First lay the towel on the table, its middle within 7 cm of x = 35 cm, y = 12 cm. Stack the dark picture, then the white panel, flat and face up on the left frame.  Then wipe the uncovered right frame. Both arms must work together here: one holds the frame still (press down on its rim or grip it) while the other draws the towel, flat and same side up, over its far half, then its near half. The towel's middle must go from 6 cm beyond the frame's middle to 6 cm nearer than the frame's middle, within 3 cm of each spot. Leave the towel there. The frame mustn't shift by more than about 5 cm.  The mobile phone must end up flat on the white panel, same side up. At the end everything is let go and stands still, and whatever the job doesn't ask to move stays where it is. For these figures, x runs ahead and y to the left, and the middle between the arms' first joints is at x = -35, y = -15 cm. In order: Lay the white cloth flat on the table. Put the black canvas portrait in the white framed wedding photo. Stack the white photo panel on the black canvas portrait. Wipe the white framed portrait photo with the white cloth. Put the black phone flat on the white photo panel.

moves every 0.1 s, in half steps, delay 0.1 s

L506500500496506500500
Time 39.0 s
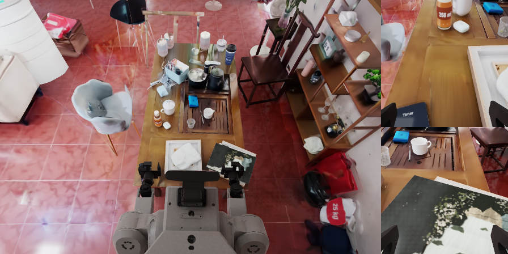C558 R568832389504536593600499496089e556822231 L441836391501539592600500499089e444822232

L510500501492510499500
L520500503486520501500
L528496506482528503500
L534492508476538504500
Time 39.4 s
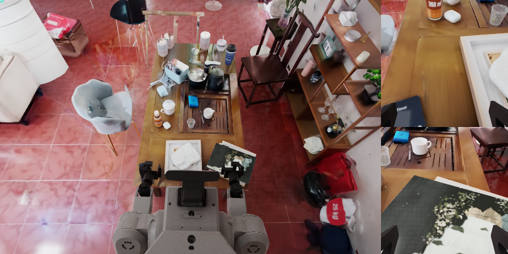C558 R568832389504536593600499496089e556822231 L444838390510547588599500489089e438822234

L542492507472544504500
L546492507468548506500
L545492509466550506500e356492612
L547492509464554505500e226416669
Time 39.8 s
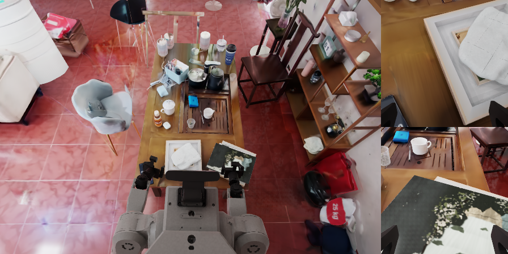C558 R568832389504536593600499496089e556822231 L454838390534565569591495459089e417822247

L550498505459560507500e184360717
L560504500451568511500e177320762
L569512495443578516500e184284811
L582512496446580522500e220280833
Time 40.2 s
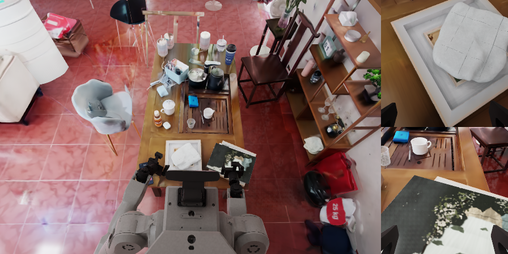C558 R568832389504536593600499496089e556822231 L464837391547568557583490445089e399818261

L588516496448580528500e257274848
L603526493459570535500e306290843
L621534492471564542500e352312835
L627540491481556547500e390334815
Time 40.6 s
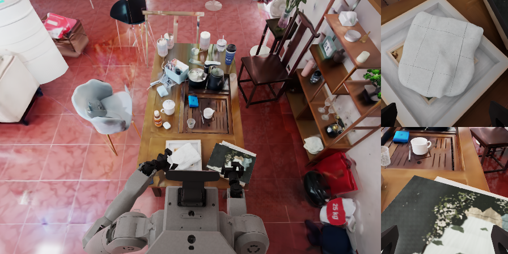C558 R568832389504536593600499496089e556822231 L479834393556569545571487431089e387813280

L633546493491548549500e423356797
L619548494495542550500e441364777
L605548495499536548500e454372755
L581548496499530546500e458380726
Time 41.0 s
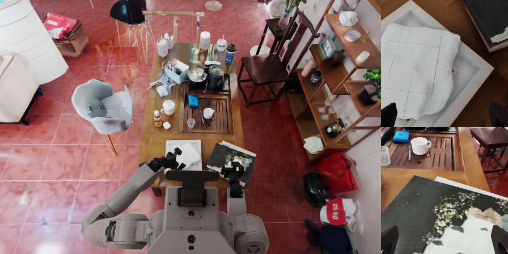C558 R568832389504536593600499496089e556822231 L491834392558572539564489424089e384808295

L558544498499524542500e462388696
L538542501499520538500e466398668
L520536503502516534500e470410640
L507530509502512530500e474422612
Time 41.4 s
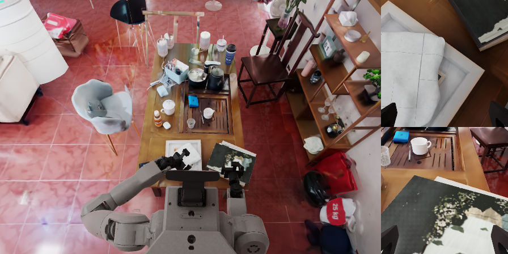C558 R568832389504536593600499496089e556822231 L498836391555576534559493420089e382803307

L497522510502508524500e480436587
L493512514503504518500e486452563
L491502515503502510500e491468539
L493490518
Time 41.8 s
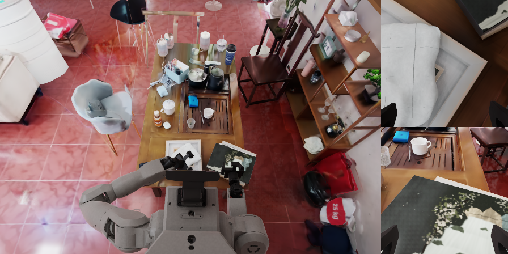C558 R568832389504536593600499496089e556822231 L499841390548582532556499417089e379796318

L495494512
hold
hold
hold
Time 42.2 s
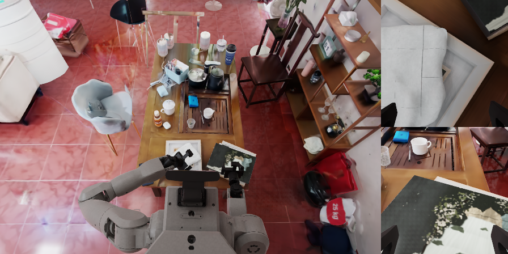C558 R568832389504536593600499496089e556822231 L498840392547582533557500418089e379795320

hold
L506508504500500500488
L512516507500500500488
L521532514500500500476e514494531
L533542518498500500483e521492542
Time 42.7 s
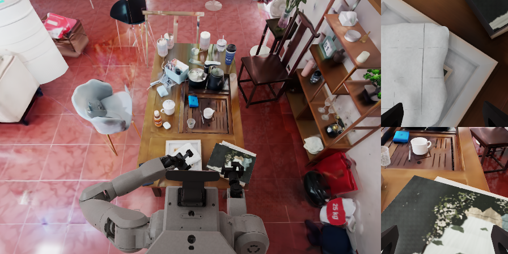C558 R568832389504536593600499496089e556822231 L500844392547582532556500417068e381795322

L532542530500500500474
L533536540504498498483
L528540524502500498490
L524548508e520498527
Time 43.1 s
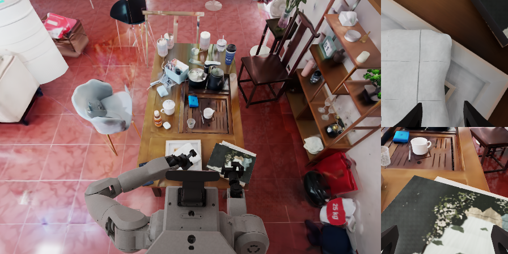C558 R568832389504536593600499496089e556822231 L506853398547582533557500418040e385796327

L514544499e510490527
L503526510
L495514514500498502460
L494512506500498502460
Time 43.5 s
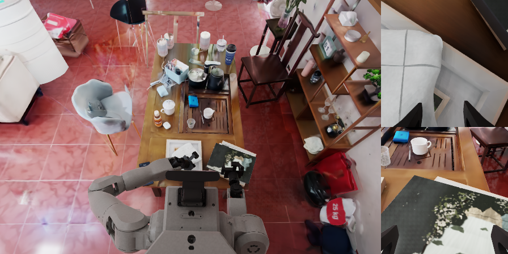C558 R568832389504536593600499496089e556822231 L508859399548581533556500417024e387795331

L496508498500500502476e497490512
L498508494498500502492e497488512
L498506496498500502492
L496502500500500502492
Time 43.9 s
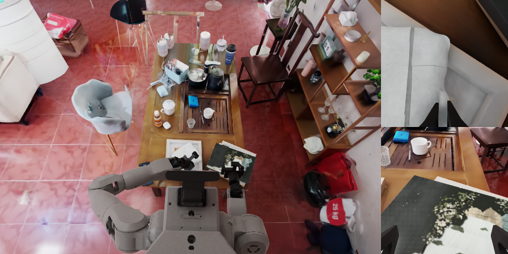C558 R568832389504536593600499496089e556822231 L508860398548581533556500417008e387794332

L496504498
L496504498
L496504498
L496504498
L496504498
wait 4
L500496500
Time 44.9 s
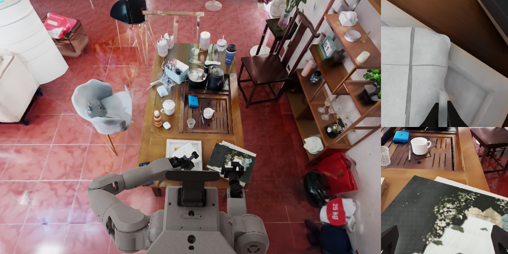C558 R568832389504536593600499496089e556822231 L508860398548582533556500417008e387794332

L500490500
L498478502
L497468508e489474519
L497450516e486464525
L496432526
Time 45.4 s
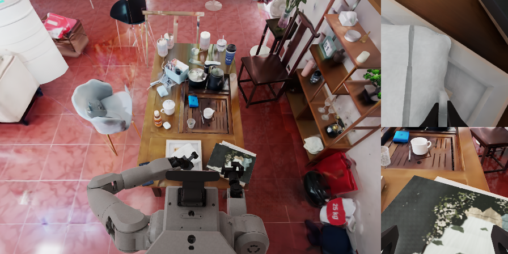C558 R568832389504536593600499496089e556822231 L506858397546583530556499417008e385791334

L494412536
L492406534
L487396539e476442530
L483390543e476432534
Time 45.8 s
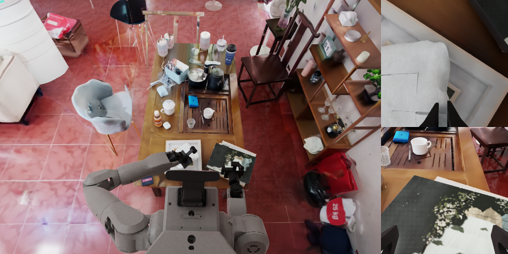C558 R568832389504536593600499496089e556822231 L503843402547583531556499417008e381783337

L478376553
L476372560506500496492
L470390560504506496492
L464408554502512496492e470406528
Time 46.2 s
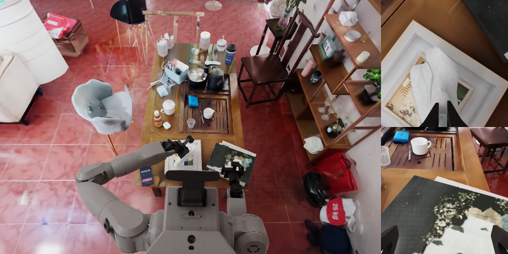C558 R568832389504536593600499496089e556822231 L498825409547583530555499417008e377773342

L449424567506516498492e466396526
L436424578506522496493e466390522
L421424595506532496493e469390518
L404428608508538497493e475398516
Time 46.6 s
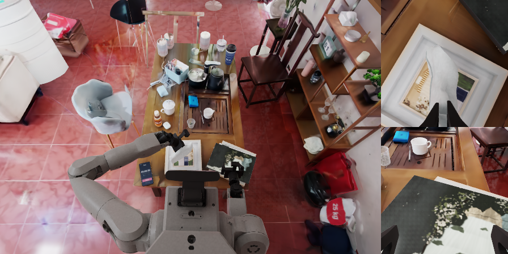C558 R568832389504536593600499496089e556822231 L490817416551583521544496410008e373759345

L388444616508546497493e485414517
L377460620508552499493e497438520
L372474617506556500493e512460527
L372484611504558500493e528480536
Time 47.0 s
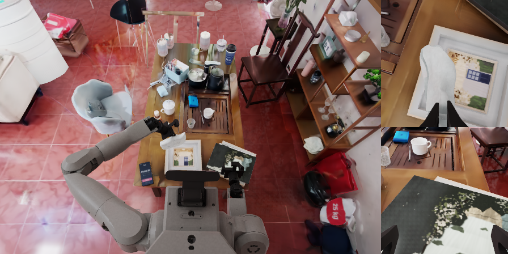C558 R568832389504536593600499496089e556822231 L476812430557582512523498403008e371749348

L378492606504558500493
L391496601504556500493
L413498594504550500493e574516561
L432500589504544498493e588526566
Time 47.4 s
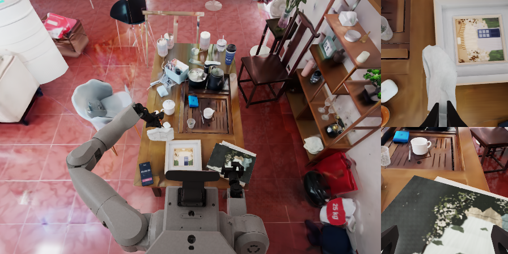C558 R568832389504536593600499496089e556822231 L450813448555583490486498401008e379748356

L458512579504534496493e596528565
L471526568502530498493e606524566
L488530555500522498493e604522557
L503522548502516498493e603518551
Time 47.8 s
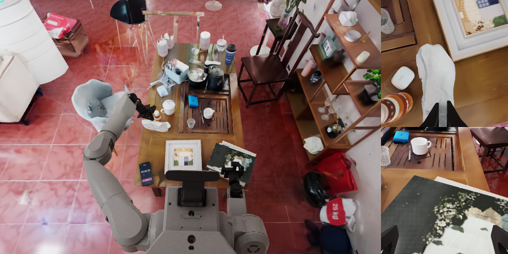C558 R568832389504536593600499496089e556822231 L440816460554582481469499405008e393751365

L519516537502510498493
L526514528502506498493
L525508520502504496493
L523504516
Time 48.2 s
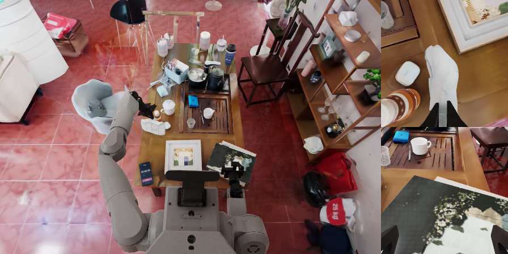C558 R568832389504536593600499496089e556822231 L440821466552583479465498407008e408754372

L519498509
L514496505
L512492501
L512492501
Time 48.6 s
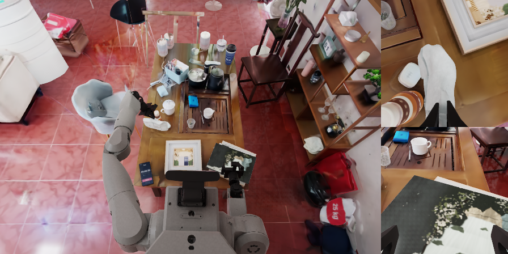C558 R568832389504536593600499496089e556822231 L441822467552582479465498407008e412755373

L510492503
L510492503
L508496503
L506496500
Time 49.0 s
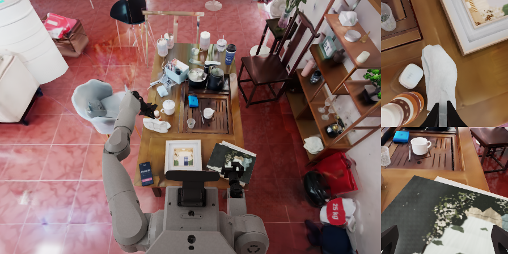C558 R568832389504536593600499496089e556822231 L441822467553582479464499407008e412755373

L506498500
hold
hold
hold
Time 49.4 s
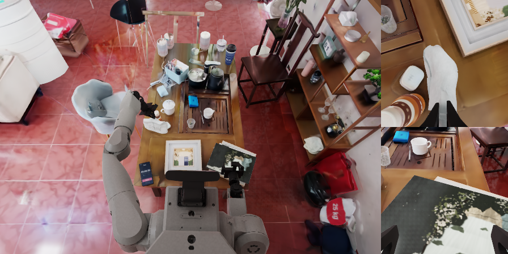C558 R568832389504536593600499496089e556822231 L442822467553582479463499407007e412755373

hold
hold
hold
hold
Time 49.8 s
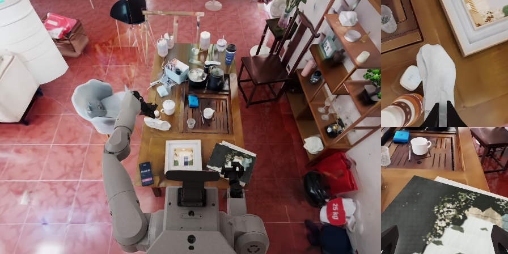C558 R568832389504536593600499496089e556822231 L442822467553582479463499407007e412755373

hold
hold
hold
hold
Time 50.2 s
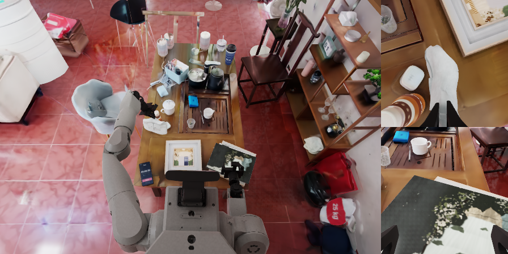C558 R568832389504536593600499496089e556822231 L442822467553582479463499407007e412755373

hold
hold
hold
hold
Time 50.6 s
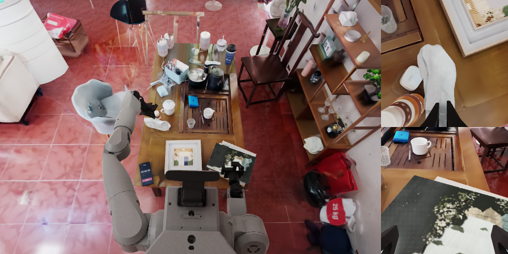C558 R568832389504536593600499496089e556822231 L442822467553582479463499407007e412755373

hold
hold
hold
hold
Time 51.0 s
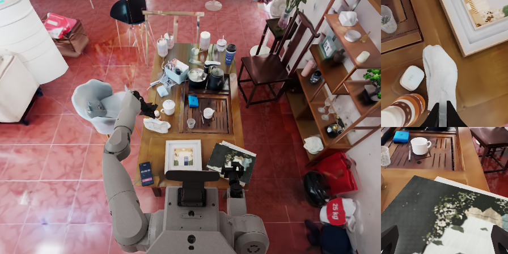C558 R568832389504536593600499496089e556822231 L442822467553582479463499407007e412755373

hold
hold
hold
hold
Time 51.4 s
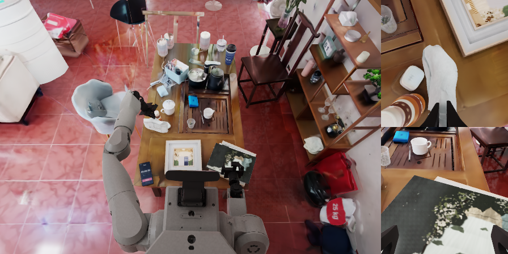C558 R568832389504536593600499496089e556822231 L442822467553582479463499407007e412755373

hold
hold
hold
hold
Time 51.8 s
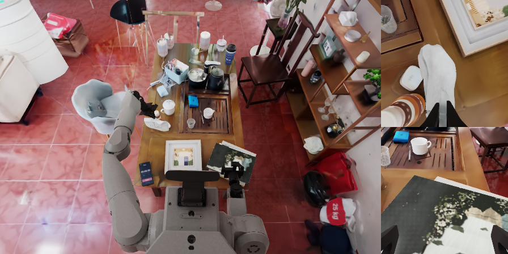C558 R568832389504536593600499496089e556822231 L442822467553582479463499407007e412755373

hold
hold
hold
hold
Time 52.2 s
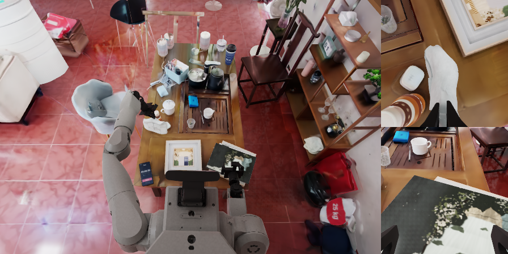C558 R568832389504536593600499496089e556822231 L442822467553582479463499407007e412755373

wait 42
L498508496
L497516490
L492532477
L480546465
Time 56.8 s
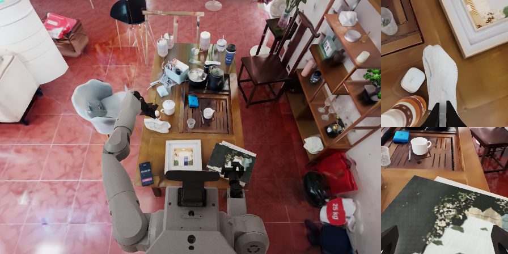C558 R568832389504536593600499496089e556822231 L443822467554582479463501407007e410756372

L469548450
L464542439
L461526433
L459518433
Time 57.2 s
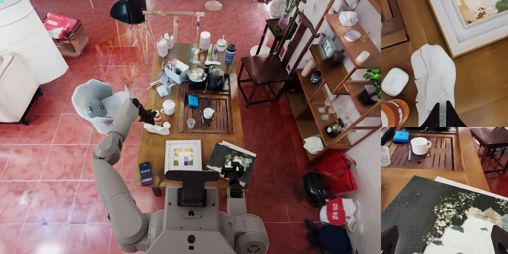C558 R568832389504536593600499496089e556822231 L440830456554581479463500407006e396758364

L462524435
L464534439
L470548442
L474560444
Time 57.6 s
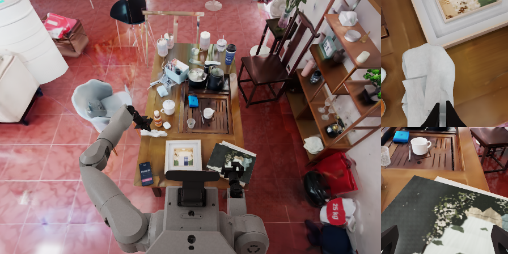C558 R568832389504536593600499496089e556822231 L434833447554581480463501407006e384758356

L477564450e476532464
L481564457e484536469
L486566465
L488568471
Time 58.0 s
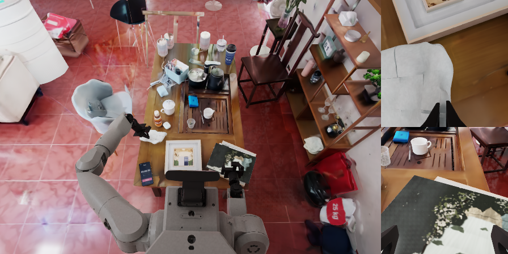C558 R568832389504536593600499496089e556822231 L431844439554582479463501407004e380763351

L491562483
L495562488
L501556488
L501554486
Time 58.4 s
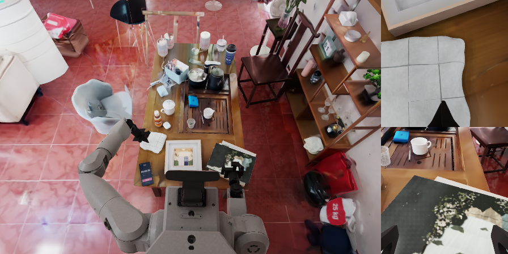C558 R568832389504536593600499496089e556822231 L429856436554582480464501407000e381767350

L499538490498502502530
L498522494500500502530
L500510496500500502522
L500504498
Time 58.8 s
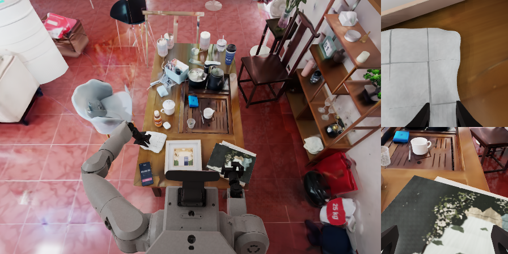C558 R568832389504536593600499496089e556822231 L429861434553582479463500407029e383770350

L500504498
L498504498
L500504498
L500502498
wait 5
R504500498498496500500 L500492500
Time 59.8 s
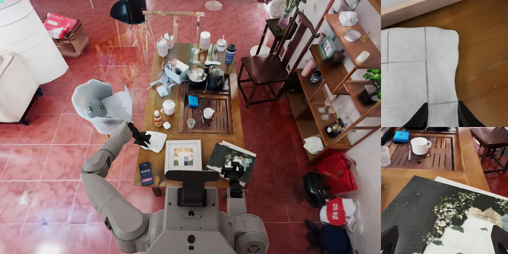C558 R568832389504536593600499496089e557822231 L429862434553582479463500407029e383770350

R510500499496494498500 L498484500
R522502498492488495488 L508468499
R528502496492482493488 L510454501
R540500497489476489485 L532442496
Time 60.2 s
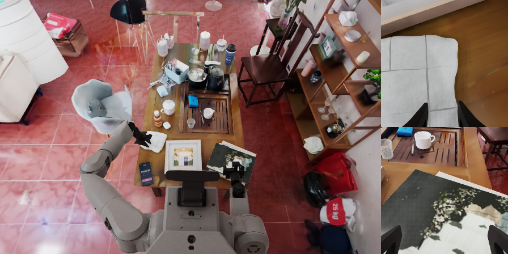C558 R570833388498540592600498503080e563822231 L431859434553582478463499407029e382768349

R546502495485472489492 L553438494
R552502496485468487487 L583440490
R554500496485466487491 L603446487502502500500
R555504494483464487486e645456524 L622456480502504500513e514510507
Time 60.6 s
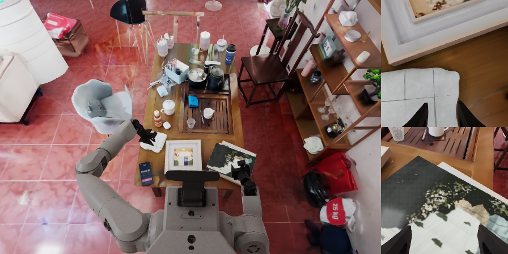C558 R578833387483549586597493523061e583819233 L443848432552582478464498407029e379765349

R559502494481462487491e648446528 L630464479502504500513e525520512
R563504492479460485486e652436535 L638480472500504500517
R569504493479458485491e654424539 L637494463498504502511
R573504491477456484486e655414545 L637494467500504500516
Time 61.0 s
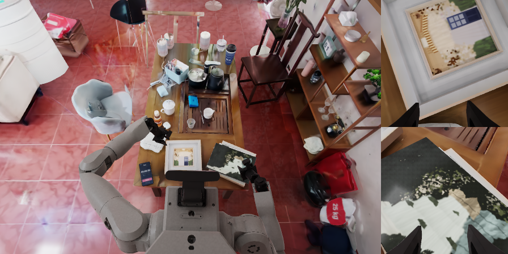C558 R586834385468559574588490546039e607810237 L471841428551583479463499407050e385767353

R575502491475454482491e653404551 L638488474502504500512
R579500491475452482486e646398556 L638488476500504500517e564532529
R583500490475450482492e640392562 L640488474500504500512e572534529
R583500490475450482487e632388567 L642490470500504500516
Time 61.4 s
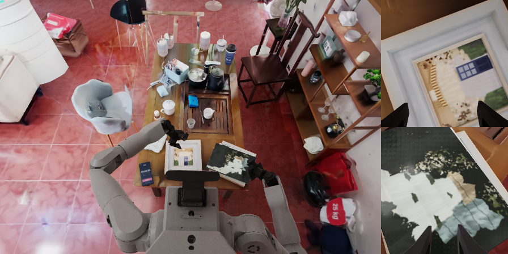C558 R593836384459568561578491562023e623801243 L494839424550584480462500407069e394770358

R569498495481462485491e602408557 L586500474498504500511
R571496495481460485495e596406563 L588494480500502500506
R569496495481460485495e586408566 L591494486500500502508
R569498495481460485495e575410567 L609492484500502502508
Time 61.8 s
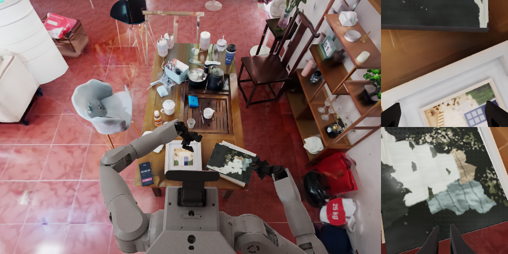C558 R603836382453577543561493579008e638787251 L514838420549584479462499408083e406774362

R558498496483466487495e560424560 L604488477500504498505e569522517
R552498502487472487500e544438553 L579488483e555520510
R536494506493484491500 L541498493
R520494505496490496500 L514506497
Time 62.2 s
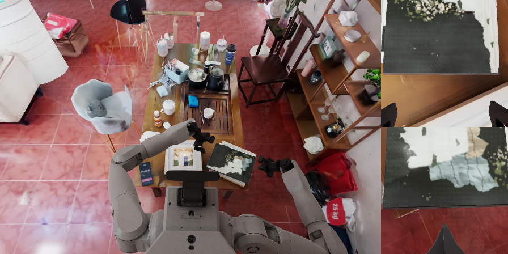C558 R614836381452584524542499591000e649774261 L533835417550584478460500408089e417777366

R506500498498494498500 L504506500
L500504502
L498504502
hold
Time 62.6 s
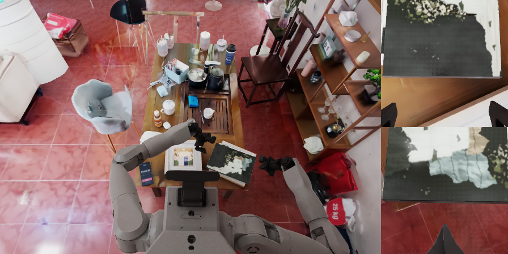C558 R614836381451585521540500592000e650773263 L533835417549584479460500408089e419777366

hold
R500512502 L500516500
R498522502 L502528498498500496500
R496540504 L506552494495500490500
R494552506 L507574490493500485500
R493558508 L509582491493500487500
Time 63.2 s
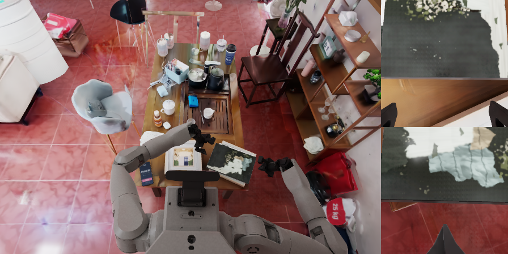C558 R614842381452585521539500592000e649775264 L534842417553582478460501408089e420780364

R493556510 L509578489491500489500
R495546512 L511558491495500492500
R495536512 L510544495
R495524510 L508528497
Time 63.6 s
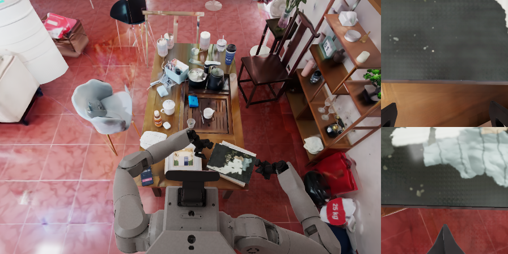C558 R612854381452585520539500592000e646780265 L535857415558578475461500408089e424788360

R495514508 L506516500
R498506504 L504506500
R498502504 Le504508494
R496500504 L506500498e506510494
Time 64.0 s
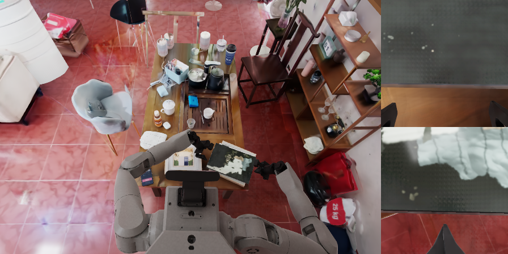C558 R612856382452585521540500592000e645783266 L536860416558578475460500408089e426789360

R492500505 L511502493
R485500509 L515500491
R481500509 L517498491
R479496509500500502500 L521496489498502498500
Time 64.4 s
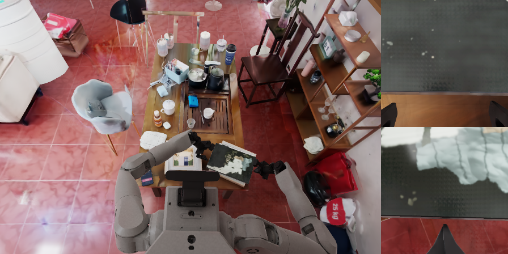C558 R610857383452585521540500592000e644783267 L538860415559577475460500408089e427790359

R479494509 L523494486
R476490506502498506500 L530490478498504494500
R466486504503496510500 L538484473497506490500
R460486503505496512500 L549480465495506488500
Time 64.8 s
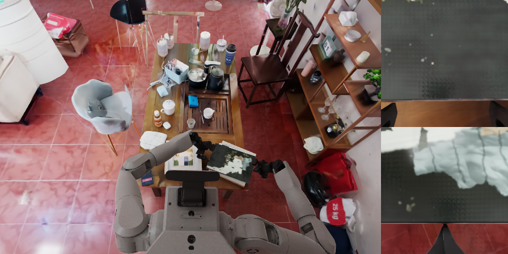C558 R610856384453586521540500592000e644784268 L538860414557578474460499408089e428791359

R452484501505494514500 L557476458495508488500
R450484501505494514500 L559474458495508486500
R448484498505494514500 L563470456495510486500
R450484499505494514500 L561472456495510486500
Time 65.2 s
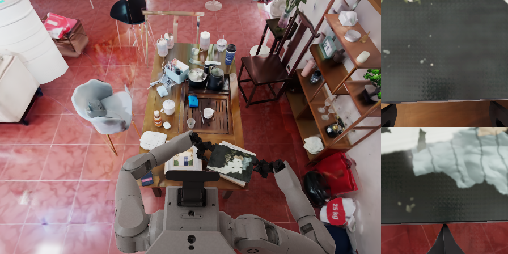C558 R610856385453585522541499591000e644785267 L538861414558578474460499408089e428791359

R450484499505494514500 L561470458495508486500
R448484498505492514500 L561470460495508484500
R448484500505492514500 L561470458495508486500
R448484500503494514500 L561470458495508486500
R450484501503494514500 L561470460495508484500
R450484499503494514500 L561468460495508484500
R448484498503492514500 L561470458495508484500
R448482500505492514500 L561468460495508484500
R448480500505494514500 L563464460495508484500
R448472502505492514500 L563456460495510484500
R448464502505492514500 L565448460495510484500
R450450503505492514500 L563434460495510484500
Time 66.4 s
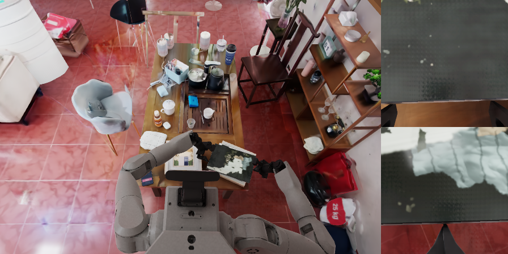C558 R610856384452585522541499591000e644784267 L538861413557578474460499408089e428791359

R450440503505492514500 L561424462495510484500
R448446502505494514500 L561426462495510482500
R448456502505494514500 L561434460493510483500
R448470498505492514500 L559446458493510483500
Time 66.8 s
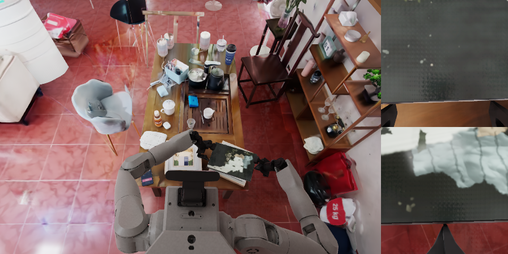C558 R611849385453585523541498591000e645782267 L539855414557578475460500408089e426790359

R448478496505492514500 L561454458493510483500
R448478498505492514500 L561456458493510481500
R450478501505492514500 L561456458493510481500
R450478501505492514500 L561458458493510481500
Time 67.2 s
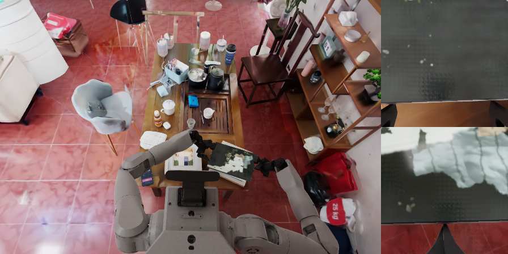C558 R610849385453585522541499591000e645782267 L538855414557578475460499408089e425789359

R450478501505492514500 L561458458493510481500
R450478501505492514500 L561456458493510481500
R450478501505494514500 L561456458493510481500
R440478502505492514500 L553458460493508481500
R433478505505492514500 L543458461493508481500
R413478510503490514500 L523458463493506481500
R399476515505488514500 L508458468493506481500
R382472522507488515500 L490458473493504481500
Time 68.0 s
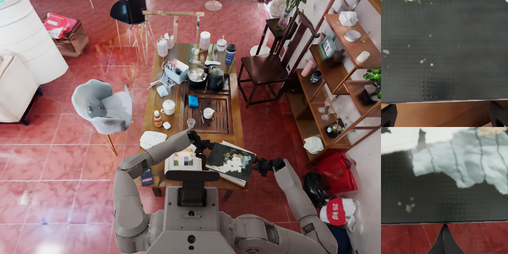C558 R606850385453585521540499592000e645783268 L534855414557578475461499408089e422789358

R372470523505486516500 L482460475495504484500
R360472526505486516500 L468460476495502484500
R354470528505484516500 L461462479495500482500
R348466529507484517500 L455462481495500482500e444504468
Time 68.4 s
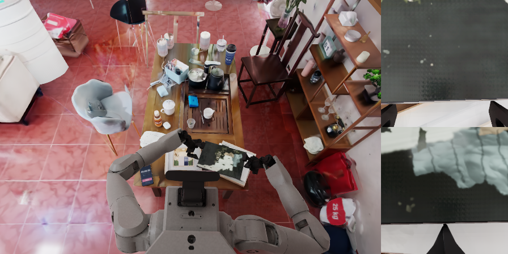C558 R592850389452586519536500593000e641789274 L518854415558578477464500407089e410788355

R344466527505484516500 L453464483495500482500e448504466
R344466527505484516500 L455468485495500484500
R342468525503482516500 L453472485495500484500
R342464525503482516500 L455468489497500484500
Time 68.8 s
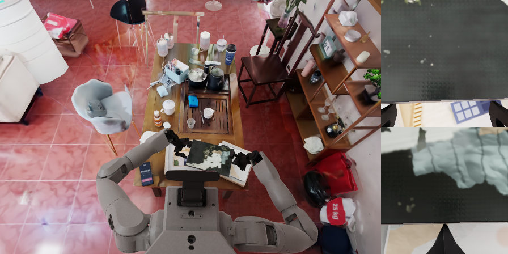C558 R573851395451586517532500595000e633797283 L498854417559578480468499405089e397786348

R342462527505484516500 L455466491497498482500
R342466525505484516500 L456466493497498482500
R342470521503482516500 L458468493497498482500
R348476518501482516500 L466476492497500482500e474504472
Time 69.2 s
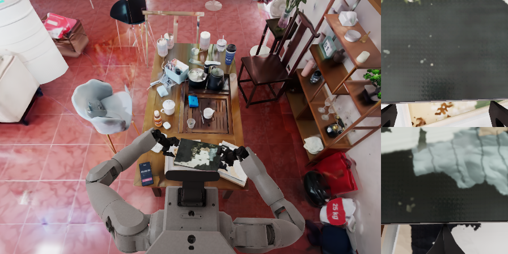C558 R553850401450585515527499596000e624804294 L477854419560578483473500404089e386783342

R357480516501484516500 L476482494497500482500e484510475
R373494509501486516500 L497500492497500482500
R384506502501486516500 L511512491497502484500
R400512497501488516500 L529512490499502482500
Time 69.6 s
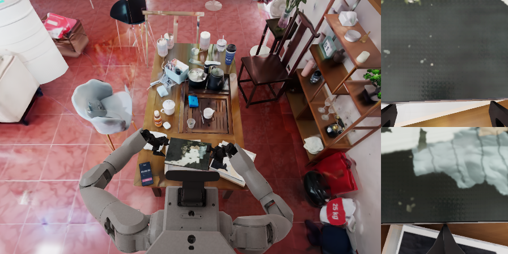C558 R536854406449585513523499597000e614809303 L460858422562577485478499403089e381783337

R410510494501488514500 L541508491499504482500
R422502491501488514500 L555502490499504482500
R433498489501490514500 L565500490499506482500
R441492488501490514500 L571492491501506484500
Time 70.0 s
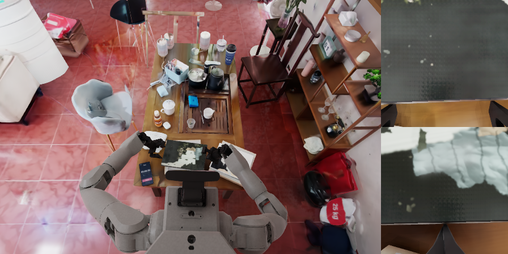C558 R532859407449585512522499598000e610812305 L456864421562577486479499402089e381785336

R443492486501490514500 L569488489501506484500
R449492482499492512500 L557484490499506486500
R457492485499494510500 L549484493499506488500
R469496486499496508500 L534488496501504490500
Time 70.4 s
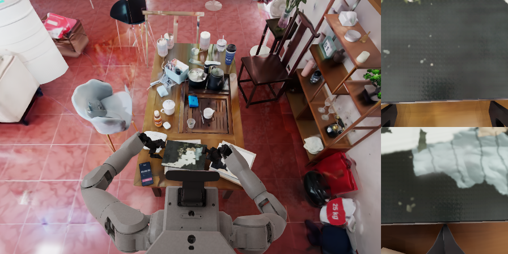C558 R532861408448585512521499598000e609812305 L456866422562578486479499402089e382785336

R479498488498496504500 L520490499500502494500
R489500491498498502500 L508488503502500496500
R499502492 L496492506502498498500
R507500492498498502500 L485492507
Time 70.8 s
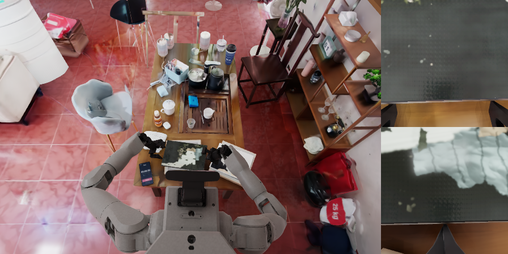C558 R532862407449585512521499598000e610812304 L456866422562577487479500402089e382785336

R515498493 L477492508
R514498495 L479492507
R512500495 L479492507
R506498496 L490494503
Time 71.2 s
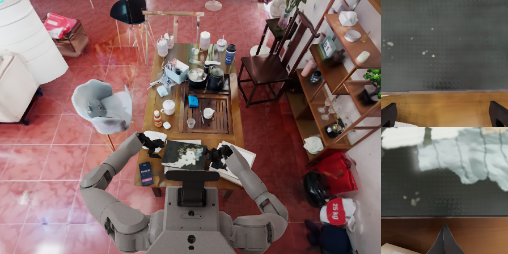C558 R534862406448585511520500598000e611811304 L454865422562577487480500402089e381785336

R500498496 L494494504
L496494502
L496494502
L498496502
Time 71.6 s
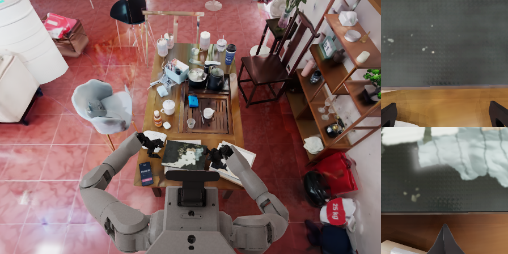C558 R534862406448585511520500598000e611811304 L453865422563577487480500402089e381784336

hold
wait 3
R502492500 L500492500
R502484500 L500484500
R508472499500502498500 L504470500
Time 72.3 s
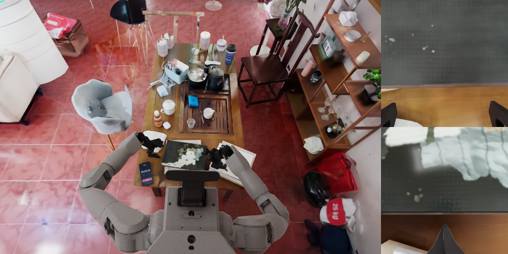C558 R534861406447584510520500598000e612811303 L453864422563577487479500402089e380784336

R516462499 L510458503500500502500
R534450496500504498500 L530444504502502504500
R551446494 L548434503502504504500
R571450485500506496514 L574432501504508504500
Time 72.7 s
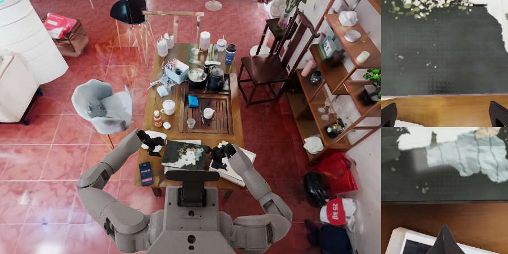C558 R538852405448585511521500598000e616808302 L456856422561578486479499402089e379781336

R584458478500508496507 L590438500504508504500
R596472471498508496519 L612450498504510506480
R605482467496508496512 L627458495504510506480
R609490465496510496526 L635472493504512506473e569526543
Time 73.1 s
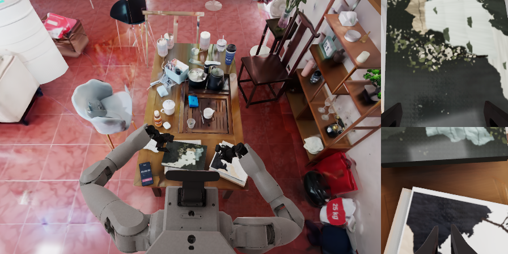C558 R554843402450585514526499596016e627801295 L473845423557581485475500403073e383780342

R611496466498510496519 L637480493504512506484e579530544
R609502461498508494528 L639492490504510506475
R611508462496508494519 L639498488502512506484
R611506462496510496527 L637498493501512508475
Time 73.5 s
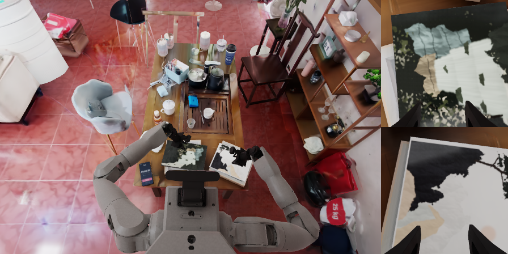C558 R576840396452586517533500595050e637792284 L498842421552584483468500405038e398784351

R613506466498510496519 L636490499503510508484
R609510463496510496527 L633486497506510506475
R605512463494510496519 L627488495504510506484
R586510468496508496510 L605494495504508506500e593508524
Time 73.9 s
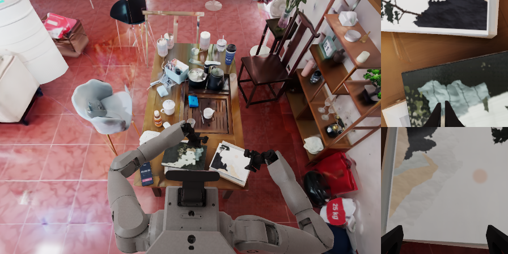C558 R598839390455587520539499592084e645783275 L523841420546587481461500408002e416785360

R572510475498506496500 L588494498504506504500e581508518
R546510479 L565498494
R531508486 L540502497500502502500
R515506493 L516504499
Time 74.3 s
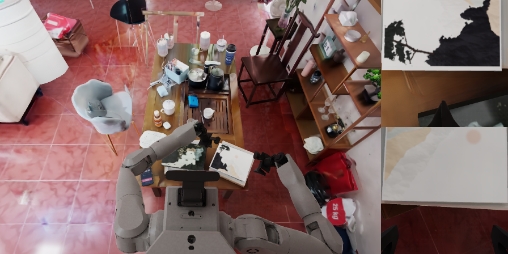C558 R611840386457588520542499591089e648777269 L540840419543588480457500410000e430786363

R506504498 L504500502
hold
hold
hold
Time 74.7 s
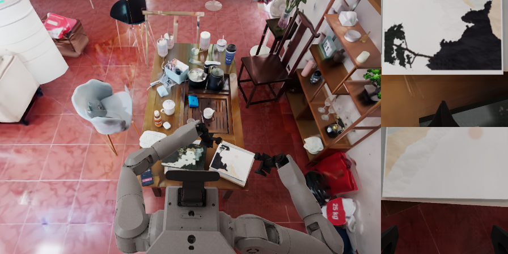C558 R611840386457588520542500591089e648777269 L540840419543588480457500410000e432786364

R500514502 L500516500
R498526502 L504530500
R494550506498502500500 L508560499
R489568509 L515584491
R487568513 L517590483
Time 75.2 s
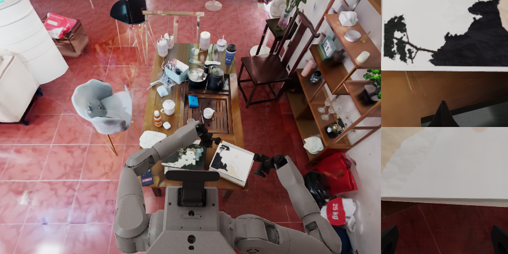C558 R611847386458589519542501591089e647779269 L540846421542589481458501409000e434787363

R487562513 L517582483
R489548513 L517562489
R491542511 L515548493
R493528510 L512532495
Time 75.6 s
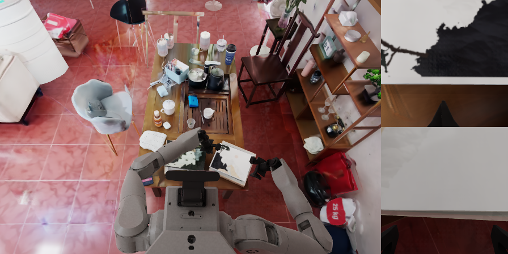C558 R608860387457588519543501590089e642787271 L543863418542589480458499409000e439792360

R495518508 L510522497
R496508506 L506512498
R496504504 L506506498
R492504503 L508504495
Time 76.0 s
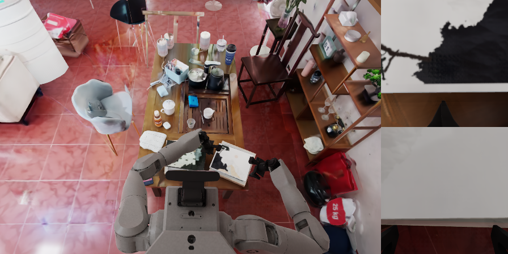C558 R608862388457588520543501590089e641789272 L543864419542588480458500409000e441793359

R485504507 L513504491
R477504508 L521502487
R473502508 L525502484498500498500
R470498506504498504500 L534496476496502496500
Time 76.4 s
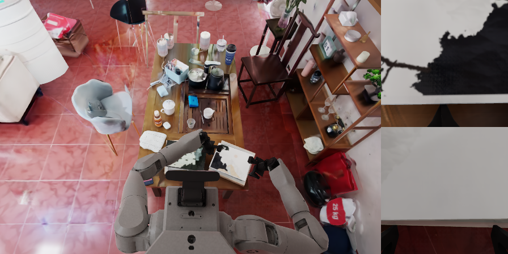C558 R607862389458589520543500590089e640789273 L545865418542589480458500409000e442793359

R464492505503496508500 L540492469497506492500
R455488507505496512500 L551486459495508490500
R447484506507494515500 L562482450493510485500
R445484506507494515500 L566480446491510485500
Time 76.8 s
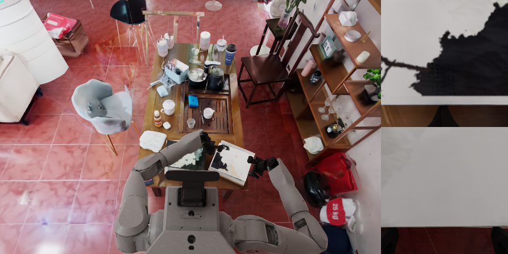C558 R607862389458589520543500590089e640790273 L545865418542589481458500409000e443794359

R443484506507494515500 L570478443491512485500
R443484506505494514500 L570476445491512485500
R445484506505494514500 L570476445491512485500e527514488
R445484506505494514500 L568476445491512485500e525514488
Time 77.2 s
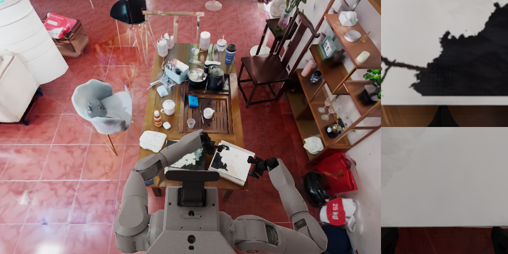C558 R607862389458588520543500590089e640790273 L545865418541589481458500409000e443794358

R445484506505494514500 L568480443491510483500
R445484506505494514500 L568476445493510483500
R445484506505494514500 L570476445493510483500
R445484506507494515500 L568476445491512485500
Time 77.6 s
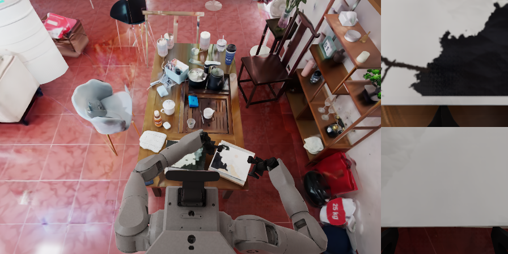C558 R607862389458588520543500590089e640790273 L545865418542589481458500409000e443795358

R445484506505494512500 L568476445491510485500
R445484506505494514500 L568476445491510485500
R445482508505494514500 L568474447491510483500
R445480508505494514500 L570472447491510483500
R445472508507494513500 L570464447493510483500
R445466510507494513500 L570456447493512483500
R447452508507494515500 L570442449491512483500
R449440508507494515500 L570432449491512483500
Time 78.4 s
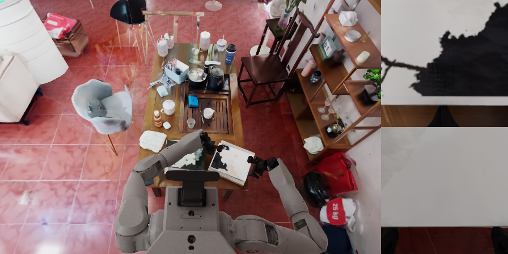C558 R606860389458589520543501590089e640789273 L545864418541589481458500409000e442795358

R449434508507492515500 L570424449491510483500
R449434508507492513500 L568424449491510483500
R447446506505494512500 L566436448491512483500
R446458504505494514500 L564448446491512485500
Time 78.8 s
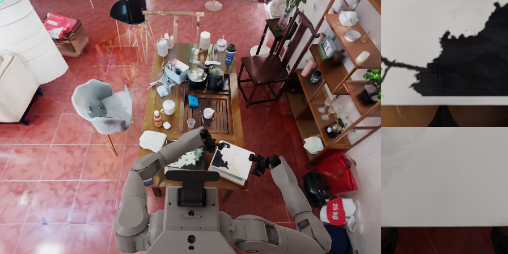C558 R607853390458589520543500590089e642787273 L546856418542589481458500409000e441793359

R448470502505494514500 L564458444491510485500
R448476502505494514500 L566464444491512483500
R450478505505494514500 L566468446491512483500
R450478505505494514500 L566470446491512483500
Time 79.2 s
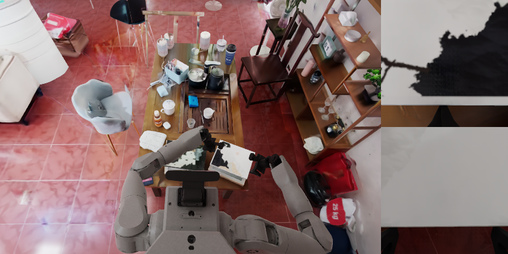C558 R607851389458588520543500590089e643786273 L545854418541589481458500409000e439792360

R448478504505494514500 L566470446491512483500
R448478504505492514500 L566468446491512483500
R450478505505492514500 L566470446491512483500
R450478505507494515500 L566470446491512483500
R439476508507492513500 L556468448491510483500
R429476507505492514500 L546468447491510483500
R409474512505490514500 L524466450491508483500
R395470515505490512500 L507464452489506485500
R376468517507488513500 L487466453489506485500
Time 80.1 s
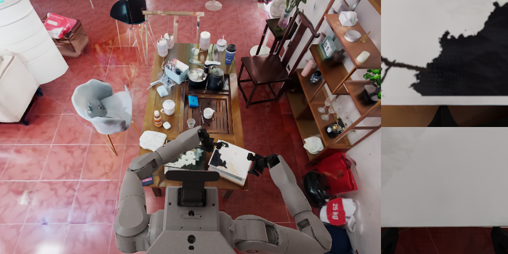C558 R601851390458589519542501591089e642788274 L539853418541589482459501409000e433792359

R366466521507486515500 L477468456491506485500
R354468522507484517500 L463472457491504483500
R346468523507484515500 L455474459491502483500
R338468523505484514500 L449478460491502485500
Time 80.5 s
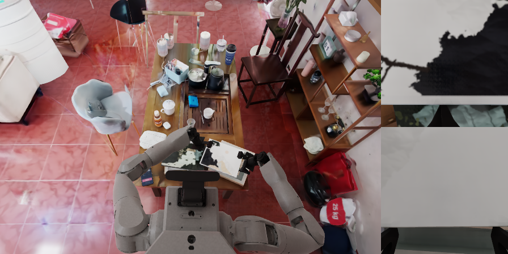C558 R587851393458589518540500592089e638792279 L524851419543589483462501407000e421792356

R336468521505484514500 L448482462491504485500
R338466523505484516500 L450480466493504485500e440508464
R338466521507484517500 L450480466493502483500e443508460
R338466521505484514500 L450486462493502483500
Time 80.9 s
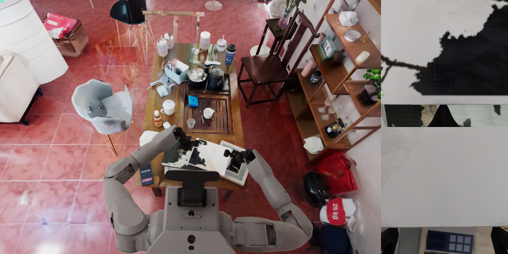C558 R564851397457589516535500594089e629801289 L500850420544589485467500406000e403790349

R334468517505484514500 L450488464493504485500
R336464519505482516500 L450486468493502485500
R338464519505482516500 L454482473495502484500
R347470515503484514500 L464488471495502484500
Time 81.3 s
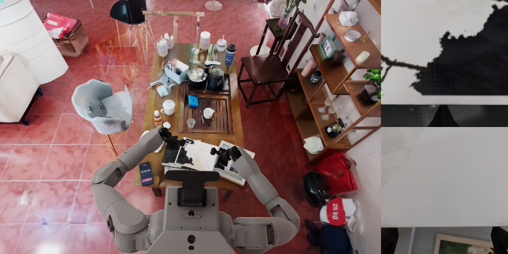C558 R545851400456589514531500595089e620807297 L481851421544589487471500404000e392788343

R353478512503484514500 L472496472493504483500
R373486507503486514500 L496506472493504483500
R389492504503488514500 L516512473495504484500e499518482
R412496500503488514500 L540516473495506484500e513524487
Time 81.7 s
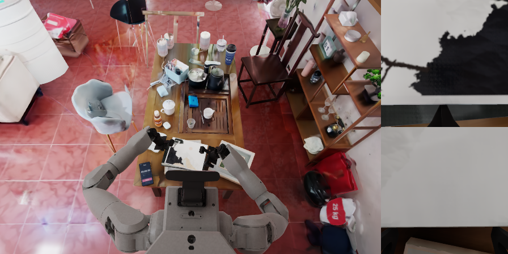C558 R529853404455589512527500596089e610811305 L464853422544589488474500403000e384786337

R424498497503488514500 L554520470495508482500
R436494494503490512500e462520501 L566514469495510482500
R442492492503492512500e466520498 L572506471495510484500
R447490490501492512500 L566500473495508486500
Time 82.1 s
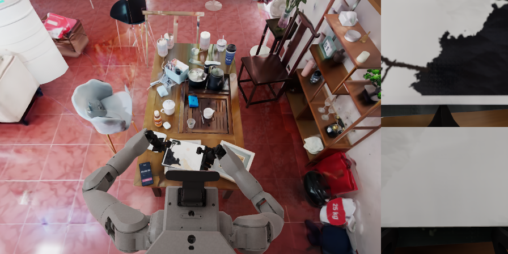C558 R525858404455588512526501597089e606813306 L460859422545589489475501403000e383788335

R455490491501492510500 L560498474495508488500
R466494494502494506500 L544500479497506490500
R476498494502496504500 L529502486496504494500
R488502497502498502500 L515504489498502496500
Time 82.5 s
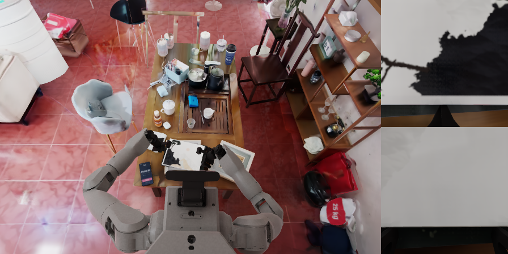C558 R525858404454588511526501597089e606814305 L460859422545589489475500403000e384788335

R498508498502500498500 L498504496498500498500
R508506497e495506490 L490504497498500500500
R516506497e499506488 L480504501
R515506493 L480502503
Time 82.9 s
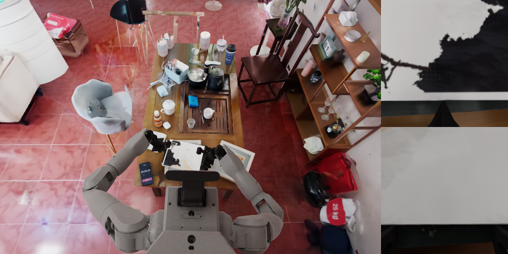C558 R526857405454588513526500597089e606814305 L459859421545588488475500403000e383788335

R512504495 L482500503
R510504495 L488500501
R506504496 L496500500
R502504496 L500500500
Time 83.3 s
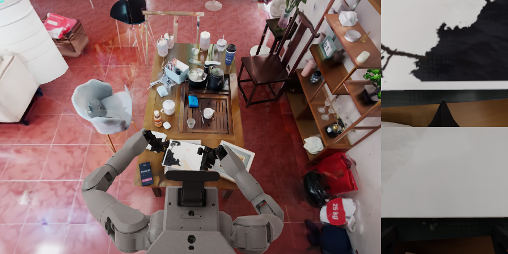C558 R527858404454588513525500597089e606814304 L457860421545588488475499403000e382787335

R502504498 L500500500
R502504498
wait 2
R502494498 L500492502
R502486500 L500484500
R508474501500498498500 L492472501
R512462501500494496500 L484460505
R532450504505486492500 L463452513500500498514
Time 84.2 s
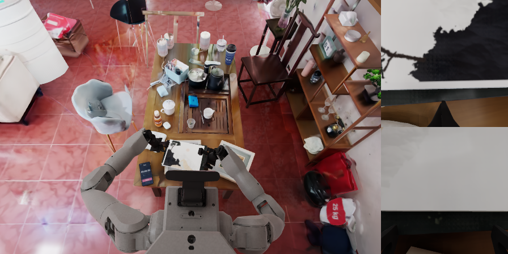C558 R529855402455589510524501597089e609812304 L456856421545588487474499403000e381785335

R550442507509478489500 L447446518500500496508
R574450505511468483500 L422454523500500494521
R592458504511462481500e565444515 L402466525499500492514
R606468503514456477490e566440509 L388482528497500492526
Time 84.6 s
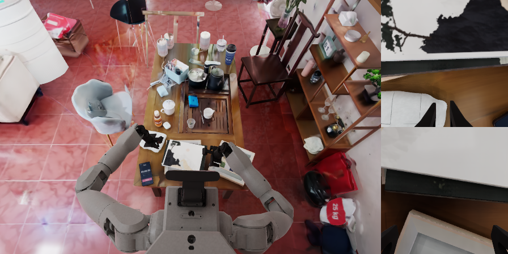C558 R539848401461592506505496600089e618805307 L446847424549586486472500404018e377781334

R610476502514452477490 L388490528496500494518
R614482498512450475486 L408494526498500494510
R616484500512452475492 L426496523498500494500
R614486498514452475487 L451498515
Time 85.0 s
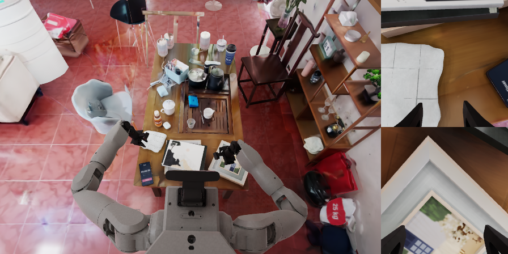C558 R563845400477597502465489593070e632792306 L424845429553583484471499404039e374778334

R611488496512450477492 L469498510
R611490494512450477488 L492498505
R613490496512452475492
R609490496512454477488
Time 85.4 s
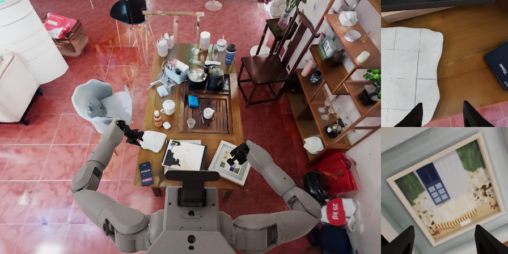C558 R585844398493600504432492573053e642780302 L419845430553583484472499404039e374777335

R602490497512456479492 L504498500
R584490496509464483500 L504498500
R569494493505470484500
R542498495503480490500
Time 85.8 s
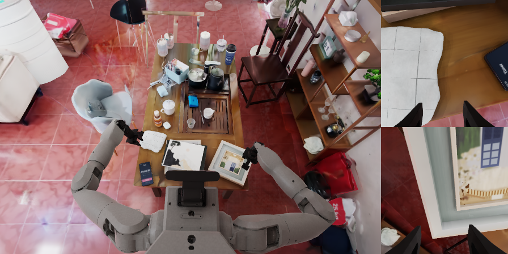C558 R604842398505599511414498551045e649771297 L419845431553583484472499404039e374777335

R524500496502486494500
R508500499502492498500 Le496488504
Le496488504
L498496504
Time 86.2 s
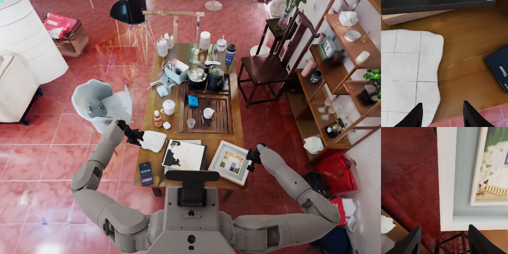C558 R607843397506599512411500546045e651768295 L421845430554583483471499404039e374777335

R494498500 L494498504
R494500500 L496506496
L498504498
L498504498
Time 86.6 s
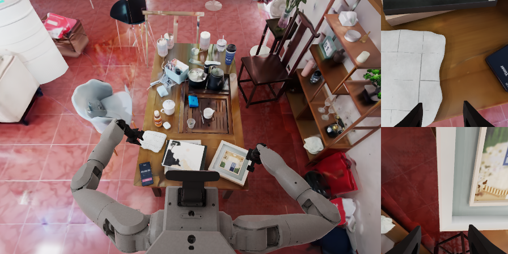C558 R607843397506599512411500546045e651768295 L420845431554583484472499404039e374776335

hold
hold
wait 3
R500508502 L506508498500500498500
R500518502 L512518499
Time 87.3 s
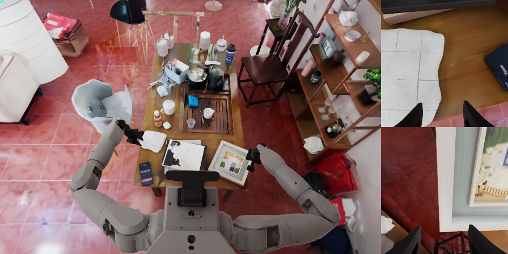C558 R607843397506599512411500546045e651768295 L420845431554583484472500404039e374776335

R500534502 L522538496500502498500
R498552500 L531556492498504498500
R496560498498498502500 L539566489498506498500
R496562498 L541566489
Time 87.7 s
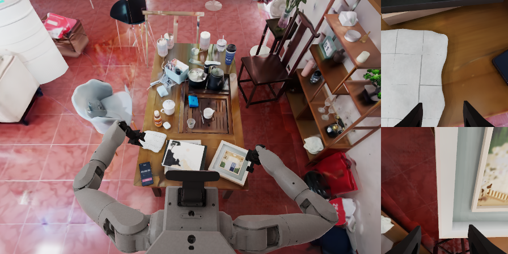C558 R607851398506599513411499545045e649771296 L424853431555582484470501405039e377779336

R498556500 L531560492
R500552500 L520556495498502500500
R498544500 L510548497
R498538498 L508540497
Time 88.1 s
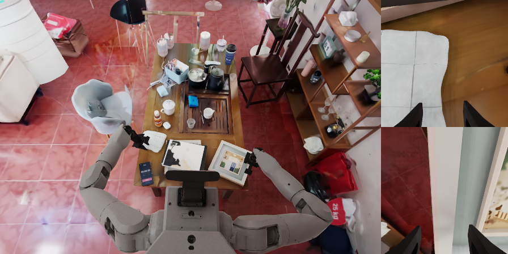C558 R607861398505599513410499544045e646776296 L428863430555582483469501405039e382783338

R498524498500500500467 L506524498500502500461
R500512498500500500467 L502516496500500500461
R500506498500500500482 L501514490496502502476
R500504500500500500490 L501518490496500502491
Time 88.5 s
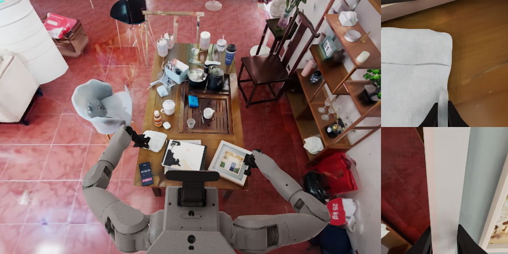C558 R606864398506599513410500544024e645777296 L429864431556581484469502405009e384784339

R500504500500500500490 L501514490498500502491
R500502500500502500490 L501510492498500502491
L501512490
L501510492
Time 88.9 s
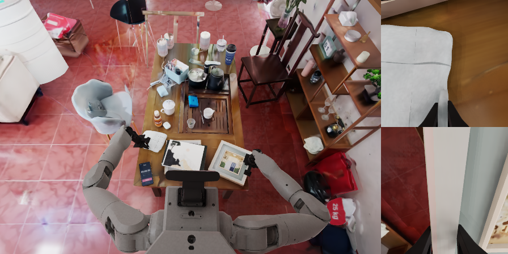C558 R606864398506599513410499544024e645777296 L429865431556581483469502405009e384785339

L500508494
L500506496
L500504496
L502504498
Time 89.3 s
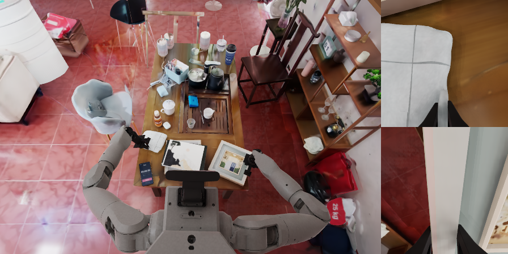C558 R607864398506599513410500544024e645778296 L429866430556581483469501405009e384785339

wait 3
L500498498
L500492498
L500482502
L500472504
L501452514
L502434524
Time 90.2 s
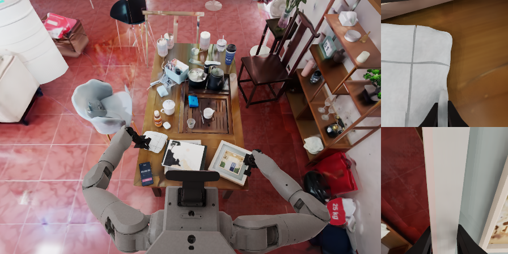C558 R607864398506599513410500544024e645778296 L429864429554582481468499405009e383784339

L503414536
L505400542
L506386551506498496491
L506380553506498496491
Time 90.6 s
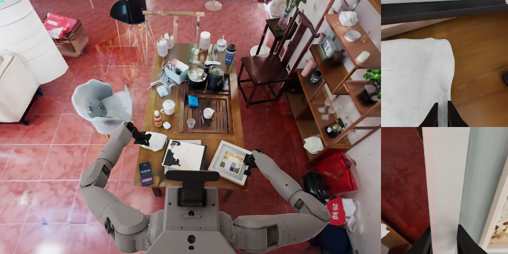C558 R607864398506599513410500544024e645778296 L431853432554582480468498405009e382781340

L510374553
L510370553
L514368553
L518370551
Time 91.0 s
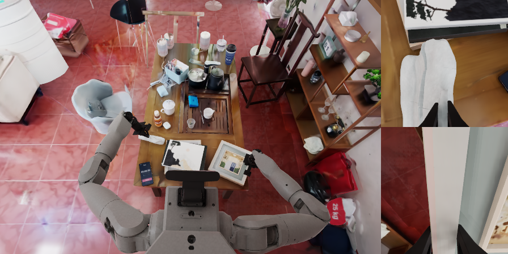C558 R607864398506599513410500544024e645778296 L432834440554582480469498405009e382774345

L535380547
L551388540504502496492e511450539
L570404533e515454539
L578410533504502496492
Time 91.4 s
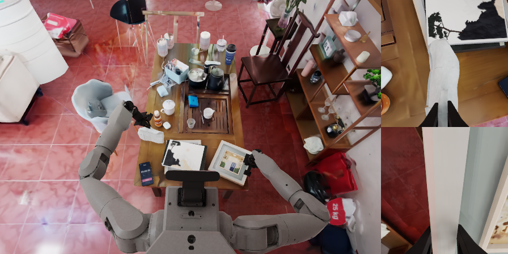C558 R607864398506599513410500544024e645778296 L440815446553583480469497405009e385767352

L594422529504500494492
L609438520504502494492
L625456515504502496492
L633466513e551486540
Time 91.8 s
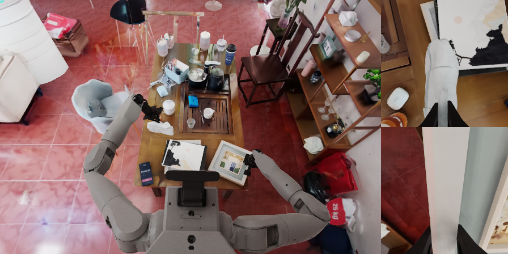C558 R607864398506599513410500544024e645778296 L456806450554582481469499405009e390764358

L640472510e557486542
L640462512504504494492
L639458514504502494492
L638466512
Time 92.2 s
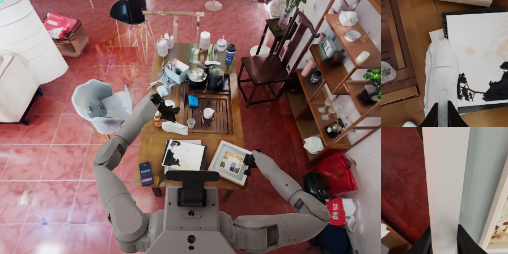C558 R607864398506599513410500544024e645778296 L485805451554582481468499405009e404764366

L638474508
L638480504
L638482500
L637482497
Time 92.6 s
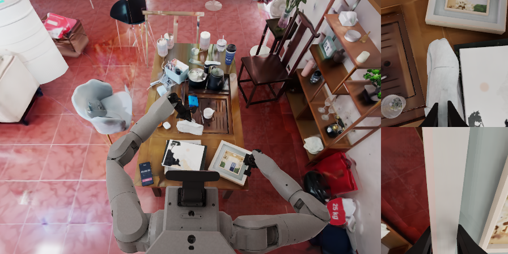C558 R607864398506599513410500544024e645778296 L508805451554582481469499405009e418765371

L637486493
L637490492
L635496489
L637498488
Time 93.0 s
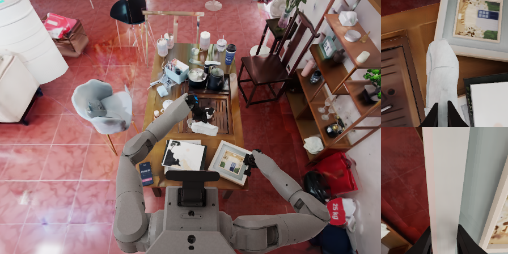C558 R607864398506599513410500544024e645778296 L536808449554582481469499405009e438766375

L635498485
L635498483
L629498485
L623500487
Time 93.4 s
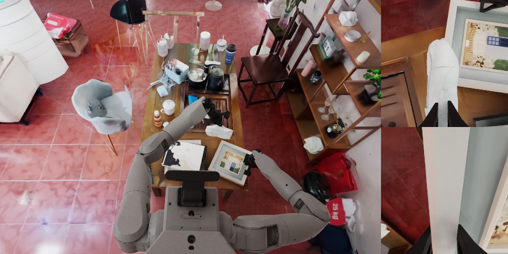C558 R607864398506599513410500544024e645778296 L561813445554582481469499405009e459766374

L609500490
L599502491
L583500494
L568500497
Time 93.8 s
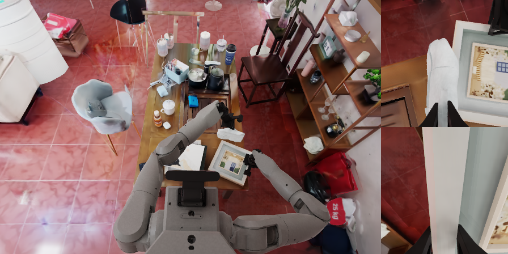C558 R607864398506599513410500544024e645778296 L578817443554582481468499405009e476765372

L552494498
L540494501
L526490504
L516488507
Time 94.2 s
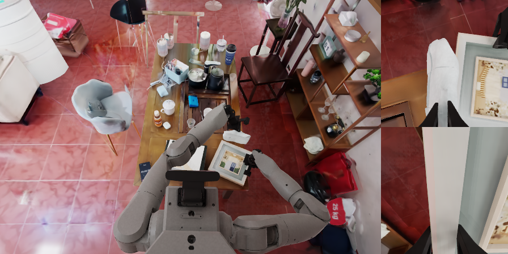C558 R607864398506599513410500544024e645778296 L587821440554582481468499405009e489762368

L509484509
L505480510
L503480510
L503480508
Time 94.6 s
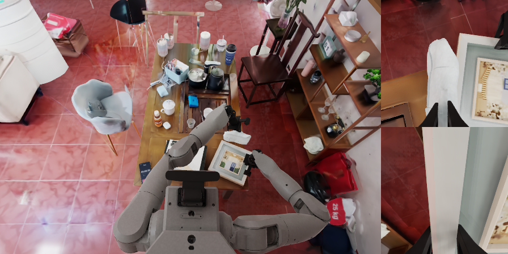C558 R607864398506599513410500544024e645778296 L587822441554582481468499405009e492762367

L503480508
L503480508
L501484508
L502490504
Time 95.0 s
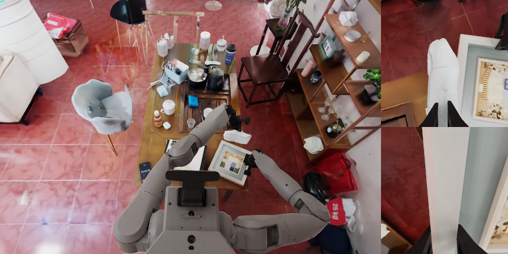C558 R607864398506599513410500544024e645778296 L588820441554582482468500405009e492761367

L502496502
hold
hold
hold
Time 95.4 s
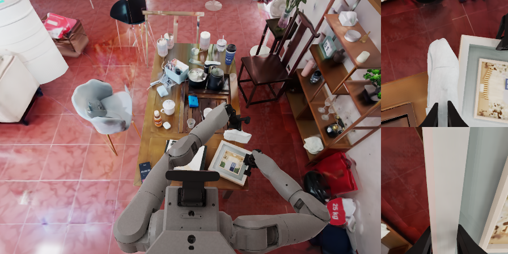C558 R607864398506599513410500544024e645778296 L588820442554582482468500405009e492761367

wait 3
L499510492
L497520488
L490542475
L480564469
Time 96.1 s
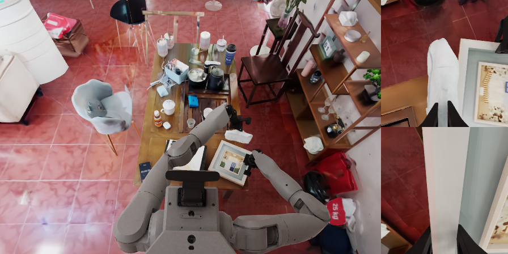C558 R607864398506599513410500544024e645778296 L589820440556581482468502405009e488764367

L471572458
L469570452
L471562450
L472560448
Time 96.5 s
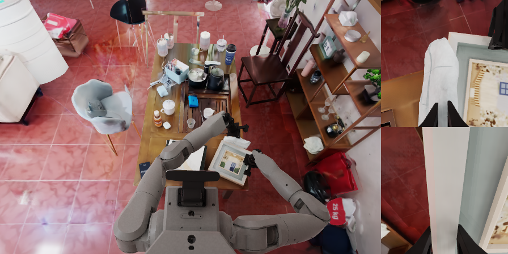C558 R607864398506599513410500544023e645778296 L586832430556581482468501405009e477775367

L474558448
L474556446
L472558446
L472556446
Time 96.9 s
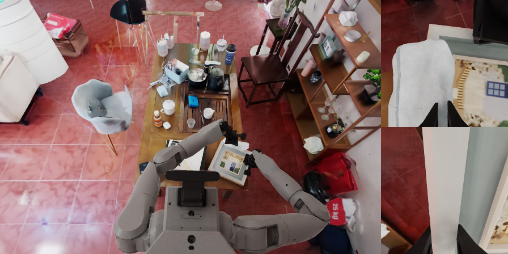C558 R607864398506599513410500544024e645778296 L583840420556581482468501405009e467783364

L472546448
L472536448
L474522446
L474514446
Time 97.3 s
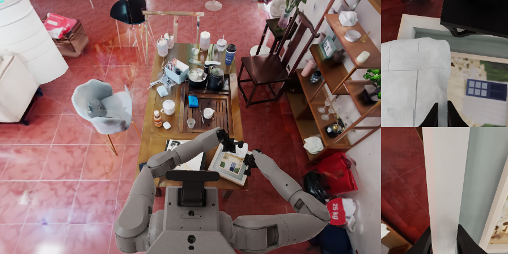C558 R607864398506599513410500544023e645778296 L579846411556581482468501405009e458790361

L476504446
L476500448e452514493
L476502448
L478502446
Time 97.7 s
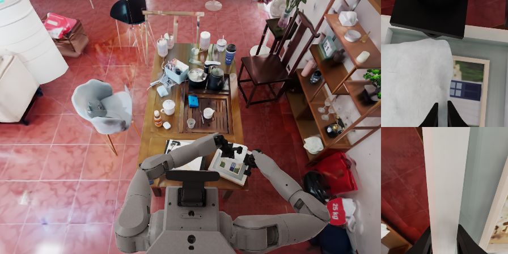C558 R607864398506599513410500544023e645778296 L576845402556581482468501405009e451793359

L480508442
L482512439
L484514439
L482514437
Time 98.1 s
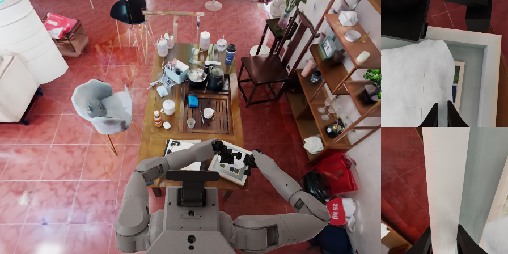C558 R607864398506599513410500544023e645778296 L573844390556581482469501405009e444797356

L484514437
L484512437
L486516443
L486522447
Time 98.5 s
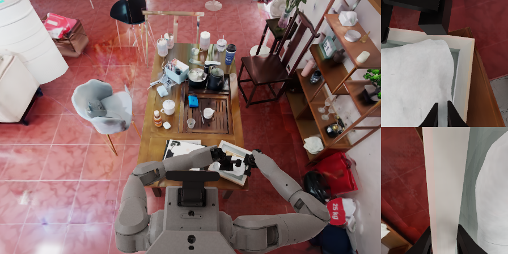C558 R607864398506599513410500544023e645778296 L572845379556581482468501405009e439801352

L487530459
L488536467
L492532477
L493526481
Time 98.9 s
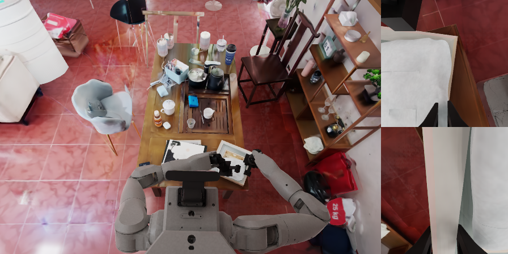C558 R607864398506599513410500544023e645778296 L570849373556581482469501405009e437803349

L495518486500502500522
L497510490500502500522
L497508492500502502517
L496508496
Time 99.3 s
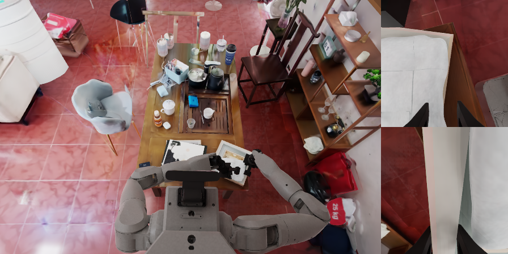C558 R607864398506599513410500544023e645778296 L570851372556581482468501405028e437804348

L496508496
L494506496
L496504498
L498504498
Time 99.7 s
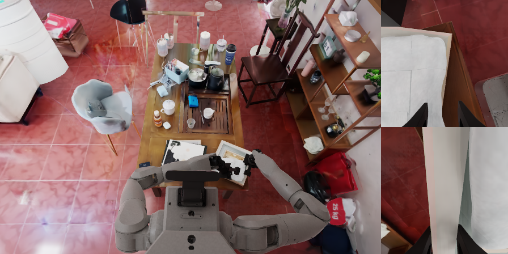C558 R607864398506599513410500544023e645778296 L570852371555581482468501405029e437804348

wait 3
R500500500500500500514 L498490500
R500500500500500500511 L498482500
R500500500500500500508 L490466501500502500500
L480456505502504500500
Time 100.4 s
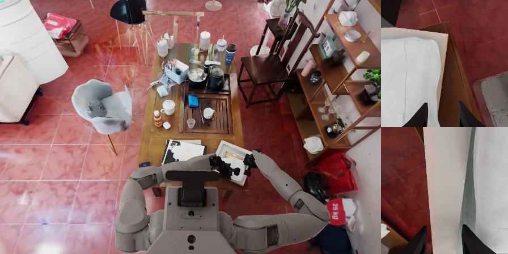C558 R607864398506599513410500544033e645778296 L569850370554582481467500406029e434803349

R502490498 L449452510506508504500
R502482498 L427456517508512507500
R504462496 L396468523511516509500
R512444497500502500500 L376480525515520511500
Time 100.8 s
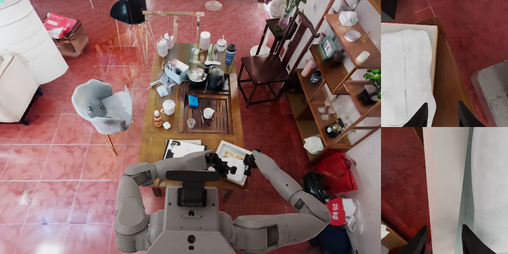C558 R606862397505599512410499544033e647775296 L557841371550584480458503409029e424796353

R531424492502508500514 L364488523515522513505
R545410487502514498514 L364490525515522513505
R553416484502516498511 L366492525515522511510
R551430482500516498505 L366494523515522511508
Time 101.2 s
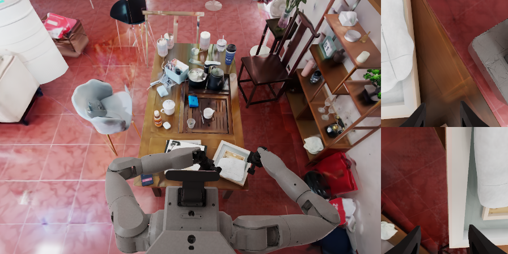C558 R612846395506599512414499551048e652767293 L531840374539590481442507419036e405784355

R537454483500510498500 L364500523515522513512
R523472488500506498500 L364502521515522513509e410456468
R507490492 L366502521515522511512e413462460
R500498496 L367506515513520511508
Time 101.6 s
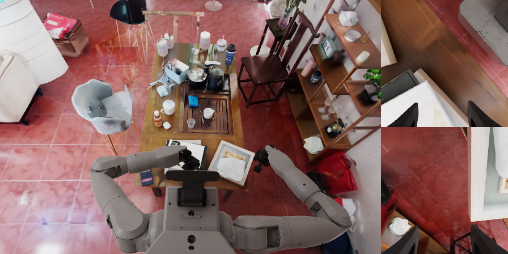C558 R618839393508599512417500556050e655759290 L505840377528595485429510431051e388774351

L365506513511520513512
L365502517513522513509
L366500521515522511512e426468439
L366500519513522511508e429472431
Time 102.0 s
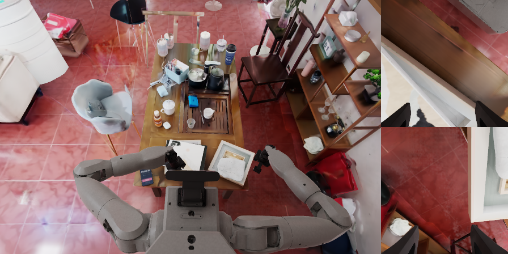C558 R618839393507599512417500556050e655759289 L481842379518598489418509443064e374767342

L365510509511520513512
L363512503511520515509
L367506509513522513512
L369502517513522511508e445468424
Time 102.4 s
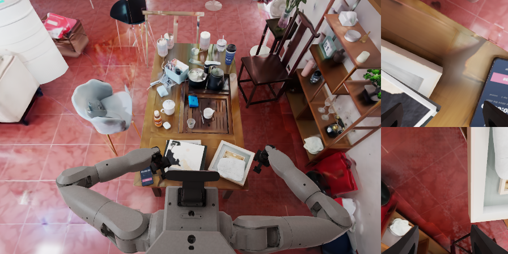C558 R618839393507599512417499556050e655759289 L452844381506600497408505461081e361760328

L381510516511518509509e455478429
L393526507509516509505
L418552494503512508500
L446564496502508504500
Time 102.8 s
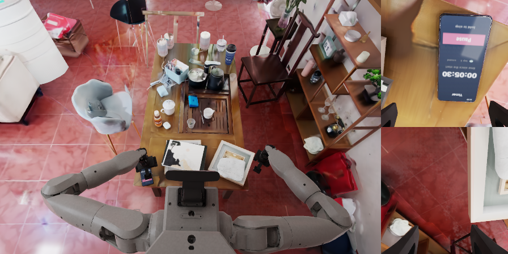C558 R618839393507599512417499556050e655759289 L432846385500600505404502472089e354756318

L478568498
L494568496
L506552498e512534501
L508536499e510530499
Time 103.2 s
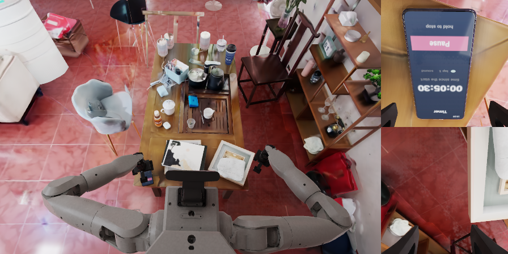C558 R618839393507599512417499556050e655759289 L427859385499600505403500475089e354758316

L506522494
L502512494
L504502500
L504500500
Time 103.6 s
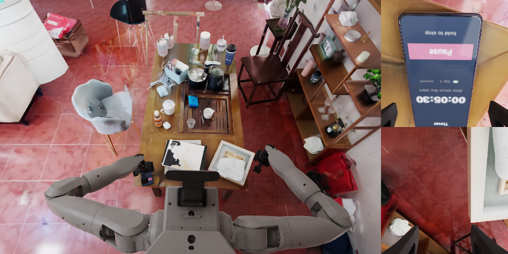C558 R618839393507599512417499556050e655759289 L427862384499600505403500475089e355761316

L504500500
L504500502
L504500502
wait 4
L500506500
L500512500
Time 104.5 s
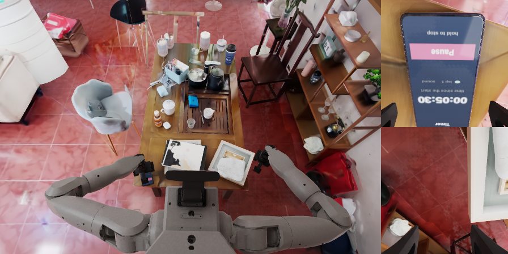C558 R618839393507599512417499556050e655759289 L427862385500600505403501475089e355762316

L502514502502500502500
L502516500
L502518498
L500518500
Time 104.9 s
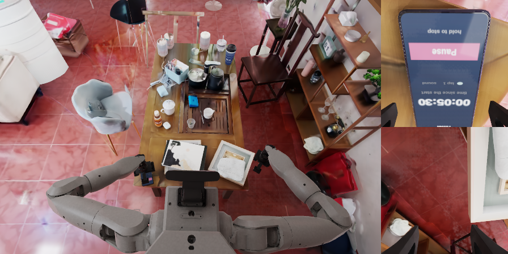C558 R618839393507599512417499556050e655759289 L428864385499600505403500475089e356763317

L498514500
L500514500
L500516500
L500518498
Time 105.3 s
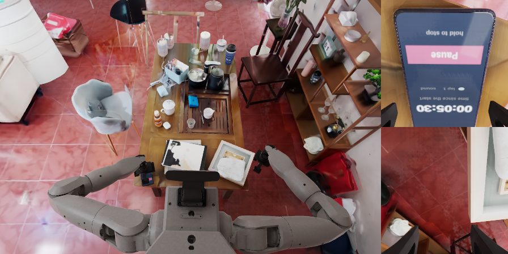C558 R618839393507599512417499556050e655759289 L428867386499600506403500475089e356764317

L500518498
L500518498
L500512498
L500512498
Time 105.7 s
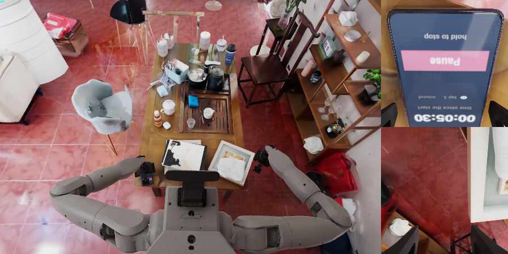C558 R618839393507599512417499556050e655759289 L428870386499600505403500475089e357765318

L498516498
L498518498
L500518496
L500500500
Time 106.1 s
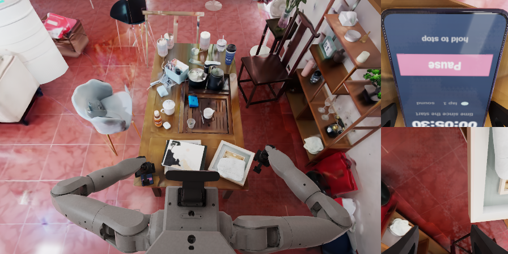C558 R618839393507599512417499556050e655759289 L428871386499600506403500475089e358766318

hold
hold
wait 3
L500500500500500500477
L500500500500500500477
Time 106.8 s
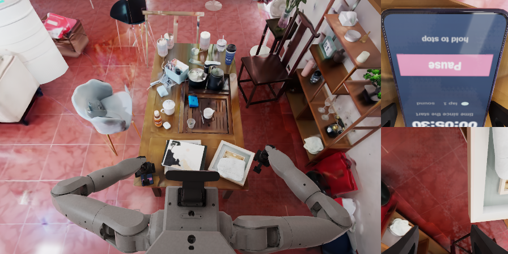C558 R618839393507599512417499556050e655759289 L427871386498600505403500475078e358766318

L500500500500500500488
L502500500500500500489
L502500500500500500489
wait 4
L500492498
L500484500
L500456500
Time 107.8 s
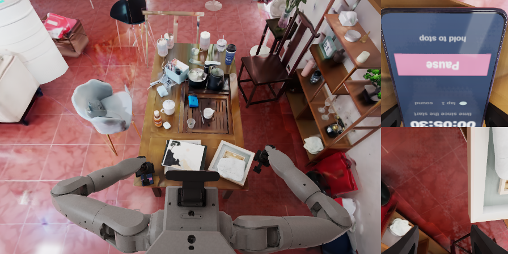C558 R618839393507599512417499556050e655759289 L428871386499600505403500475078e357765318

L498430502
L493406510
L491396515
L493418512
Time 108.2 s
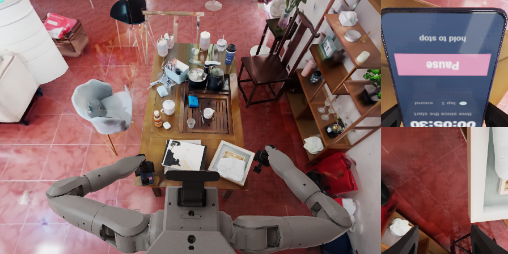C558 R618839393507599512417499556050e655759289 L429860384499600504403500475078e355761316

L493440508
L494470504
L498484502e497502492
L494492504
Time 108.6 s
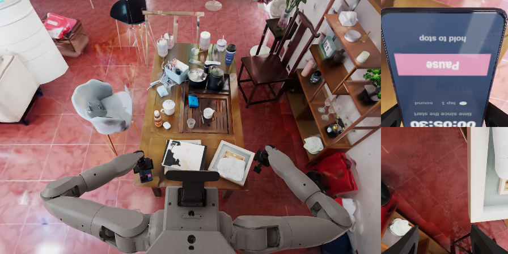C558 R618839393507599512417499556050e655759289 L428850386499600505403500475078e353758315

L496496500
L494500496
L494496500
L496494504
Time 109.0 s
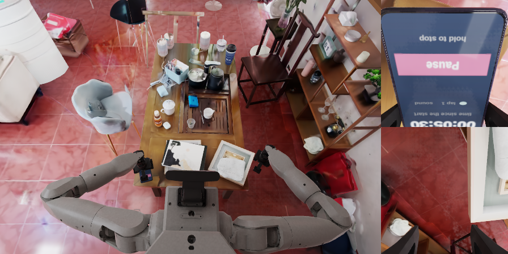C558 R618839393507599512417499556050e655759289 L428851385499600504403500475078e353758314

L498494504
hold
hold
hold
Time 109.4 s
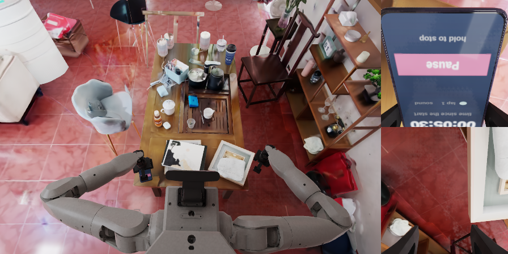C558 R618839393507599512417499556050e655759289 L428850385499600505403500475078e354759315

hold
L514500507
L531498514
L568498529
L602496539
L621492549
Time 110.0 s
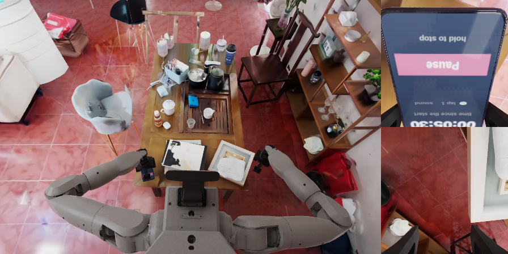C558 R618839393507599512417499556050e655759289 L436850389496600504403498475078e358762321

L586494532
L582494534
L546498523
L572496533e551538542
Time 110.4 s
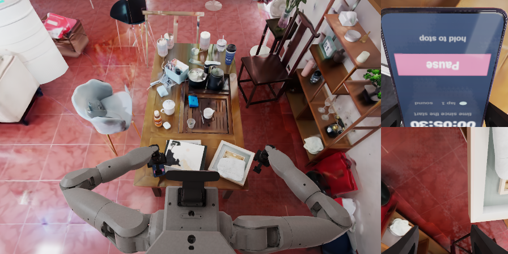C558 R618839393507599512417499556050e655759289 L451849395497600505403498475078e367769331

L563494522e540532531
L580500528
L559504514
L578500530
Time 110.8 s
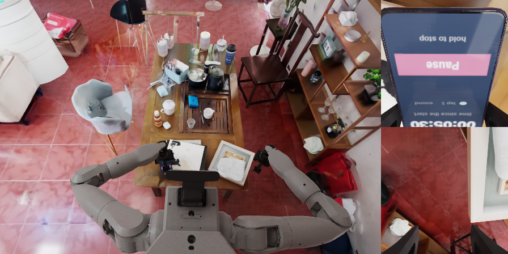C558 R618839393507599512417499556050e655759289 L462848400498600505403499475078e375774338

L604494539
L615500548
L621504543
L594516531
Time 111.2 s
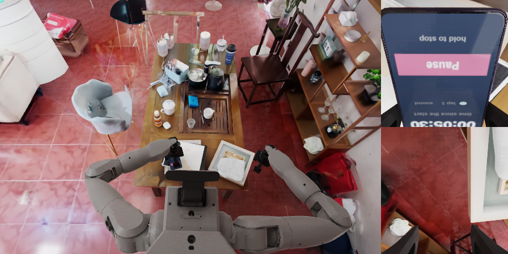C558 R618839393507599512417499556050e655759289 L482849408498600505403500475078e389779348

L567528523
L537534517
L525534512
L516526503
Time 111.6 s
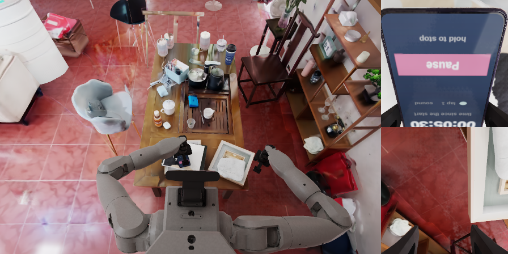C558 R618839393507599512417499556050e655759289 L490854411498600505403499475078e399783353

L510520499
L506510498500498500514
L504508498500498500513
L504506498500500500510
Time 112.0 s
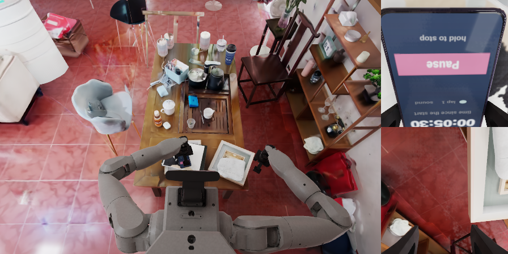C558 R618839393507599512417499556050e655759289 L491856412498600505403499475088e401784353

L504506498
L504506498
L504504498
L504504498
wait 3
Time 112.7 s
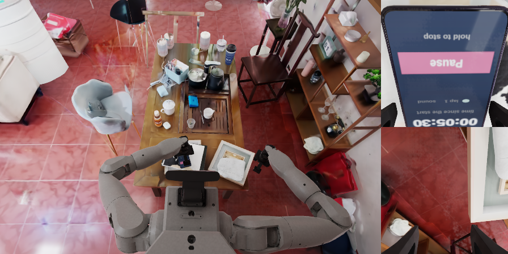C558 R618839393507599512417499556050e655759289 L492856412498600506403500475089e401784353

hold
L500494498
L500486498
L492466497
L484446495
L463424489
L443410490
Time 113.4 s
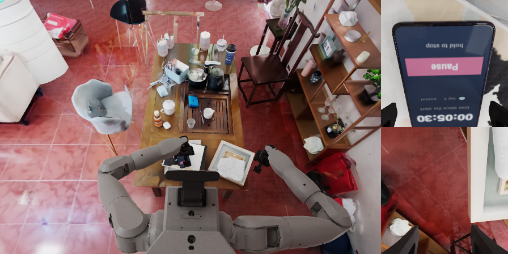C558 R618839393507599512417499556050e655759289 L491849409499600504403500476089e397781353

L433416483
L427426481
L443448482
L459462487e459458491
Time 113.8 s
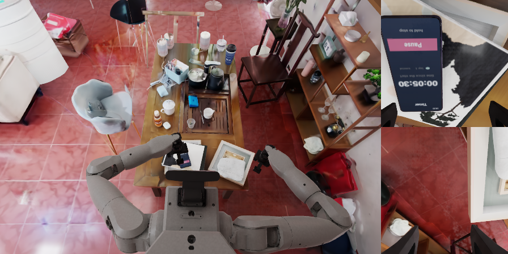C558 R618839393507599512417499556050e655759289 L480836406499600505403500475089e388775350

L478480494e478468500
L492484503
L498488506
L498494502
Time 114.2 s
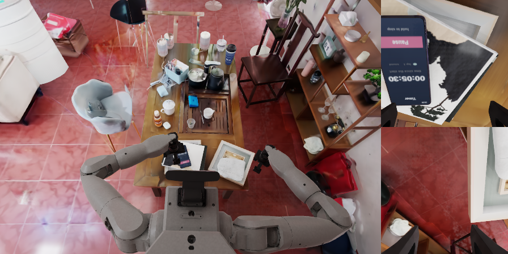C558 R618839393507599512417499556050e655759289 L477833405498600505403499475089e383770349

L498496502
L498496502
hold
hold
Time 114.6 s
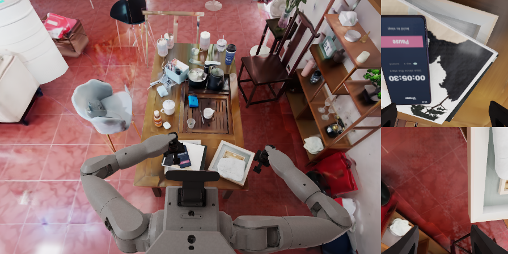C558 R618839393507599512417499556050e655759289 L477833405498600505403499475089e383770349

hold
hold
hold
hold
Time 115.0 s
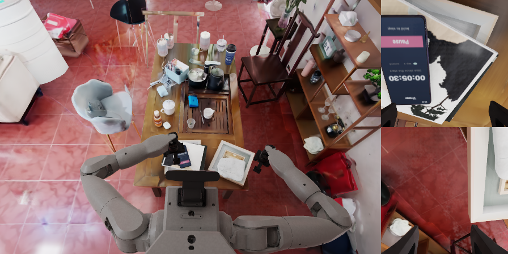C558 R618839393507599512417499556050e655759289 L477833405498600505403499475089e383770349

hold
hold
hold
hold
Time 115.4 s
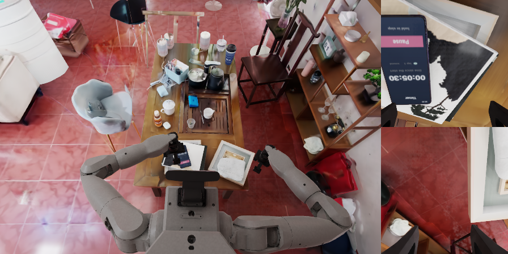C558 R618839393507599512417499556050e655759289 L477833405498600505403500475089e383770349

done
